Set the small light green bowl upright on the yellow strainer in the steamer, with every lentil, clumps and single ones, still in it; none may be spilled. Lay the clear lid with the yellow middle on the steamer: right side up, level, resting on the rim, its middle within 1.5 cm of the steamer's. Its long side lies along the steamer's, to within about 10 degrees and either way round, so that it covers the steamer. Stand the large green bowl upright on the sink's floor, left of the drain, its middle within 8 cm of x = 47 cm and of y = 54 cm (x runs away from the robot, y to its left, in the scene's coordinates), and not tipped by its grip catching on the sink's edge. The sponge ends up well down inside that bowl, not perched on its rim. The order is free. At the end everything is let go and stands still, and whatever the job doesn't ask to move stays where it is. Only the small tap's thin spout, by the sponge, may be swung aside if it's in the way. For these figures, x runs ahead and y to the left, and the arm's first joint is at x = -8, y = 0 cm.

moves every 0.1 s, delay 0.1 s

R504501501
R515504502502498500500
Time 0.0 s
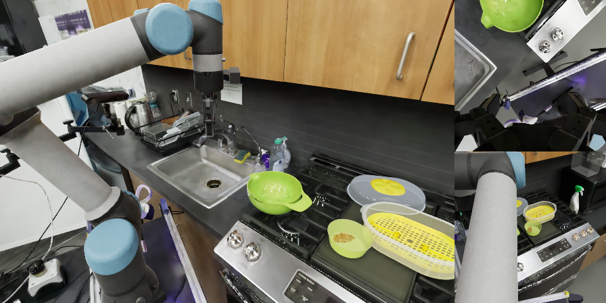C528 R483568412496600498500498400085

R532510504504495500500
R553517505507492500500
R575525504510489500500
R596534501513486499500
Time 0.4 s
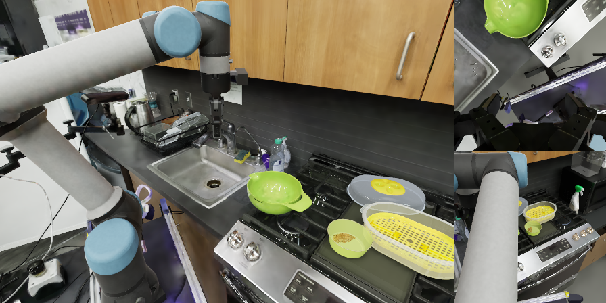C528 R494571413496600503506503400085

R614542494515484498500
R629550483517481495500
R602541483513485495500
R608547473514484493500
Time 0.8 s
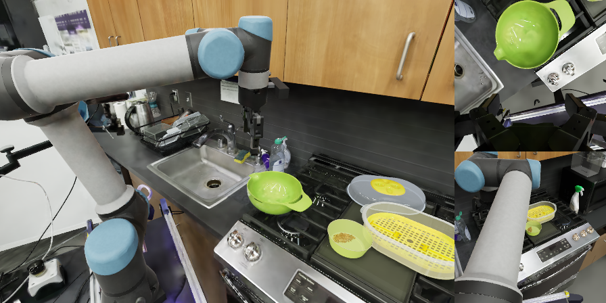C528 R519580411497599514519514403085

R612553461514483491500
R589544467511487492500
R597551455512485490500
R600558443512484487500
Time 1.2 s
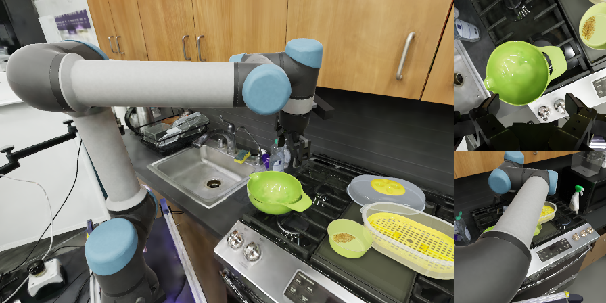C528 R545593402502597525533523409085

R579547452510487489500
R583554441510486487500
R581557433509486485500
R580562425509486483500
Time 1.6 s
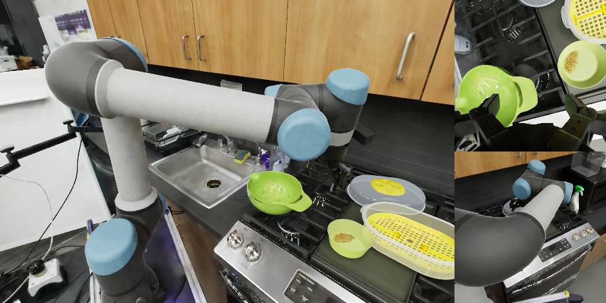C528 R563603391508594533545526415085

R575563421508486482500
R564558425506487483500
R550550435505489485500
R536538450503492489500
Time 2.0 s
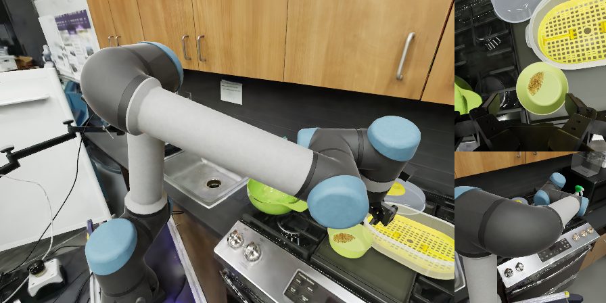C528 R581617373518590540558524422085

R522526467502495493500
R512516481501497496500
R506509490
R503506495
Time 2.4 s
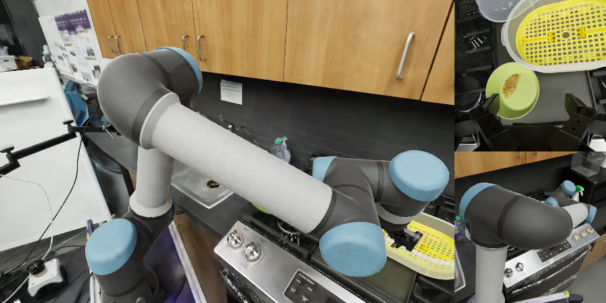C528 R586623365521588542563521425085

R501504497
R501503499
R500502499
hold
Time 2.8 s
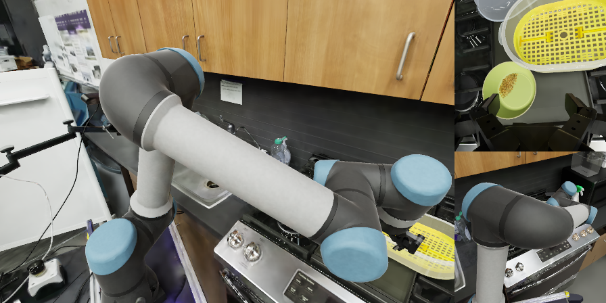C528 R586623364521588542563521425085

hold
hold
hold
R500506502500500500481
R501512503500500500481
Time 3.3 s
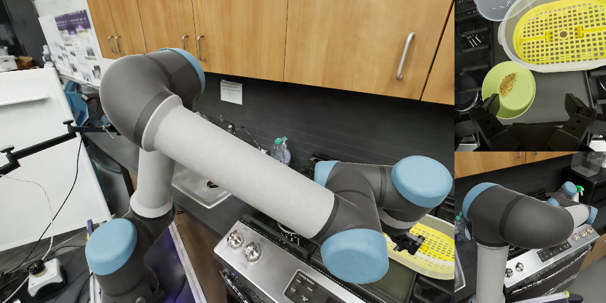C528 R586624364521588543563521425085

R502517504500500500481
R501518504
R501521505500500500474
R501522505500500500483
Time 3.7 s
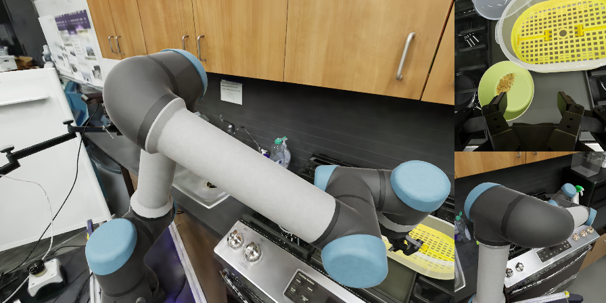C528 R587627364522588542563521425066

R501524506500500500483
R501525507500499501469
R501526507500499501479
R501523507500499501486
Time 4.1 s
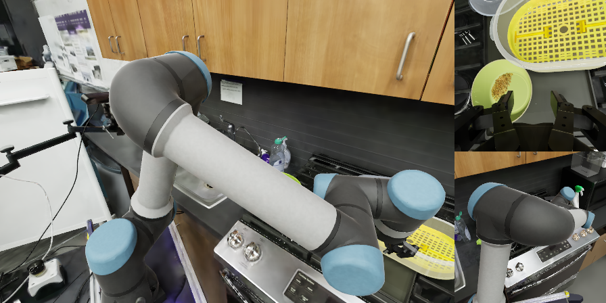C528 R588632365522588542563520425049

R501523508500499501485
R501523509500500500494
R500518508
R501518508
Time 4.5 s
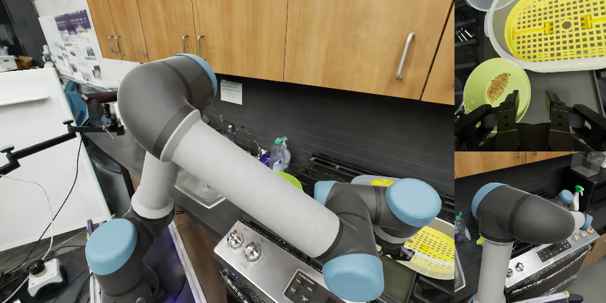C528 R589637367522588543564520426035

R501517509
R501517509
R501517509
R501515508
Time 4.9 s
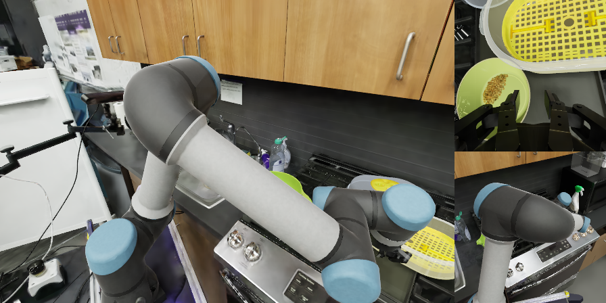C528 R589641368522588542563520425034

R500513507
R500510506500500501466
R499507505500500501466
R499505504500500501466
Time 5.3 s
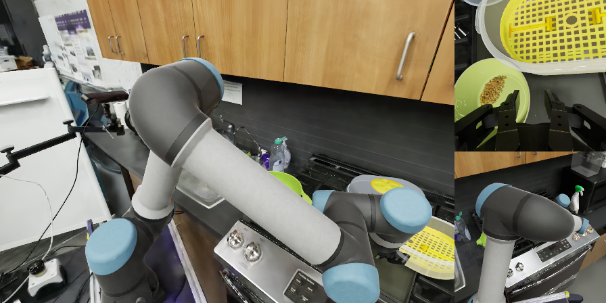C528 R590643369522588543563520425034

R498503503
R498502503500500501476
R499502502500500500490
R499502502500500500495
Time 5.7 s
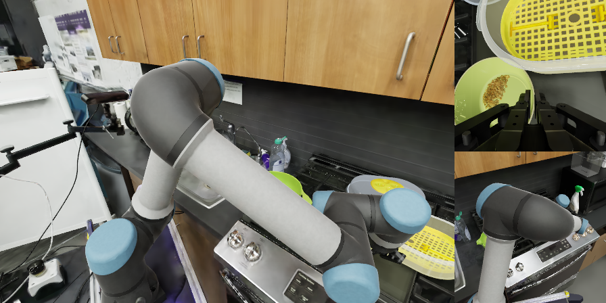C528 R590644370521588543563521425005

R499501501500500500495
R497499500500499500495
R495497500
R491494499
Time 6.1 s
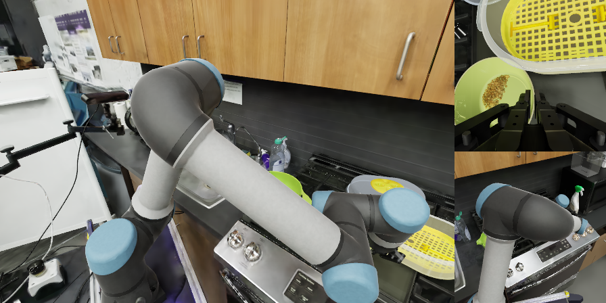C528 R590644370522588542563520425005

R489492499
R490487498
R492481497
R494476497
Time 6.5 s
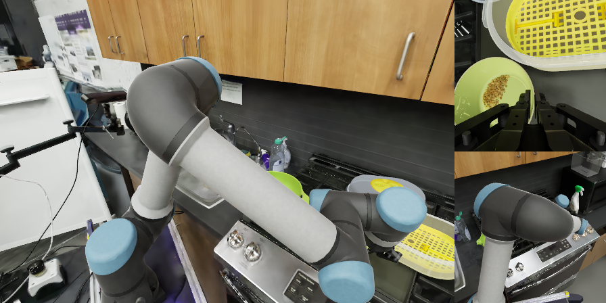C528 R587642370521588543564521426005

R496473497
R497471497
R499471497
R500470497
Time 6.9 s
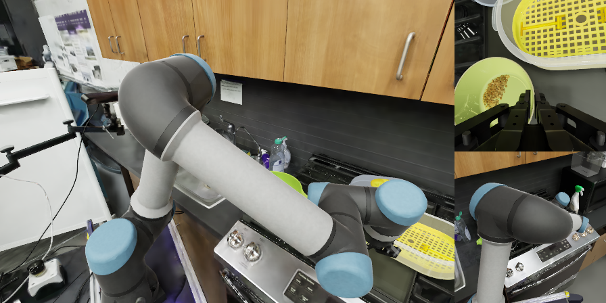C528 R586638370520588543564522426005

R501469496
R501468496
R501468496
R501468496
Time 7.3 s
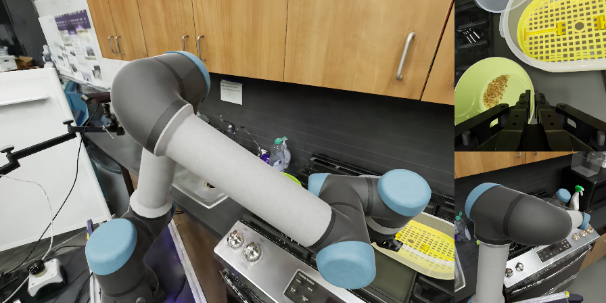C528 R585632370520588543564522426005

R501468497
R502467497
R502467497
R502473497
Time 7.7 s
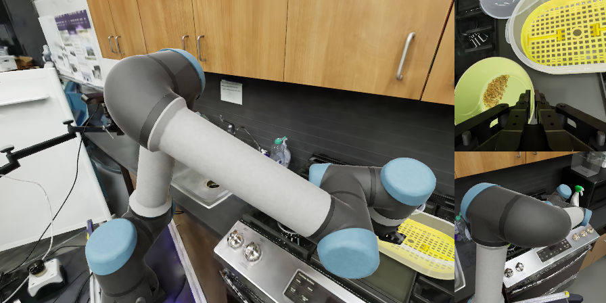C528 R585626370520588543564522426005

R502479497
R502485497
R502489497
R501491497
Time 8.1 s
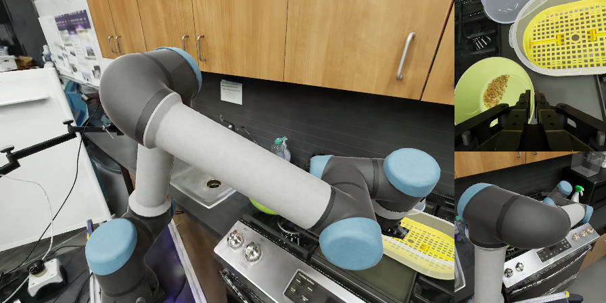C528 R585622370520588543564521426005

R501494498
R501497498
R500500499
hold
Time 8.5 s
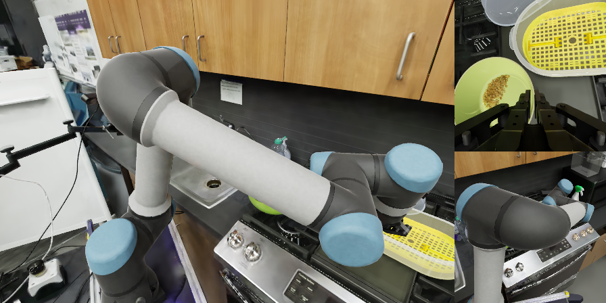C528 R586620369521588543564520426005

R500503501
R500503501
R500503501
R499503501
R499503501
R499503501
R499502501
R500502501
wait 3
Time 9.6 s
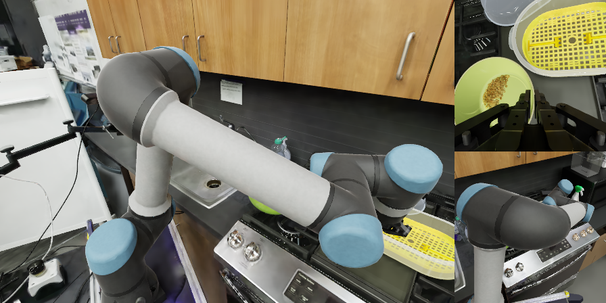C528 R586621369521588543564521426005

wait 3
R505498499
R520496497
R542494495
R565493494
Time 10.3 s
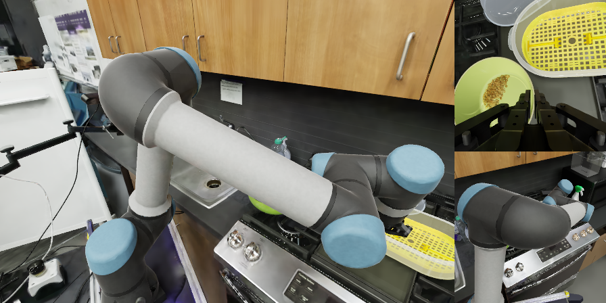C528 R590621369521588543564521426005

R584493493
R597495494
R600498497499501499495
R595502499
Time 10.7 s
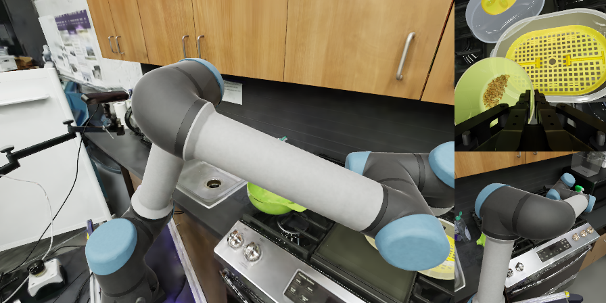C528 R608620368521588543564521426005

R582504501
R562505502
R541504502
R524502501
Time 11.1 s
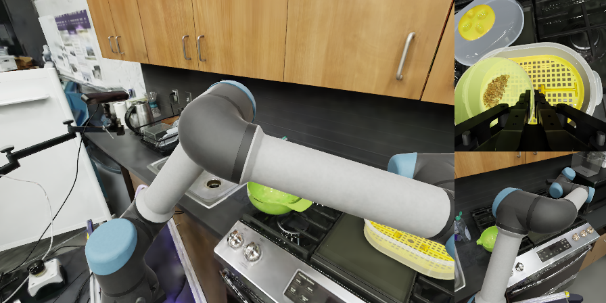C528 R627621368522588542563520425005

R513501500
R506500500
R503500500
hold
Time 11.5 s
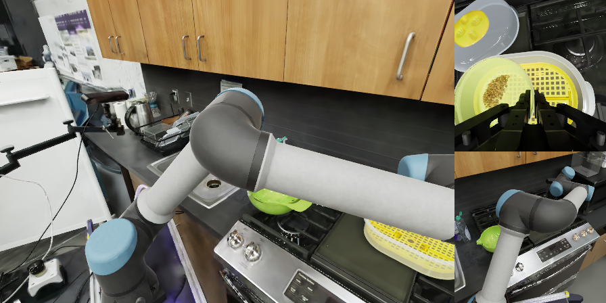C528 R630621368522588542563520425005

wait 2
R500505499
R500511499
R500517500
R500516500
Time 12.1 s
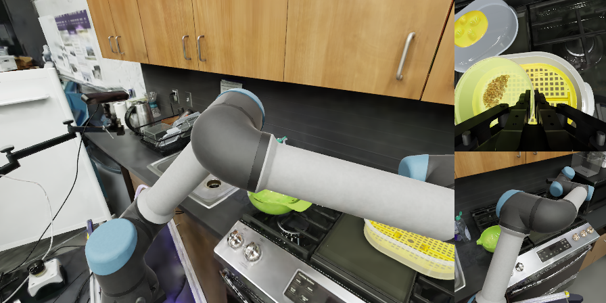C528 R630622368522588542563520425005

R499519500
R499521500
R499521500
R499523500
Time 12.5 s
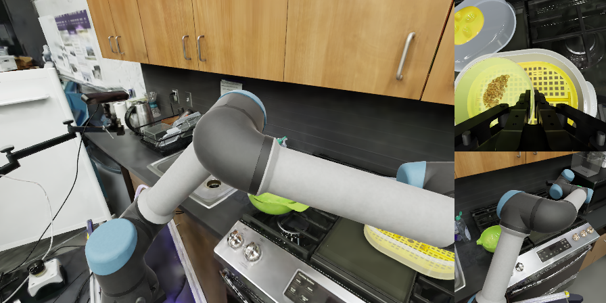C528 R630626368522588542563519425005

R498525500
R498520500
R498519500
R498519500
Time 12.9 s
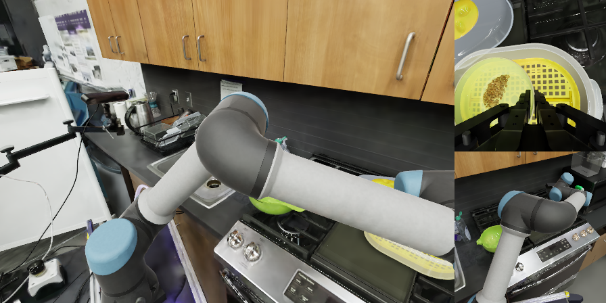C528 R630631368522588542563519425005

R498518500
R499517500
R499514500
R499512500
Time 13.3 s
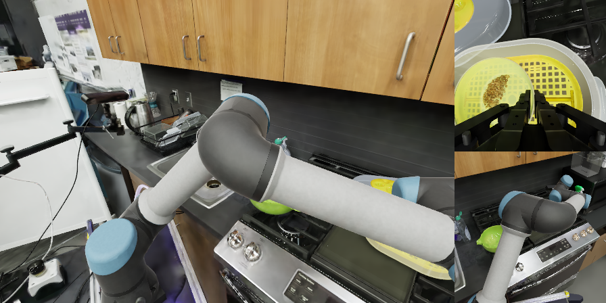C528 R631635368522588542563519425005

R498509500500500500521
R498507500500500500521
R498505500500500500521
R498504500500500500521
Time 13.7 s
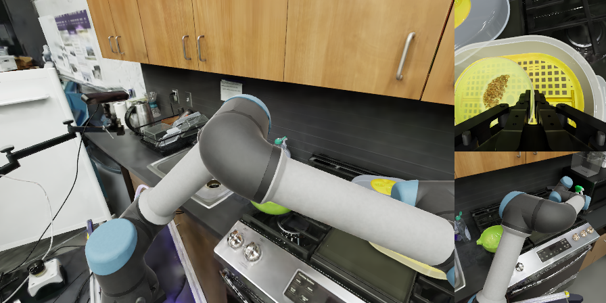C528 R630636368523588542563519425019

R498504500500500500514
R498503500
R498496498
R498489496
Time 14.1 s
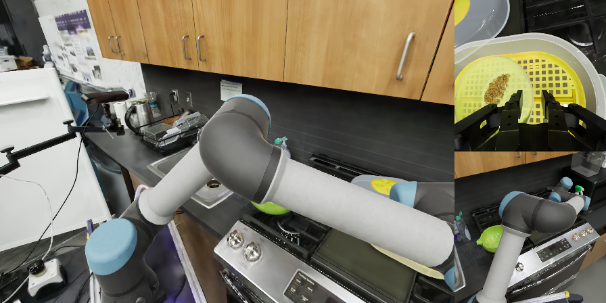C528 R630637368522588542563519425026

R497482494
R497477493
R497472492
R498471492
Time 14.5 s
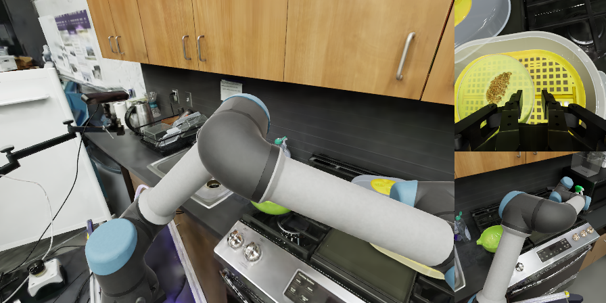C528 R629634367522588542563520425026

R499469493500500499511
R500468494500500499511
R501467496500500499511
R501466497500500499511
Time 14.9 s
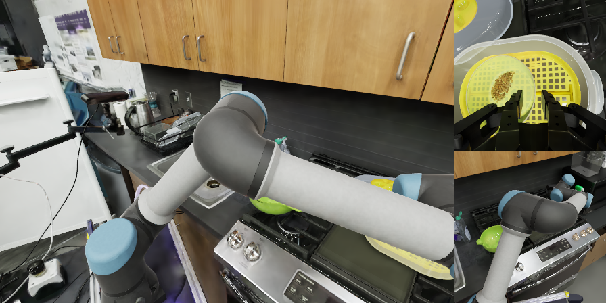C528 R628630366521588542563520425033

R501465498
R501466498
R501472498
R501478498
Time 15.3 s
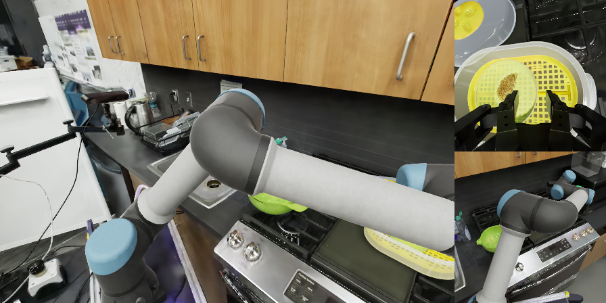C528 R628624366521588542563520425037

R502483498
R502487498
R502489498
R501493499
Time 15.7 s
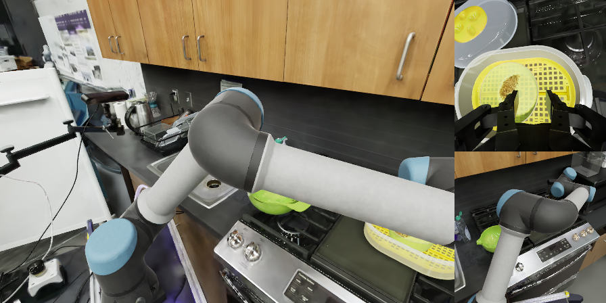C528 R629621365522588542563520425037

R500497499
hold
hold
R500503500
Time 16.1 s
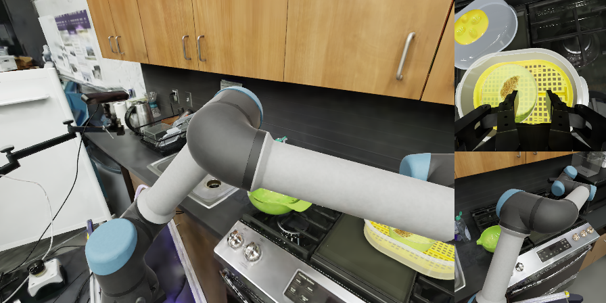C528 R629619365522588542564519425037

R500503501
R500503501
R500503501
R499503501
R499503501
R499503501
R500502500
R500502500
hold
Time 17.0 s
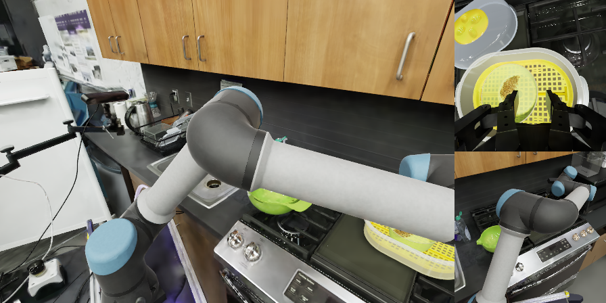C528 R629620365522588542564520425037

hold
R505504517502495497500
R514510560506483489500
R521517615512469479500
R519515607511471481500
R515518642515462474500
R508513609512471480500
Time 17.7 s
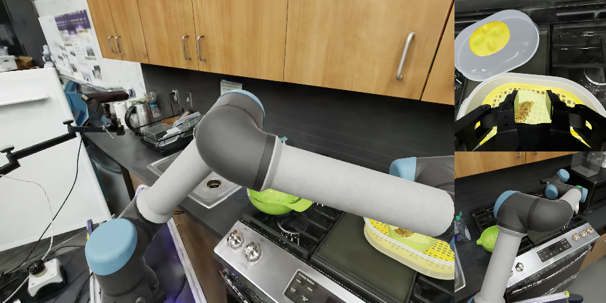C528 R633623388524581554580515442037

R502514623514468477500
R497511608512472480500
R496508581509479485500
R496505554506486490500
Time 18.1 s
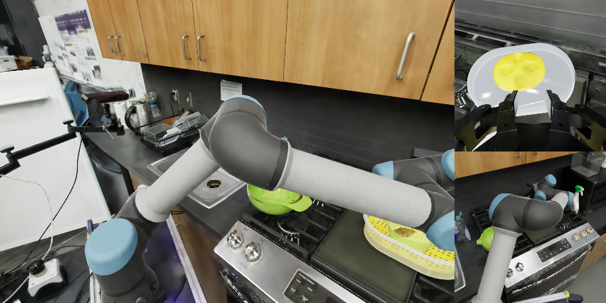C528 R634626416522570568594504465037

R497503530504492494500
R499501515502496497500
R500500507
R500500503
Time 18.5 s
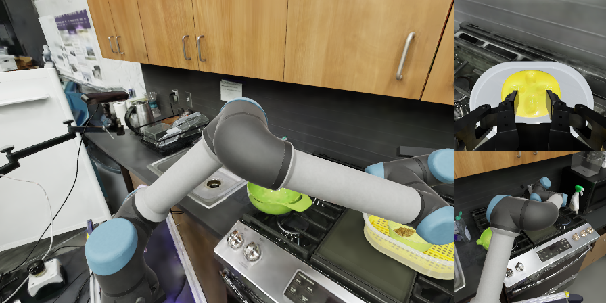C528 R634627423521567571596500472037

hold
hold
hold
hold
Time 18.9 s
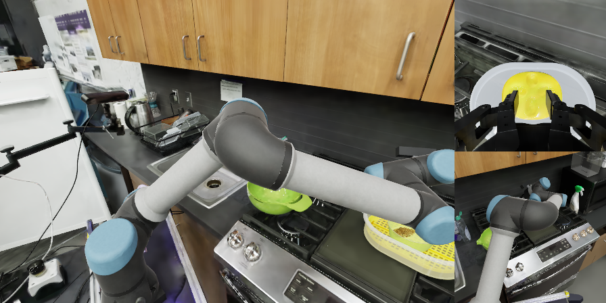C528 R634627423521567571596500472037

R502502504
R503504510
R504506512
R505508516500501500500
R505510517
R505512516
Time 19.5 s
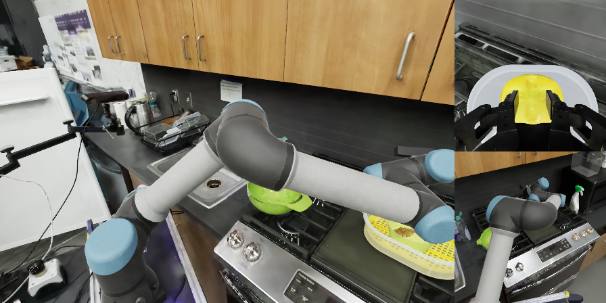C528 R635629426521567572596500472037

R504513514
R503513511
R502513508
R502511505
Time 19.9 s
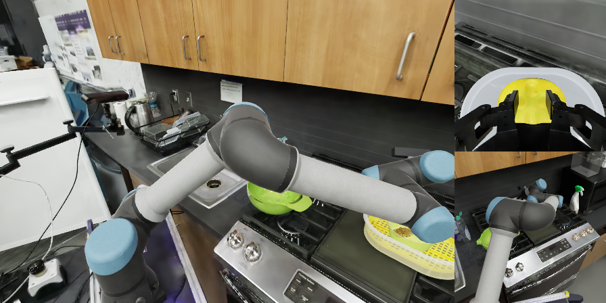C528 R636632430521567572596500472037

R501509503
R501506502
R501504501
R500502500500501500463
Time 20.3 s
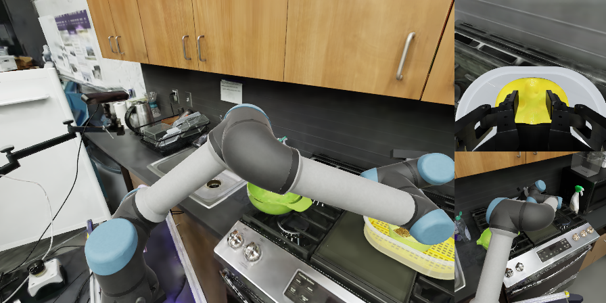C528 R636634431521567572596500472037

R500502500500501500463
R500501500500501500463
hold
R499501500500501501473
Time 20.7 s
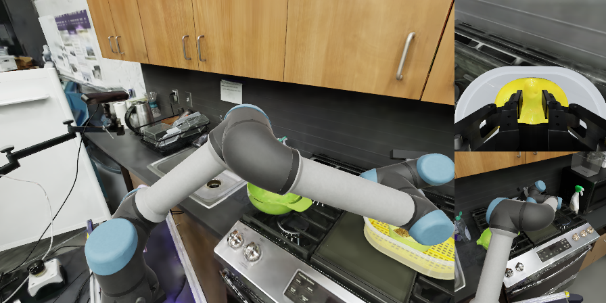C528 R636634431522566571596500471022

R499501500500500501479
R499499500500500501479
R499497500500500501479
R499491500
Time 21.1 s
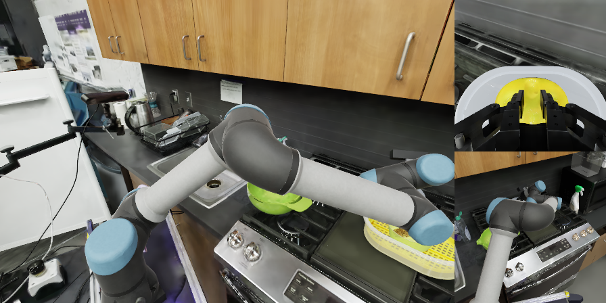C528 R636634431522567571596500471022

R499485500
R500479500
R500474500
R501470500
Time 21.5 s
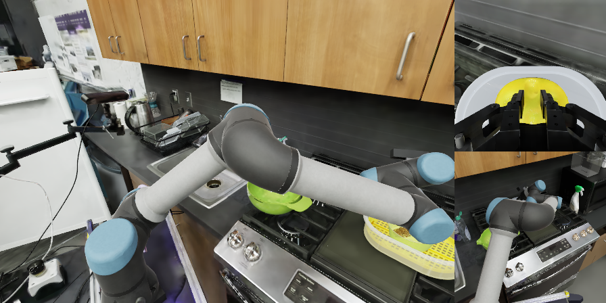C528 R636632431521567571596501470022

R501468500
R501467500
R501472500
R501471500
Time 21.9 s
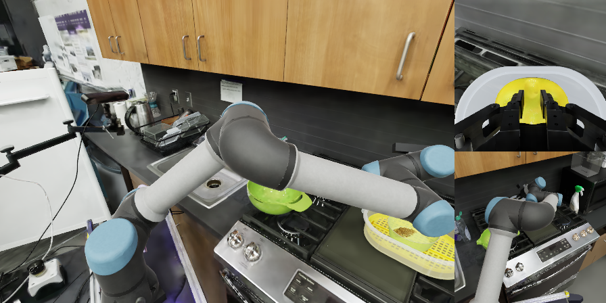C528 R636627431521567571596502470022

R501470500
R501469500
R501467500
R501466500
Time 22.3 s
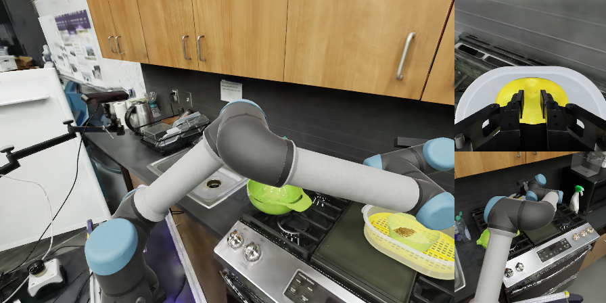C528 R636622431521567571596502470022

R501465500
R501465500
R501467500
R500473500
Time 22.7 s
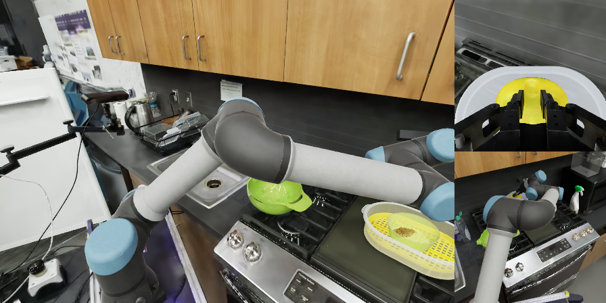C528 R636617431521567571596502470022

R500479500
R500484500
R500487500
R500489500
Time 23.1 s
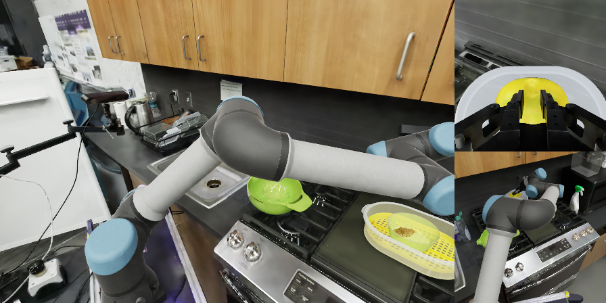C528 R636614431521567571596502470022

R500490500
R500493500
R500496500
hold
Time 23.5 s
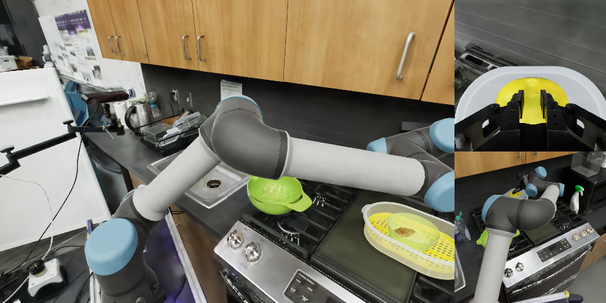C528 R636611431521567571596501471022

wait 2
R501502500
R501502500
R501502500
R500503500
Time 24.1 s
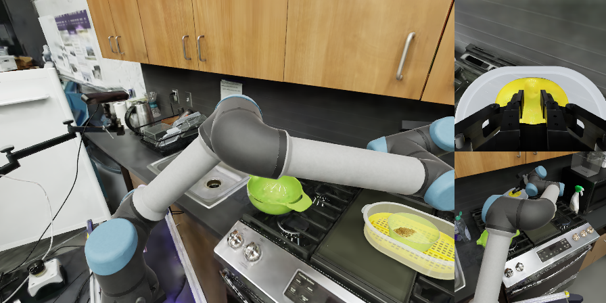C528 R636610431522567571596500471022

R500503500
R500503500
R500504493499502500490
R500504476498506500490
R498505451498513500490
R493504423497521499490
R486503399496528498490
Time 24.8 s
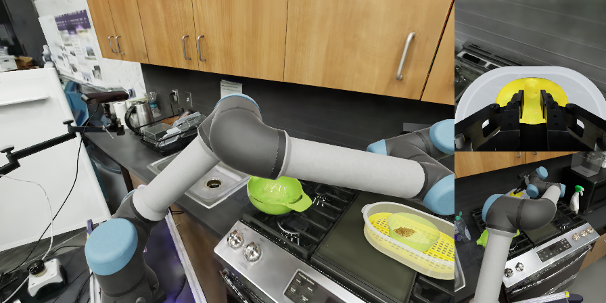C528 R636612421528568568593500462022

R477502384496533498490
R467501378497535497490
R460501384498535497490
R459500399498532497490
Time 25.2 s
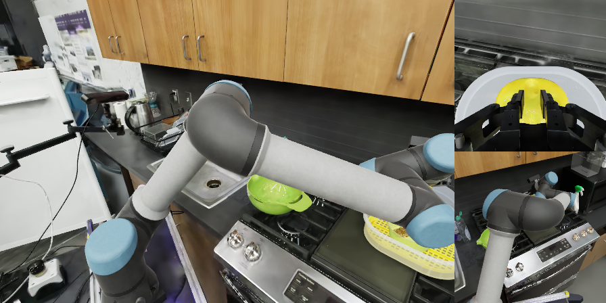C528 R629614394546569556579497439022

R464499422499525497490
R474498449499517498490
R483498469500510499490
R491498484500505499490
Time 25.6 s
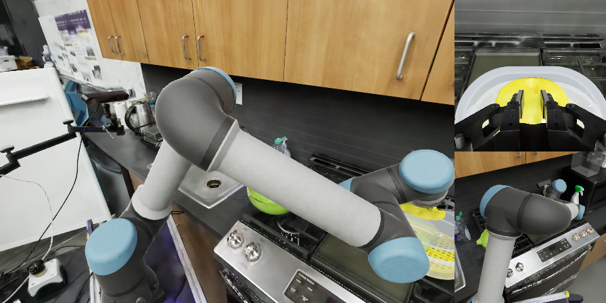C528 R623614380556568547568495427022

R495498492
R497497495
R498497497
R498497498
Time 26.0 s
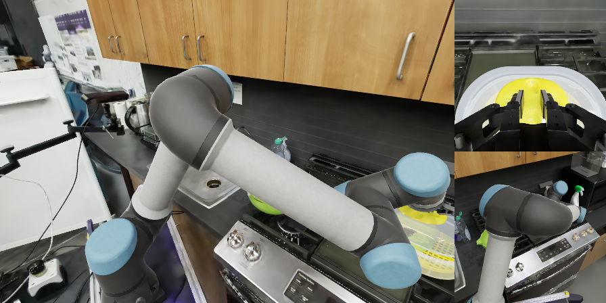C528 R622614378557568546567495426022

R499498499
hold
hold
hold
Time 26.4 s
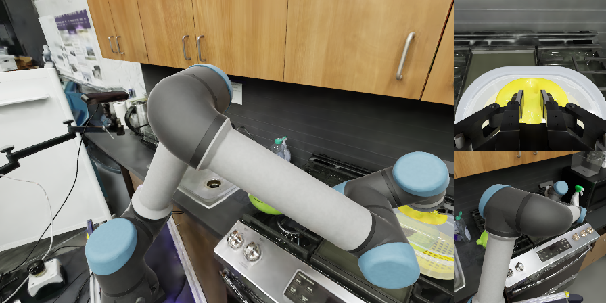C528 R621613377557568546566495425022

R500505501
R500510501
R500513501
R500515501
R501515501
R501514501
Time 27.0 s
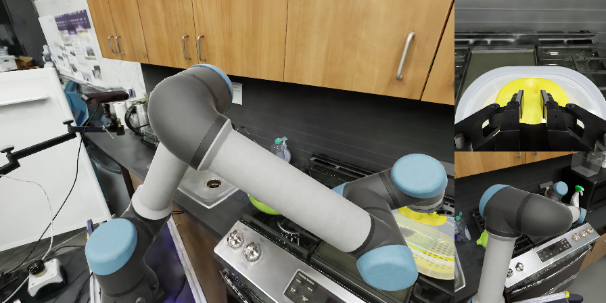C528 R621615377557568546566494425022

R501512501500500501514
R500510501500500501513
R500509501500500501513
R500508501500500501513
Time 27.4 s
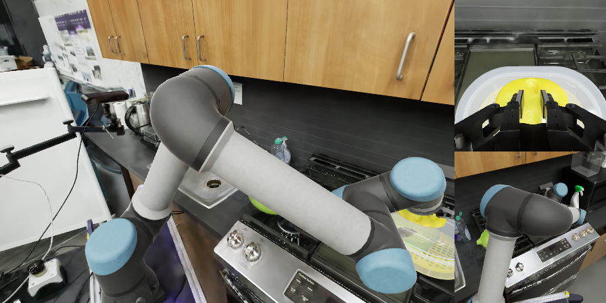C528 R621616377558568546566494425023

R499501500500500501517
R498495499500500501506
R496490498500500501506
R495484497500500501506
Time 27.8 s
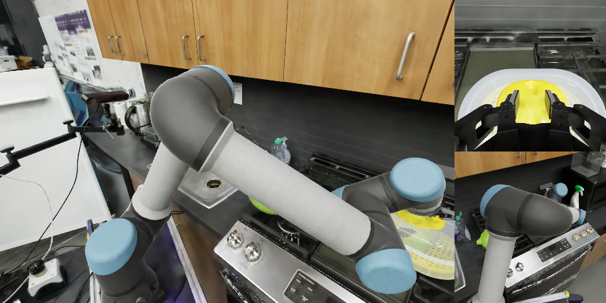C528 R621615377557568546566495425039

R495479495
R495476495
R496476495
R497481496
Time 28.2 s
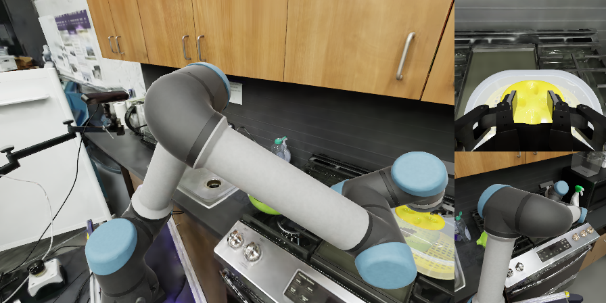C528 R620612376557569546566495425040

R499486497
R500490498
R500493499
R501494499
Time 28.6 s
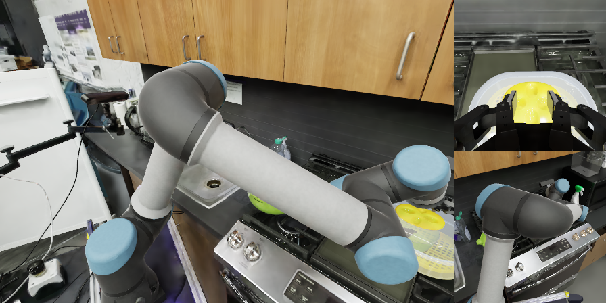C528 R619609376557569546566495425040

R501495500
R501496500
R501497500
hold
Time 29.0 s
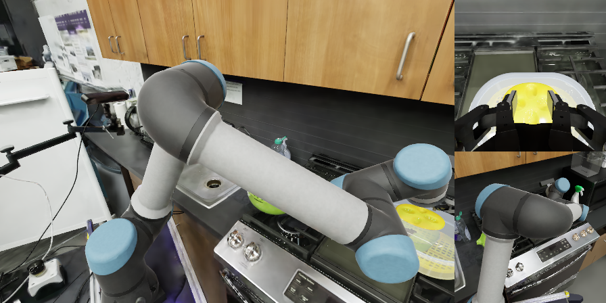C528 R619608376557569546566495425040

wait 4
R498501501
R494501504498497500500
R487502508496494500500
R478504513492490501500
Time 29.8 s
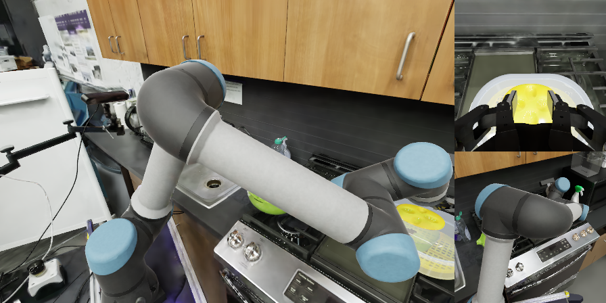C528 R619608376557569546567494426040

R468505519489486501500
R458507525486481502500
R448508530484477502500
R438510533482473502500
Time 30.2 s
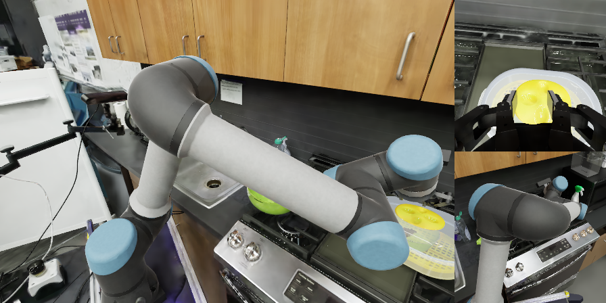C528 R610608381549574546577487438040

R429511536481469503500
R420512537481465503500
R412513538481462503500
R405514537481459503500
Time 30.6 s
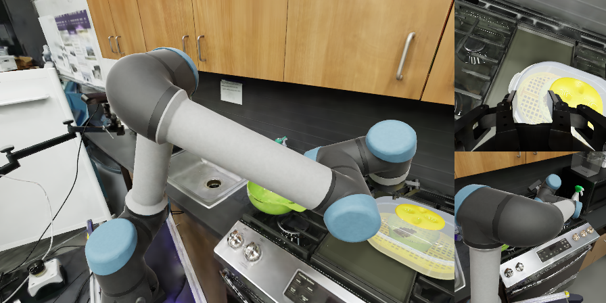C528 R595610388537581545590481460040

R399514536482456503500
R394515534484455504500
R392514531485454504500
R391514528487453505500
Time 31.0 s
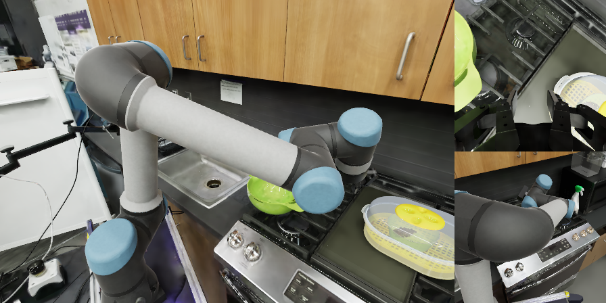C528 R571613397520588542598480497040

R392513525489454505500
R395513521491455505500
R400512518494458505500
R407511514495461505500
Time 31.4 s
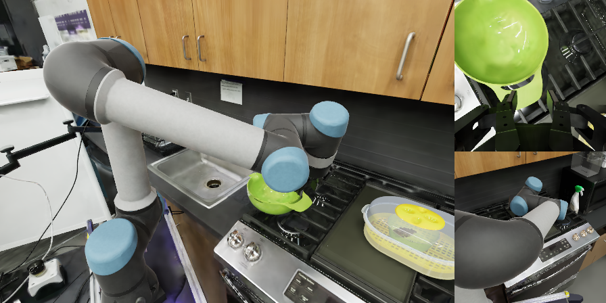C528 R547615403501593538592485535040

R416510511497465505500
R428508509498470505500
R441507506499476504500
R457506504499482503500
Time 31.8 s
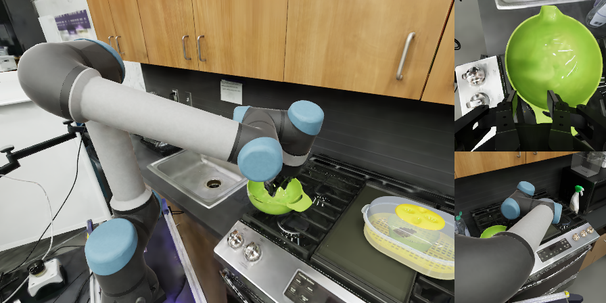C528 R528617405488593534580489560040

R472505503500489502500
R483504502500493502500
R490503502500496501500
R494503501
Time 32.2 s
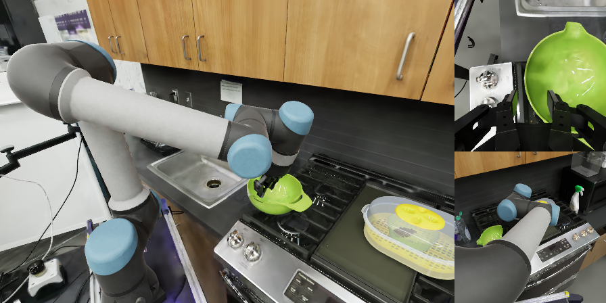C528 R522617406484593533574490567040

R495503501
R497503501
R498502500
hold
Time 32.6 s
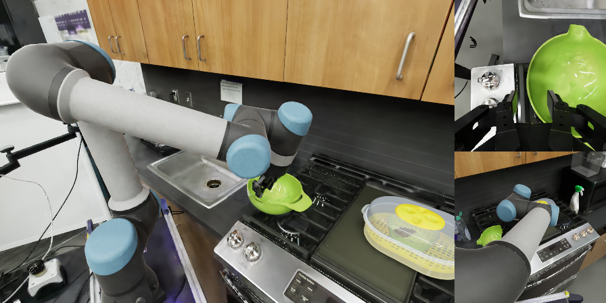C528 R521618406483593532573490568040

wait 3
R497503503
R494507507499501500500
R491511510
R489514512498501500500
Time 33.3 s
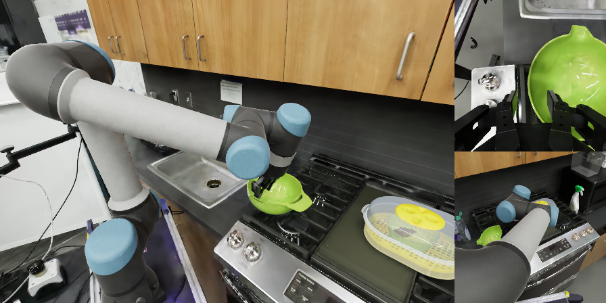C528 R520619407483593532573491567040

R489516512
R490515511497500500500
R491516509
R493518508
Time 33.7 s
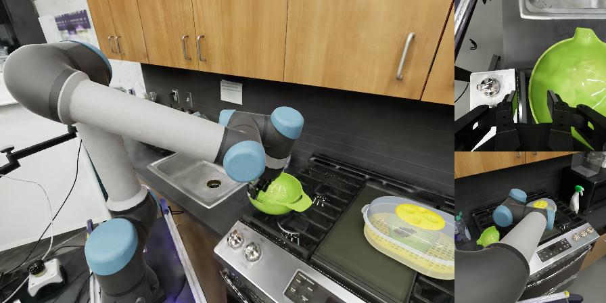C528 R517623410482594530573492567040

R495515505
R497517504
R498517502
R499518501
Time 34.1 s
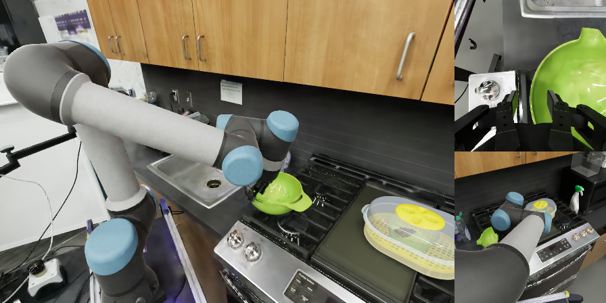C528 R516626411483594529573493568040

R500517500
R500515500
R501513500
R501510500500500500460
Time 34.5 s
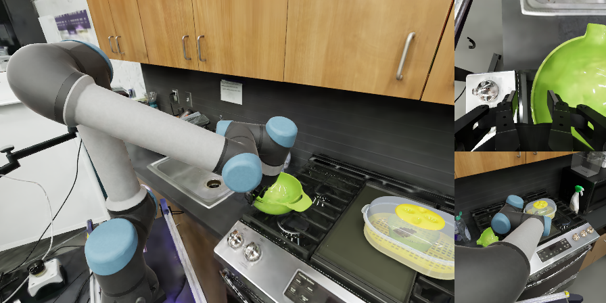C528 R515630411483594529573493568040

R501507500500500500460
R501505500500500500460
R500503500
R500502500500500500470
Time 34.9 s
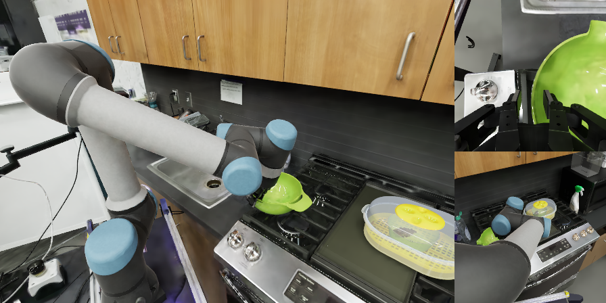C528 R516631411483594529573493568017

R500502500500500500484
hold
hold
R500494500
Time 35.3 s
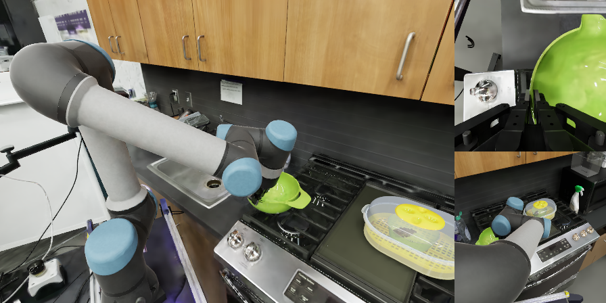C528 R516632411483594529573492568004

R500488500
R500482500
R500477500
R501474500
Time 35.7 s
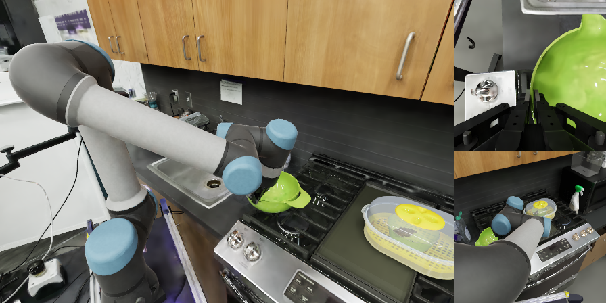C528 R515630411482594529573493568004

R501472500
R501475500
R501475500
R502474500
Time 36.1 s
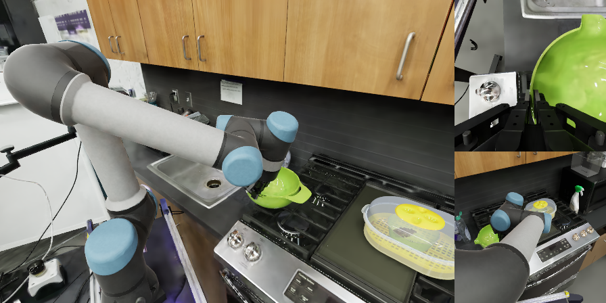C528 R515625411482594529573493568004

R502473500
R502471500
R501470500
R501470500
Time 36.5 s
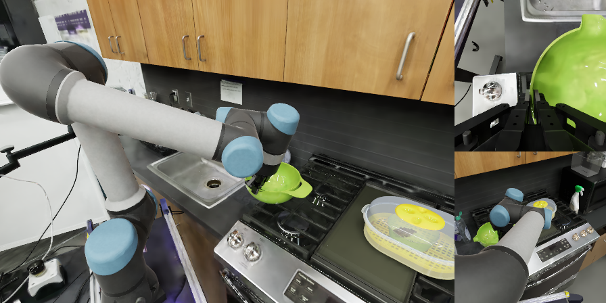C528 R515619411482594529573493568004

R501474500
R501480500
R501486500
R501490500
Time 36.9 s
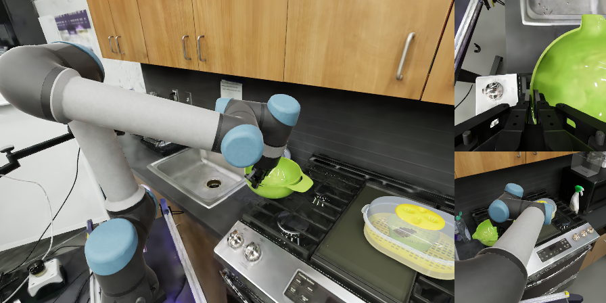C528 R515615411482594529573493568004

R501492500
R501494500
R501496500
hold
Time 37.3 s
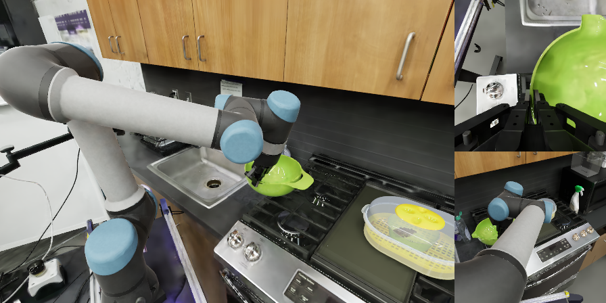C528 R516613411482594529573493568004

hold
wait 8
R499503503
R499507513
R497514528499501500496
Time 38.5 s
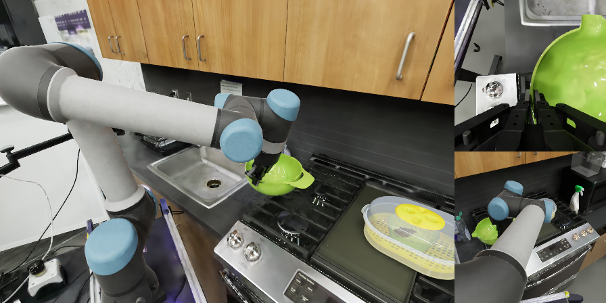C528 R516613412483594529573492568004

R494521546498501500496
R488530566497502499496
R479537584497502499496
R468544600497503498496
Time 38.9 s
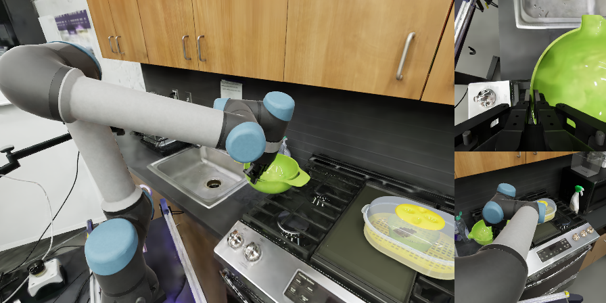C528 R514620426484595527574493567004

R453549613497503498496
R459539590498502499496
R445542595499503499496
R430544598
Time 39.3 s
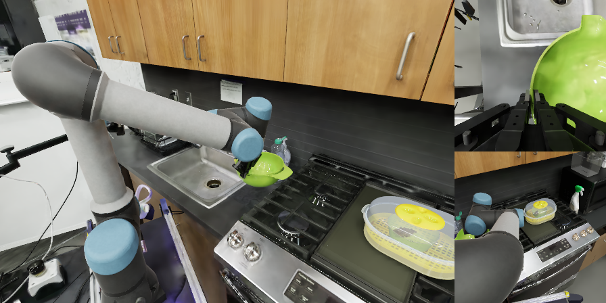C528 R505629447486595526575494565004

R441535577
R425539583501503499496
R409541583502503500496
R424532565
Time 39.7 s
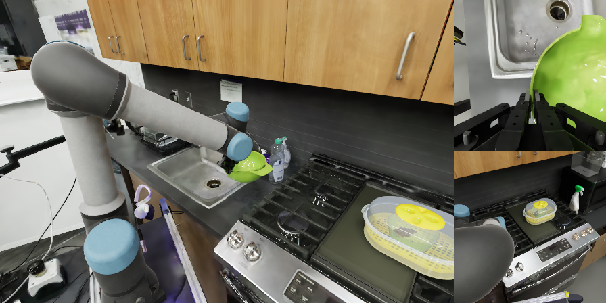C528 R487639470487595527577493563004

R410535566502502501496
R400535562503502501496
R389537560503502502496
R410529545503502502496
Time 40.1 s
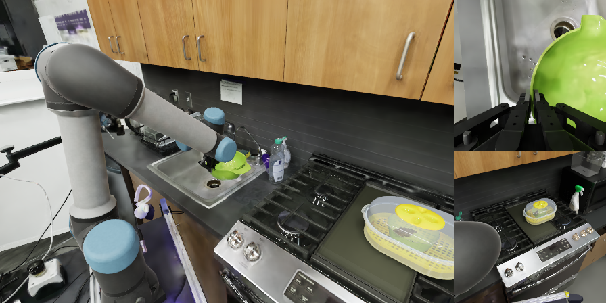C528 R464647486487595529578492562004

R410527537503502503496
R416524529502502503496
R423521523502501503496
R438516517
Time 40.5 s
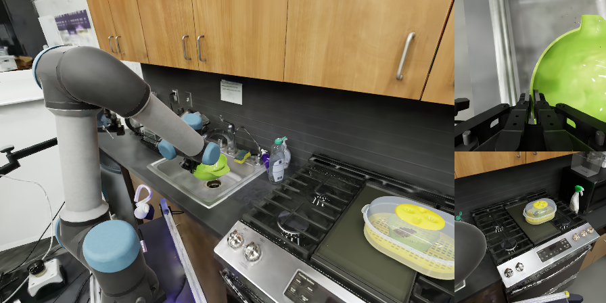C528 R446653493485594531579492561004

R458511510
R475507505
R487504502
R493502501
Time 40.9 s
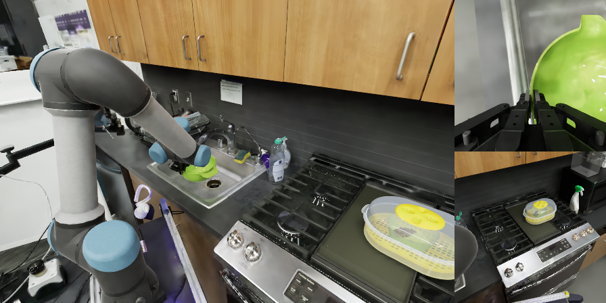C528 R437655496484593532579493560004

R497501501
R498501500
hold
hold
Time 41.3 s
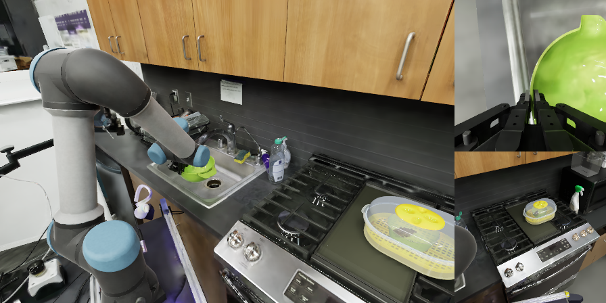C528 R436656496484593532579493560004

hold
R500503506
R499510523
R496522548
R491536574
R483552594
R474566604
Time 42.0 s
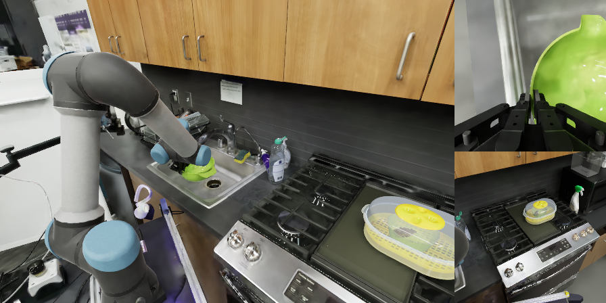C528 R434664511484593532579493560004

R477555582
R472560577
R471558566
R474550554
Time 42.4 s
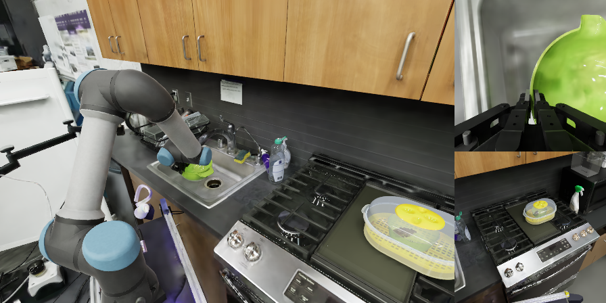C528 R428677528484594532579493560004

R481537538
R488523524
R494512514
R498505508
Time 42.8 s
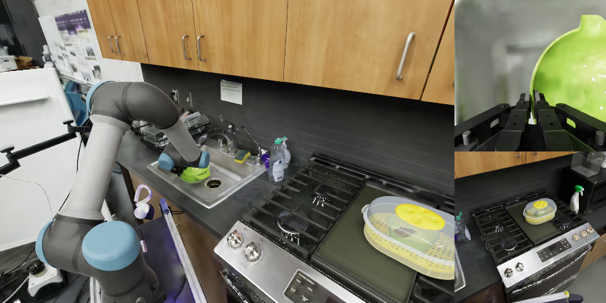C528 R424685537484593532579493560004

R499501505
R500499503
R501498501
hold
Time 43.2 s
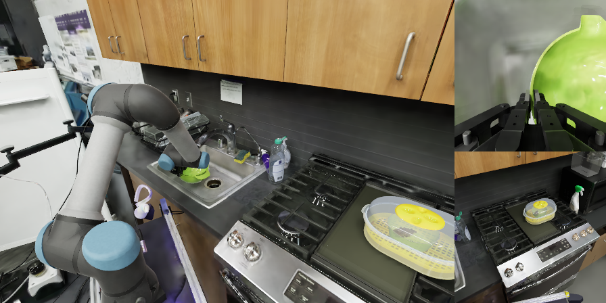C528 R423686538484593532579493560004

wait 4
R501503499
R500507500
R500511500
R500514500
R500515499
R500514499
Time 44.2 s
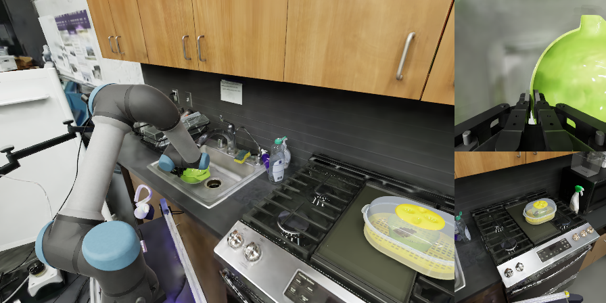C528 R424688538484593532579492560004

R500512500
R500511500
R500509500500500500520
R500507500500500500520
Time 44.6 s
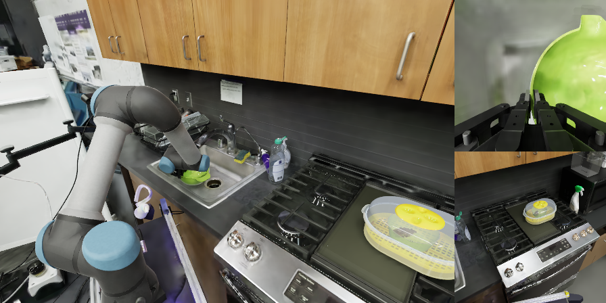C528 R424690538484593532579492560004

R500505500500500500520
R500505500500500500520
R500504500500500500512
R500504500
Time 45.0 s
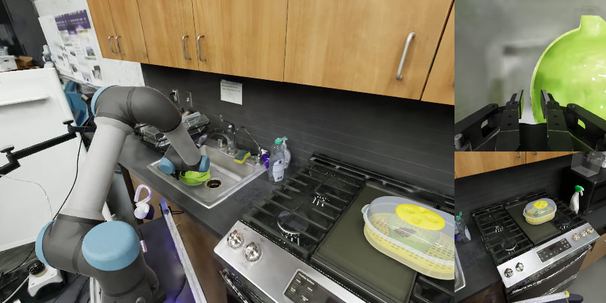C528 R424691538484593533579492560024

R500497500500500500506
R500490500500500500506
R500483500500500500506
R500477500500500500506
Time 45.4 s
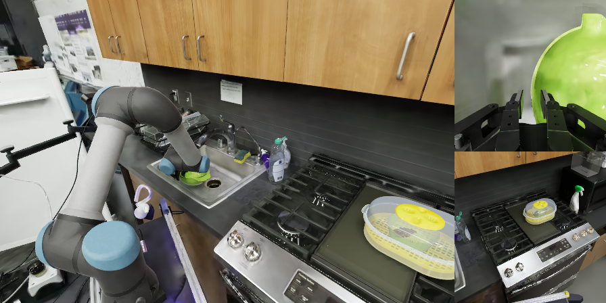C528 R424690538484593532579492560029

R500473500
R500473499
R500473498500500500540
R500472497500500500540
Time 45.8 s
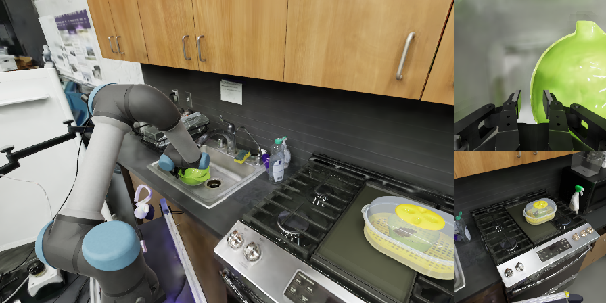C528 R424685538484593532579492560030

R500472497500500500540
R500471496500500500540
R499471496500500500536
R499472496500500500523
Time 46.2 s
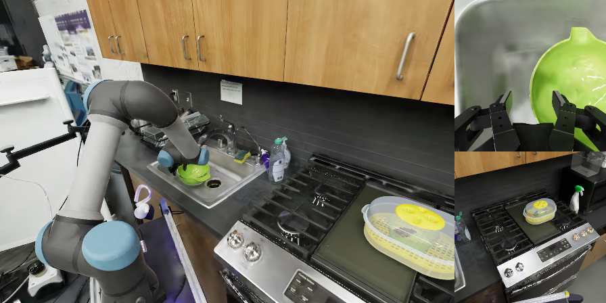C528 R424679537484593532579493560068

R499478497500500500509
R500484498500500500506
R500489498
R500492499
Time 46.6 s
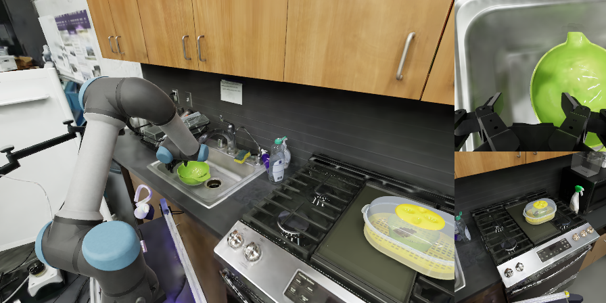C528 R424676537484593532579493560076

R500494499
R500496499
hold
hold
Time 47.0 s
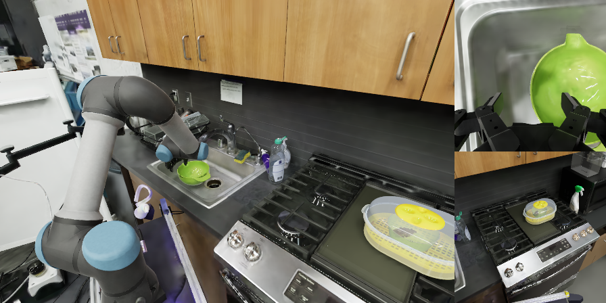C528 R424674537484593532579493560076

hold
R500502500
R500502501
R500502501
R500502501
R500502501
R500502500
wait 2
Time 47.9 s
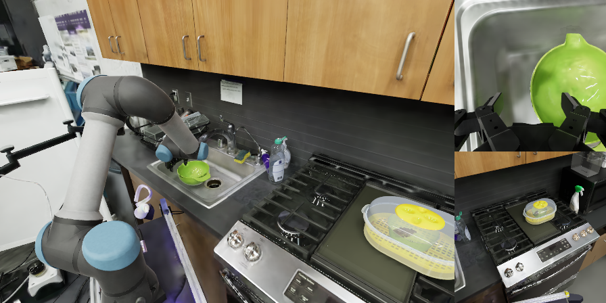C528 R424674537484593532579493560076

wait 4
R505499498501503500500
R518496492503511501500
R536492481506523503500
R555487467510535505500
R569480454513545508500
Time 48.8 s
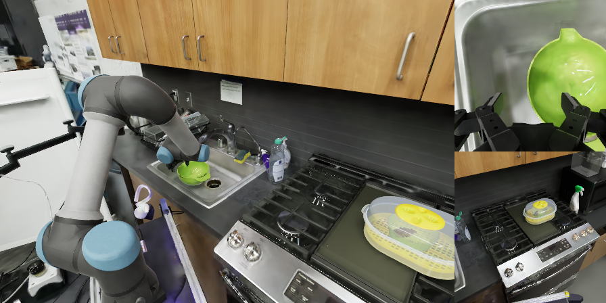C528 R429674534487592536586492551076

R575475443516550509500
R572471437517551510500
R563471439516546510500
R547475449513536508500
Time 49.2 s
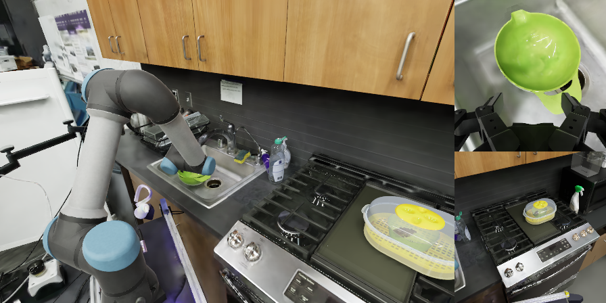C528 R448668519500585552600496507076

R530481464509524506500
R517488478506515503500
R509492487503508502500
R504495493502504501500
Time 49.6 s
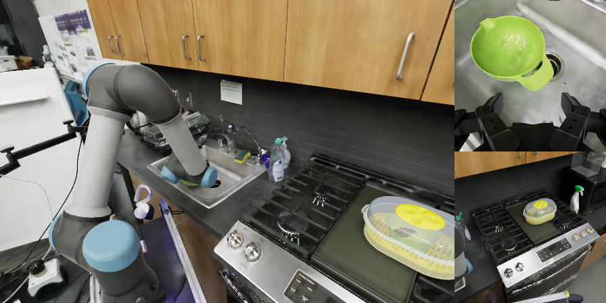C528 R453665513505582557600500492076

R502496496
R501497498
R500497499
R500498499
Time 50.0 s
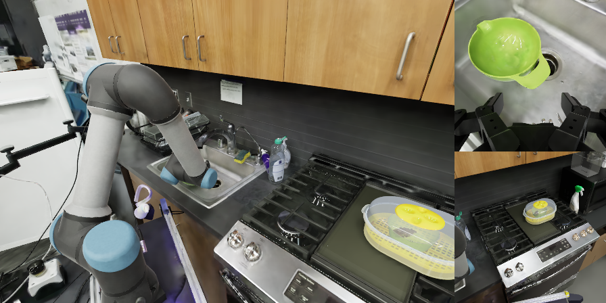C528 R454664512506582558599500490076

hold
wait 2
R511501509501503498500
R542502528506513495500
R582503552513526491500
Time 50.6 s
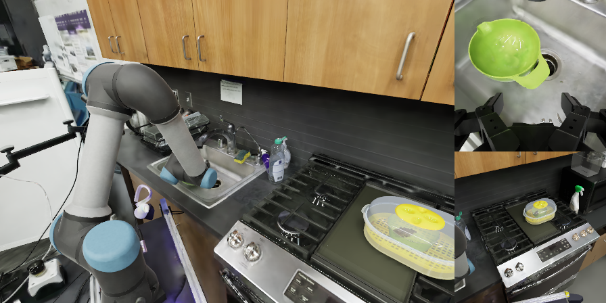C528 R457664514509580559599499486076

R620505569521539489500
R605505559519534491500
R616506556523538491500
R610507546525537492500
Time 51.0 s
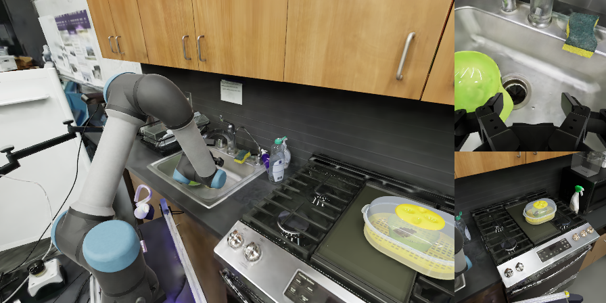C528 R483664529534568565591495458076

R595507535523533493500
R569507523517524495500
R543506513511515497500
R523506506506508498500
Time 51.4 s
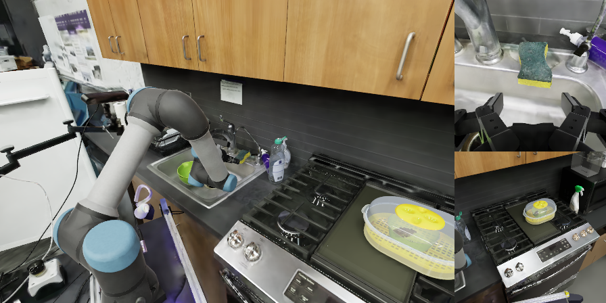C528 R501665535551557565579499439076

R511505503503504499500
R505505501
R503504501
R501504501
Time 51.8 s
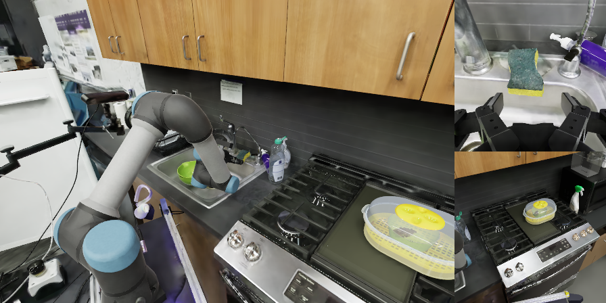C528 R504665536553554565577500436076

R501503500
hold
hold
hold
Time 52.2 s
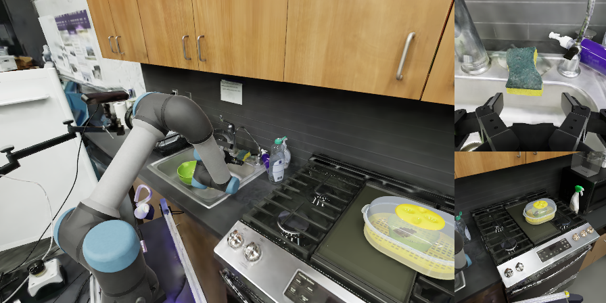C528 R504666536554554565577500436076

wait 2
R498502505500503500509
R498505510500507500509
R497508515500511500509
R500510518500510500509
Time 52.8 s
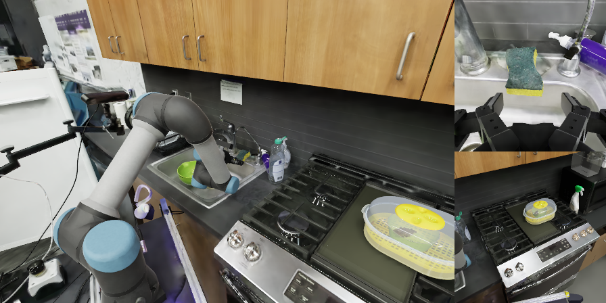C528 R504667537556554563575500434082

R503510520500508500500
R504509518500505500500
R507509518
R509508517
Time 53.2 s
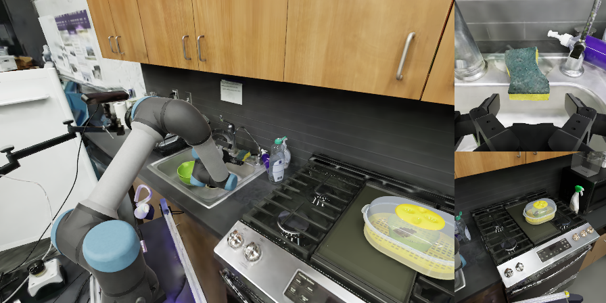C528 R505669542560554559570500429085

R510508516
R511507515
R510506512
R509505510
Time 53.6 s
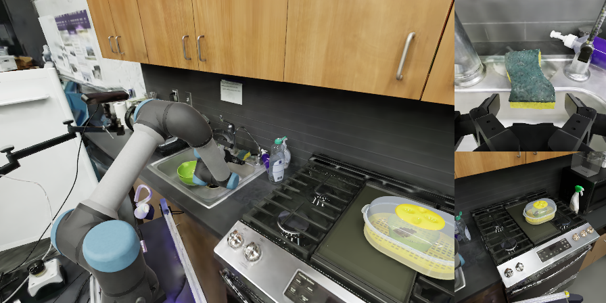C528 R508670545560554559570500429085

R506504507500500500460
R504503505500500500460
R502502503500500500460
R501502502
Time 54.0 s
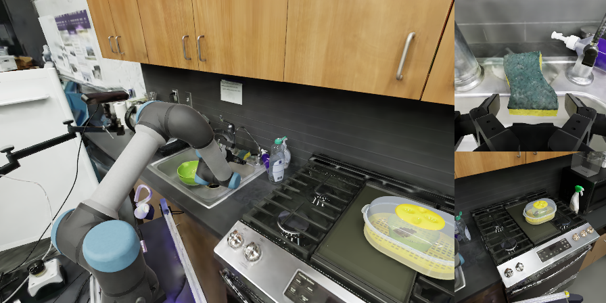C528 R509671547560554559570500429075

R501501501499500500460
R501501501499500500460
R500501500499500500460
R500501500500500500460
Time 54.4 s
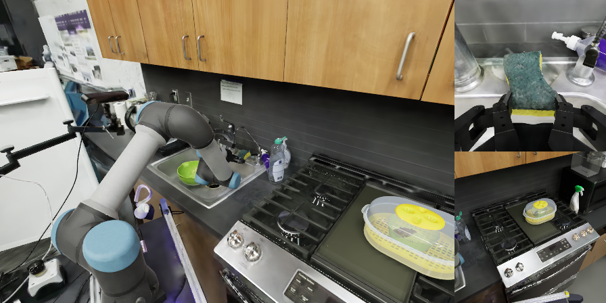C528 R509671547560554559570500429047

R498497496500500500460
R497492492500500500460
R495488488
R494484485
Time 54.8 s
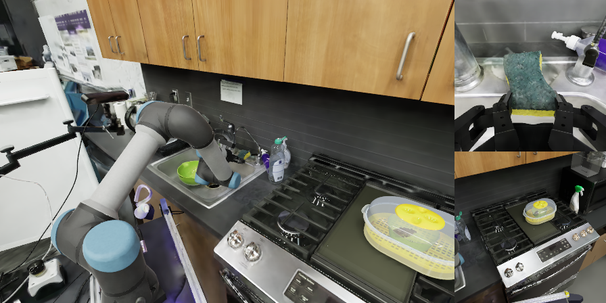C528 R509671546560555559570500429047

R494481484
R494479485
R494479484
R494479483
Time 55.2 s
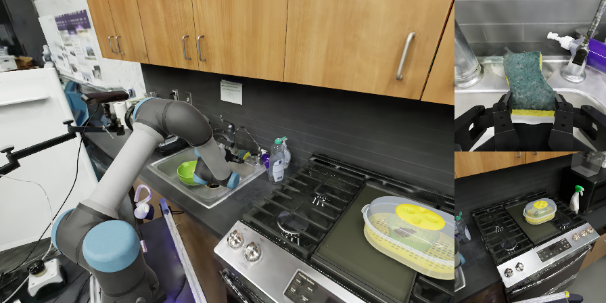C528 R508668542560555558570499429047

R493479482
R493478482
R493478481
R493479482
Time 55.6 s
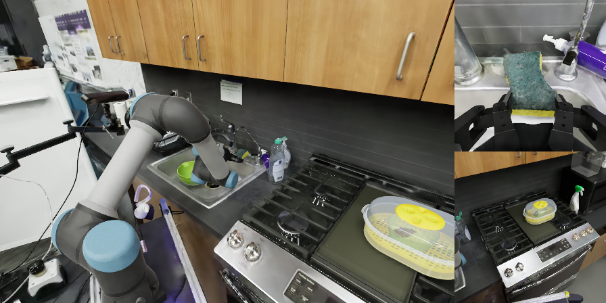C528 R506664538560555558570499429047

R495483487
R496486491
R498490495
R499492497
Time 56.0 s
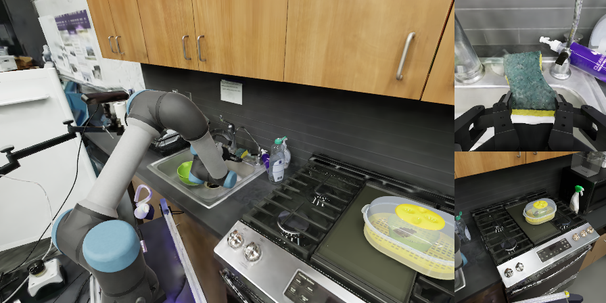C528 R505662535560555558570499429047

R499493498
R499493499
R500494500
R500495500
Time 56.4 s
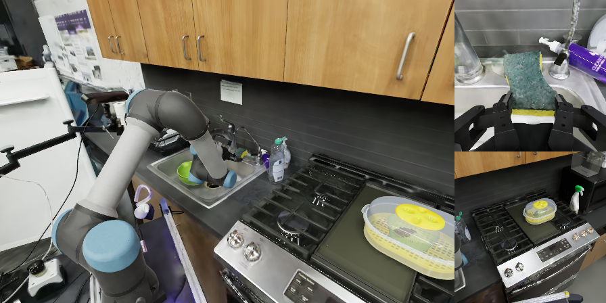C528 R505661535560555559570500429047

R500497500
hold
hold
hold
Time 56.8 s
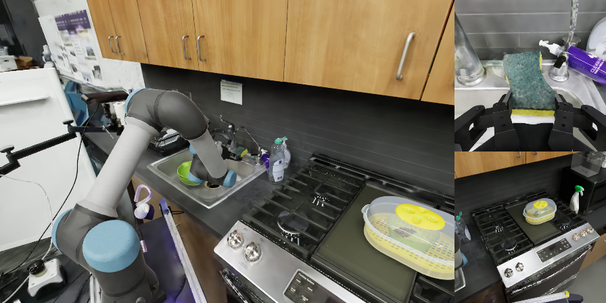C528 R505660535560554559570500429047

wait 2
R482505501498495502490
R436512499493483505490
R376521491488467509490
R383519491489469508490
R345522477487459511490
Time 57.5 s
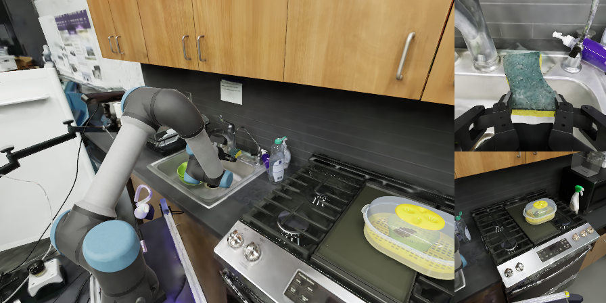C528 R484664534545561565583499444047

R381516479490469508490
R366515467490465510490
R400510473493474507490
R410509472494477507490
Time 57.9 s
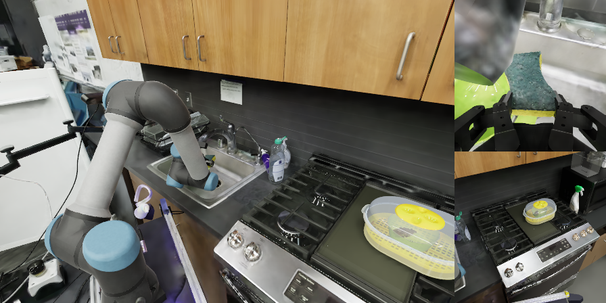C528 R457667529524569569594502465047

R438506480496484504490
R460504486497490503490
R477502492498494501490
R488501496499497501490
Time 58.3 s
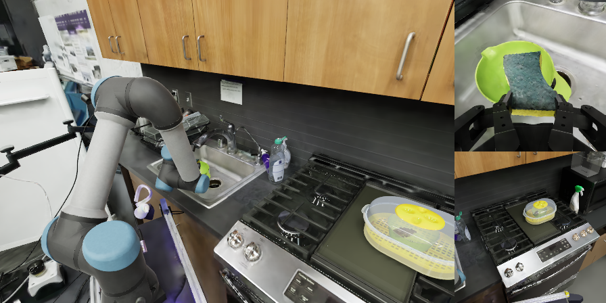C528 R443668524513572569597505477047

R493500498
R496500499
R497500499
hold
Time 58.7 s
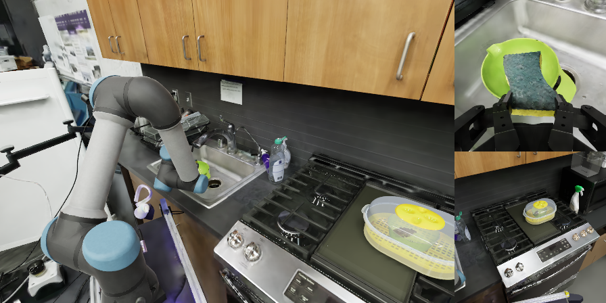C528 R442668524512572569597505478047

hold
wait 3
R501503506498500500490
R500507510497500499490
R500510515495499499490
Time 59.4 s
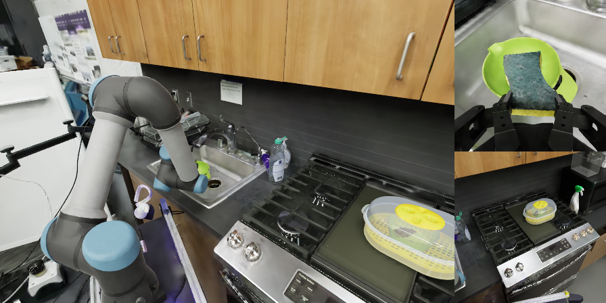C528 R442669524511572568598505478047

R500512519494499499490
R500514519494499500490
R500515520493499500490
R500516520493499500490
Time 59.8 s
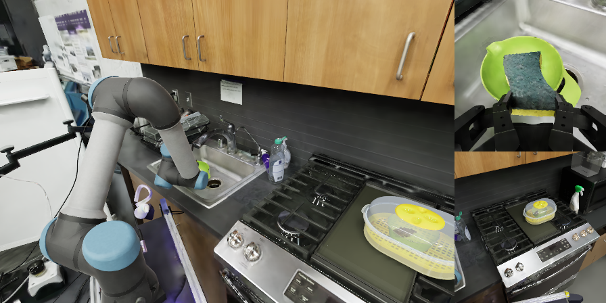C528 R442671528511575565598503479047

R500517521493499500490
R500517521493499500490
R500515518494500500490
R499515517494500499490
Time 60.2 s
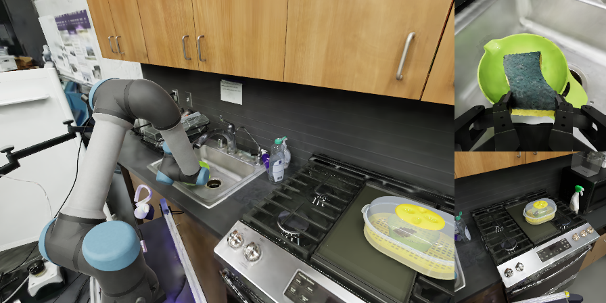C528 R442674533511579561598502480047

R499516517494500499490
R499518517493499499490
R500518517493499500490
R500519517493499500490
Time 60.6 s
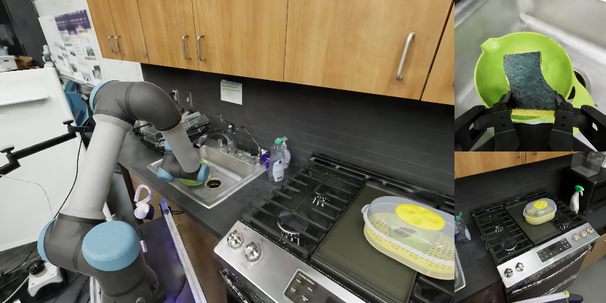C528 R441677537511582557598501480047

R500520517493499500490
R500521517493499500490
R500519514494499500490
R500520513494499500490
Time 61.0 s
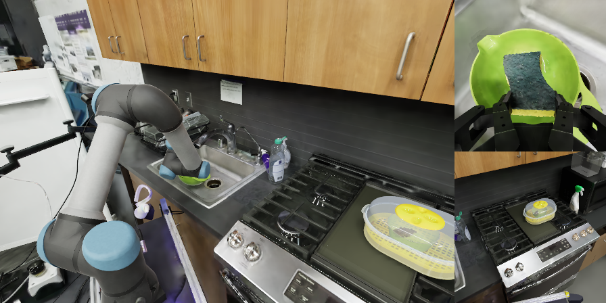C528 R441681541510585552598500481047

R500521513494499499490
R500521512494499499490
R500523512493500499490
R500524511493500500490
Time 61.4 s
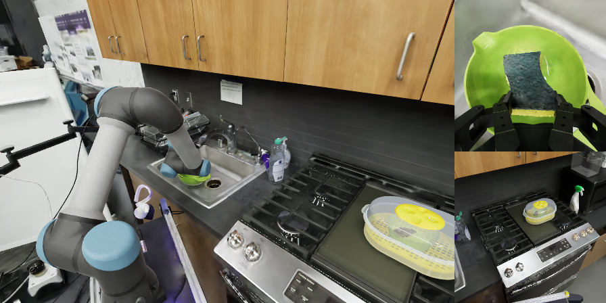C528 R441685544511587548598498482047

R500521509494500500490
R500521508494500500490
R500521508494499500490
R500521507495499500490
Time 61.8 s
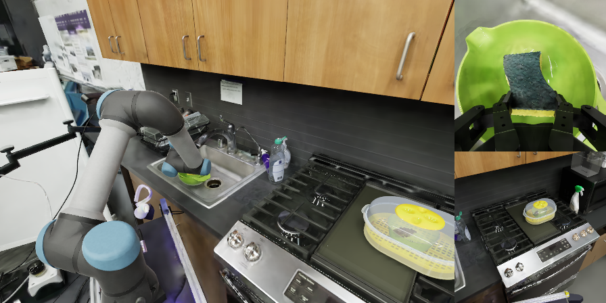C528 R441689546510589544598497482047

R500521506495499500490
R500519505496499500490
R500516504496500500490
R500513503497500500514
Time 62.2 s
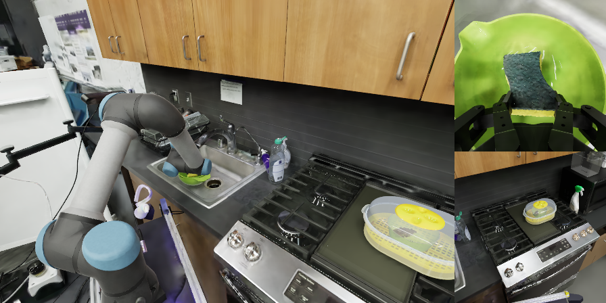C528 R441693548510591541598497483047

R500510502498500500514
R500508501499500500514
R500506500499500500514
R500506499499500500514
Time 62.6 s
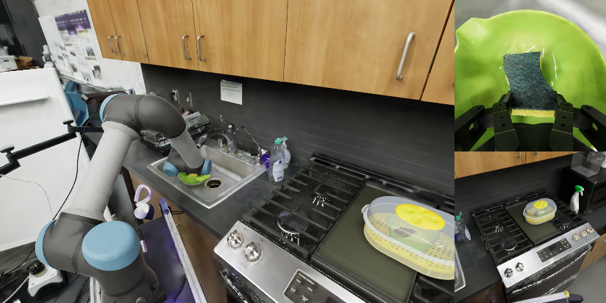C528 R441694548510591540598497483061

R500505500
R500499498499500500506
R499492496500500500506
R499485494500500500505
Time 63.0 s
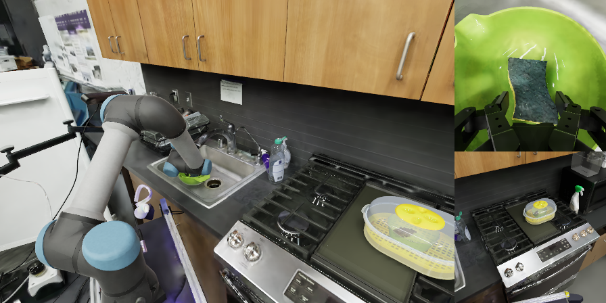C528 R441695548510592539598496483063

R498479493500500500505
R498475492
R498473492
R498475492
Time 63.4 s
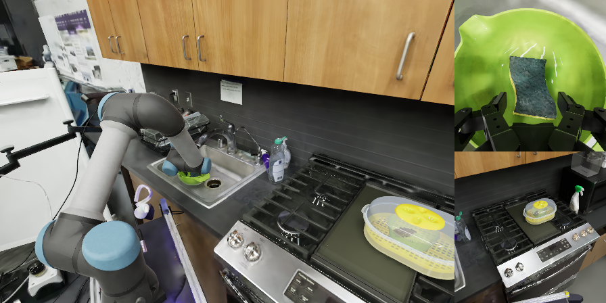C528 R440691546510592538598496483067

R498475491501500499518
R498475490501500499518
R497474489501500499518
R497473489501500500518
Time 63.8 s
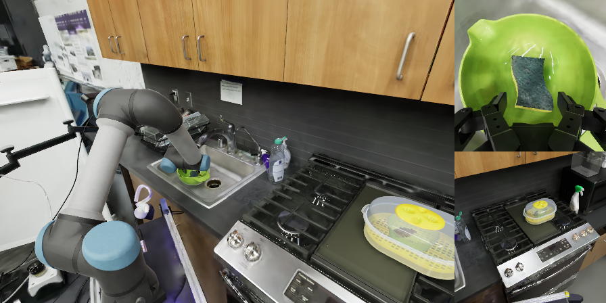C528 R440686544510592539598496483076

R497473489500500500509
R497473488
R497475489
R498481492
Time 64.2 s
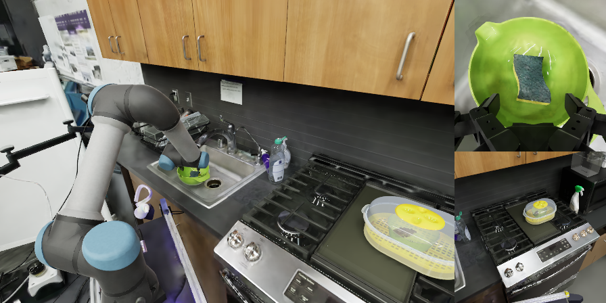C528 R439680541510592538598496483085

R499486494
R499490497
R500493498
R500494499
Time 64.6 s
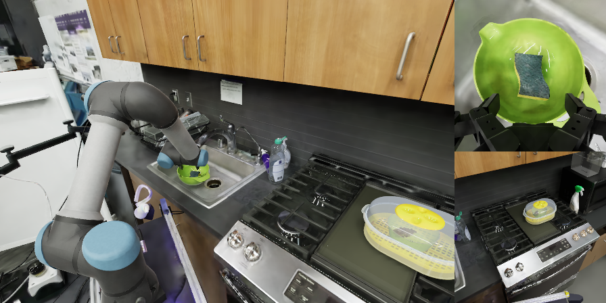C528 R439679540510592538598496483085

R500495499
R500495499
R500496499
R500498500
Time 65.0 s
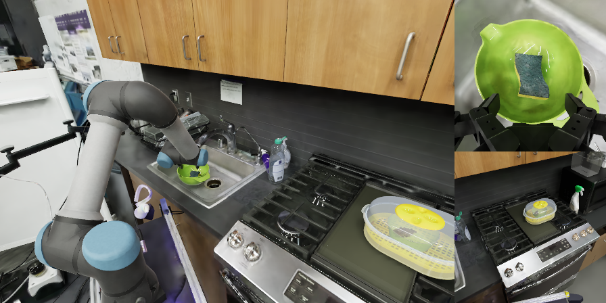C528 R439678540510592539598496483085

hold
hold
hold
hold
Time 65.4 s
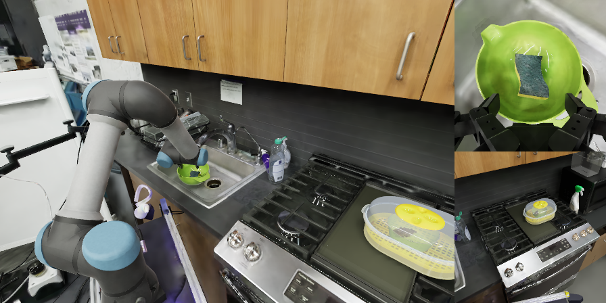C528 R439677540510592539598496483085

hold
hold
hold
hold
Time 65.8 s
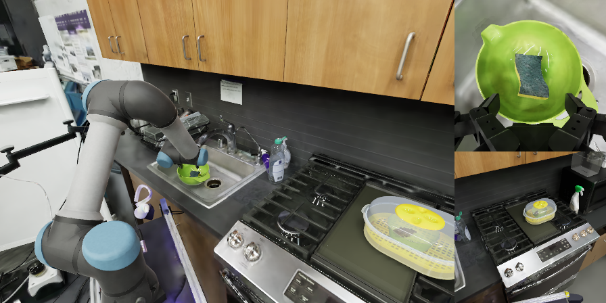C528 R439677540510592539598496483085

hold
hold
hold
hold
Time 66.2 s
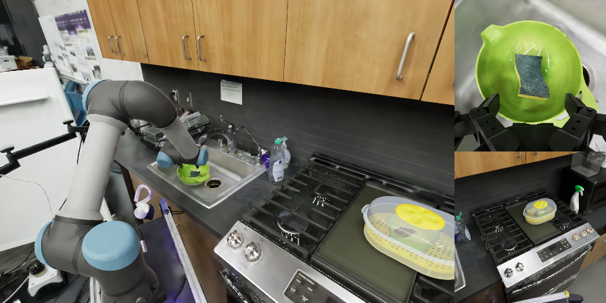C528 R439677540510592539598496483085

hold
hold
hold
hold
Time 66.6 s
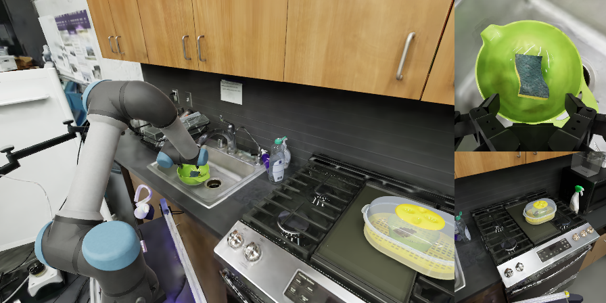C528 R439677540510592539598496483085

done
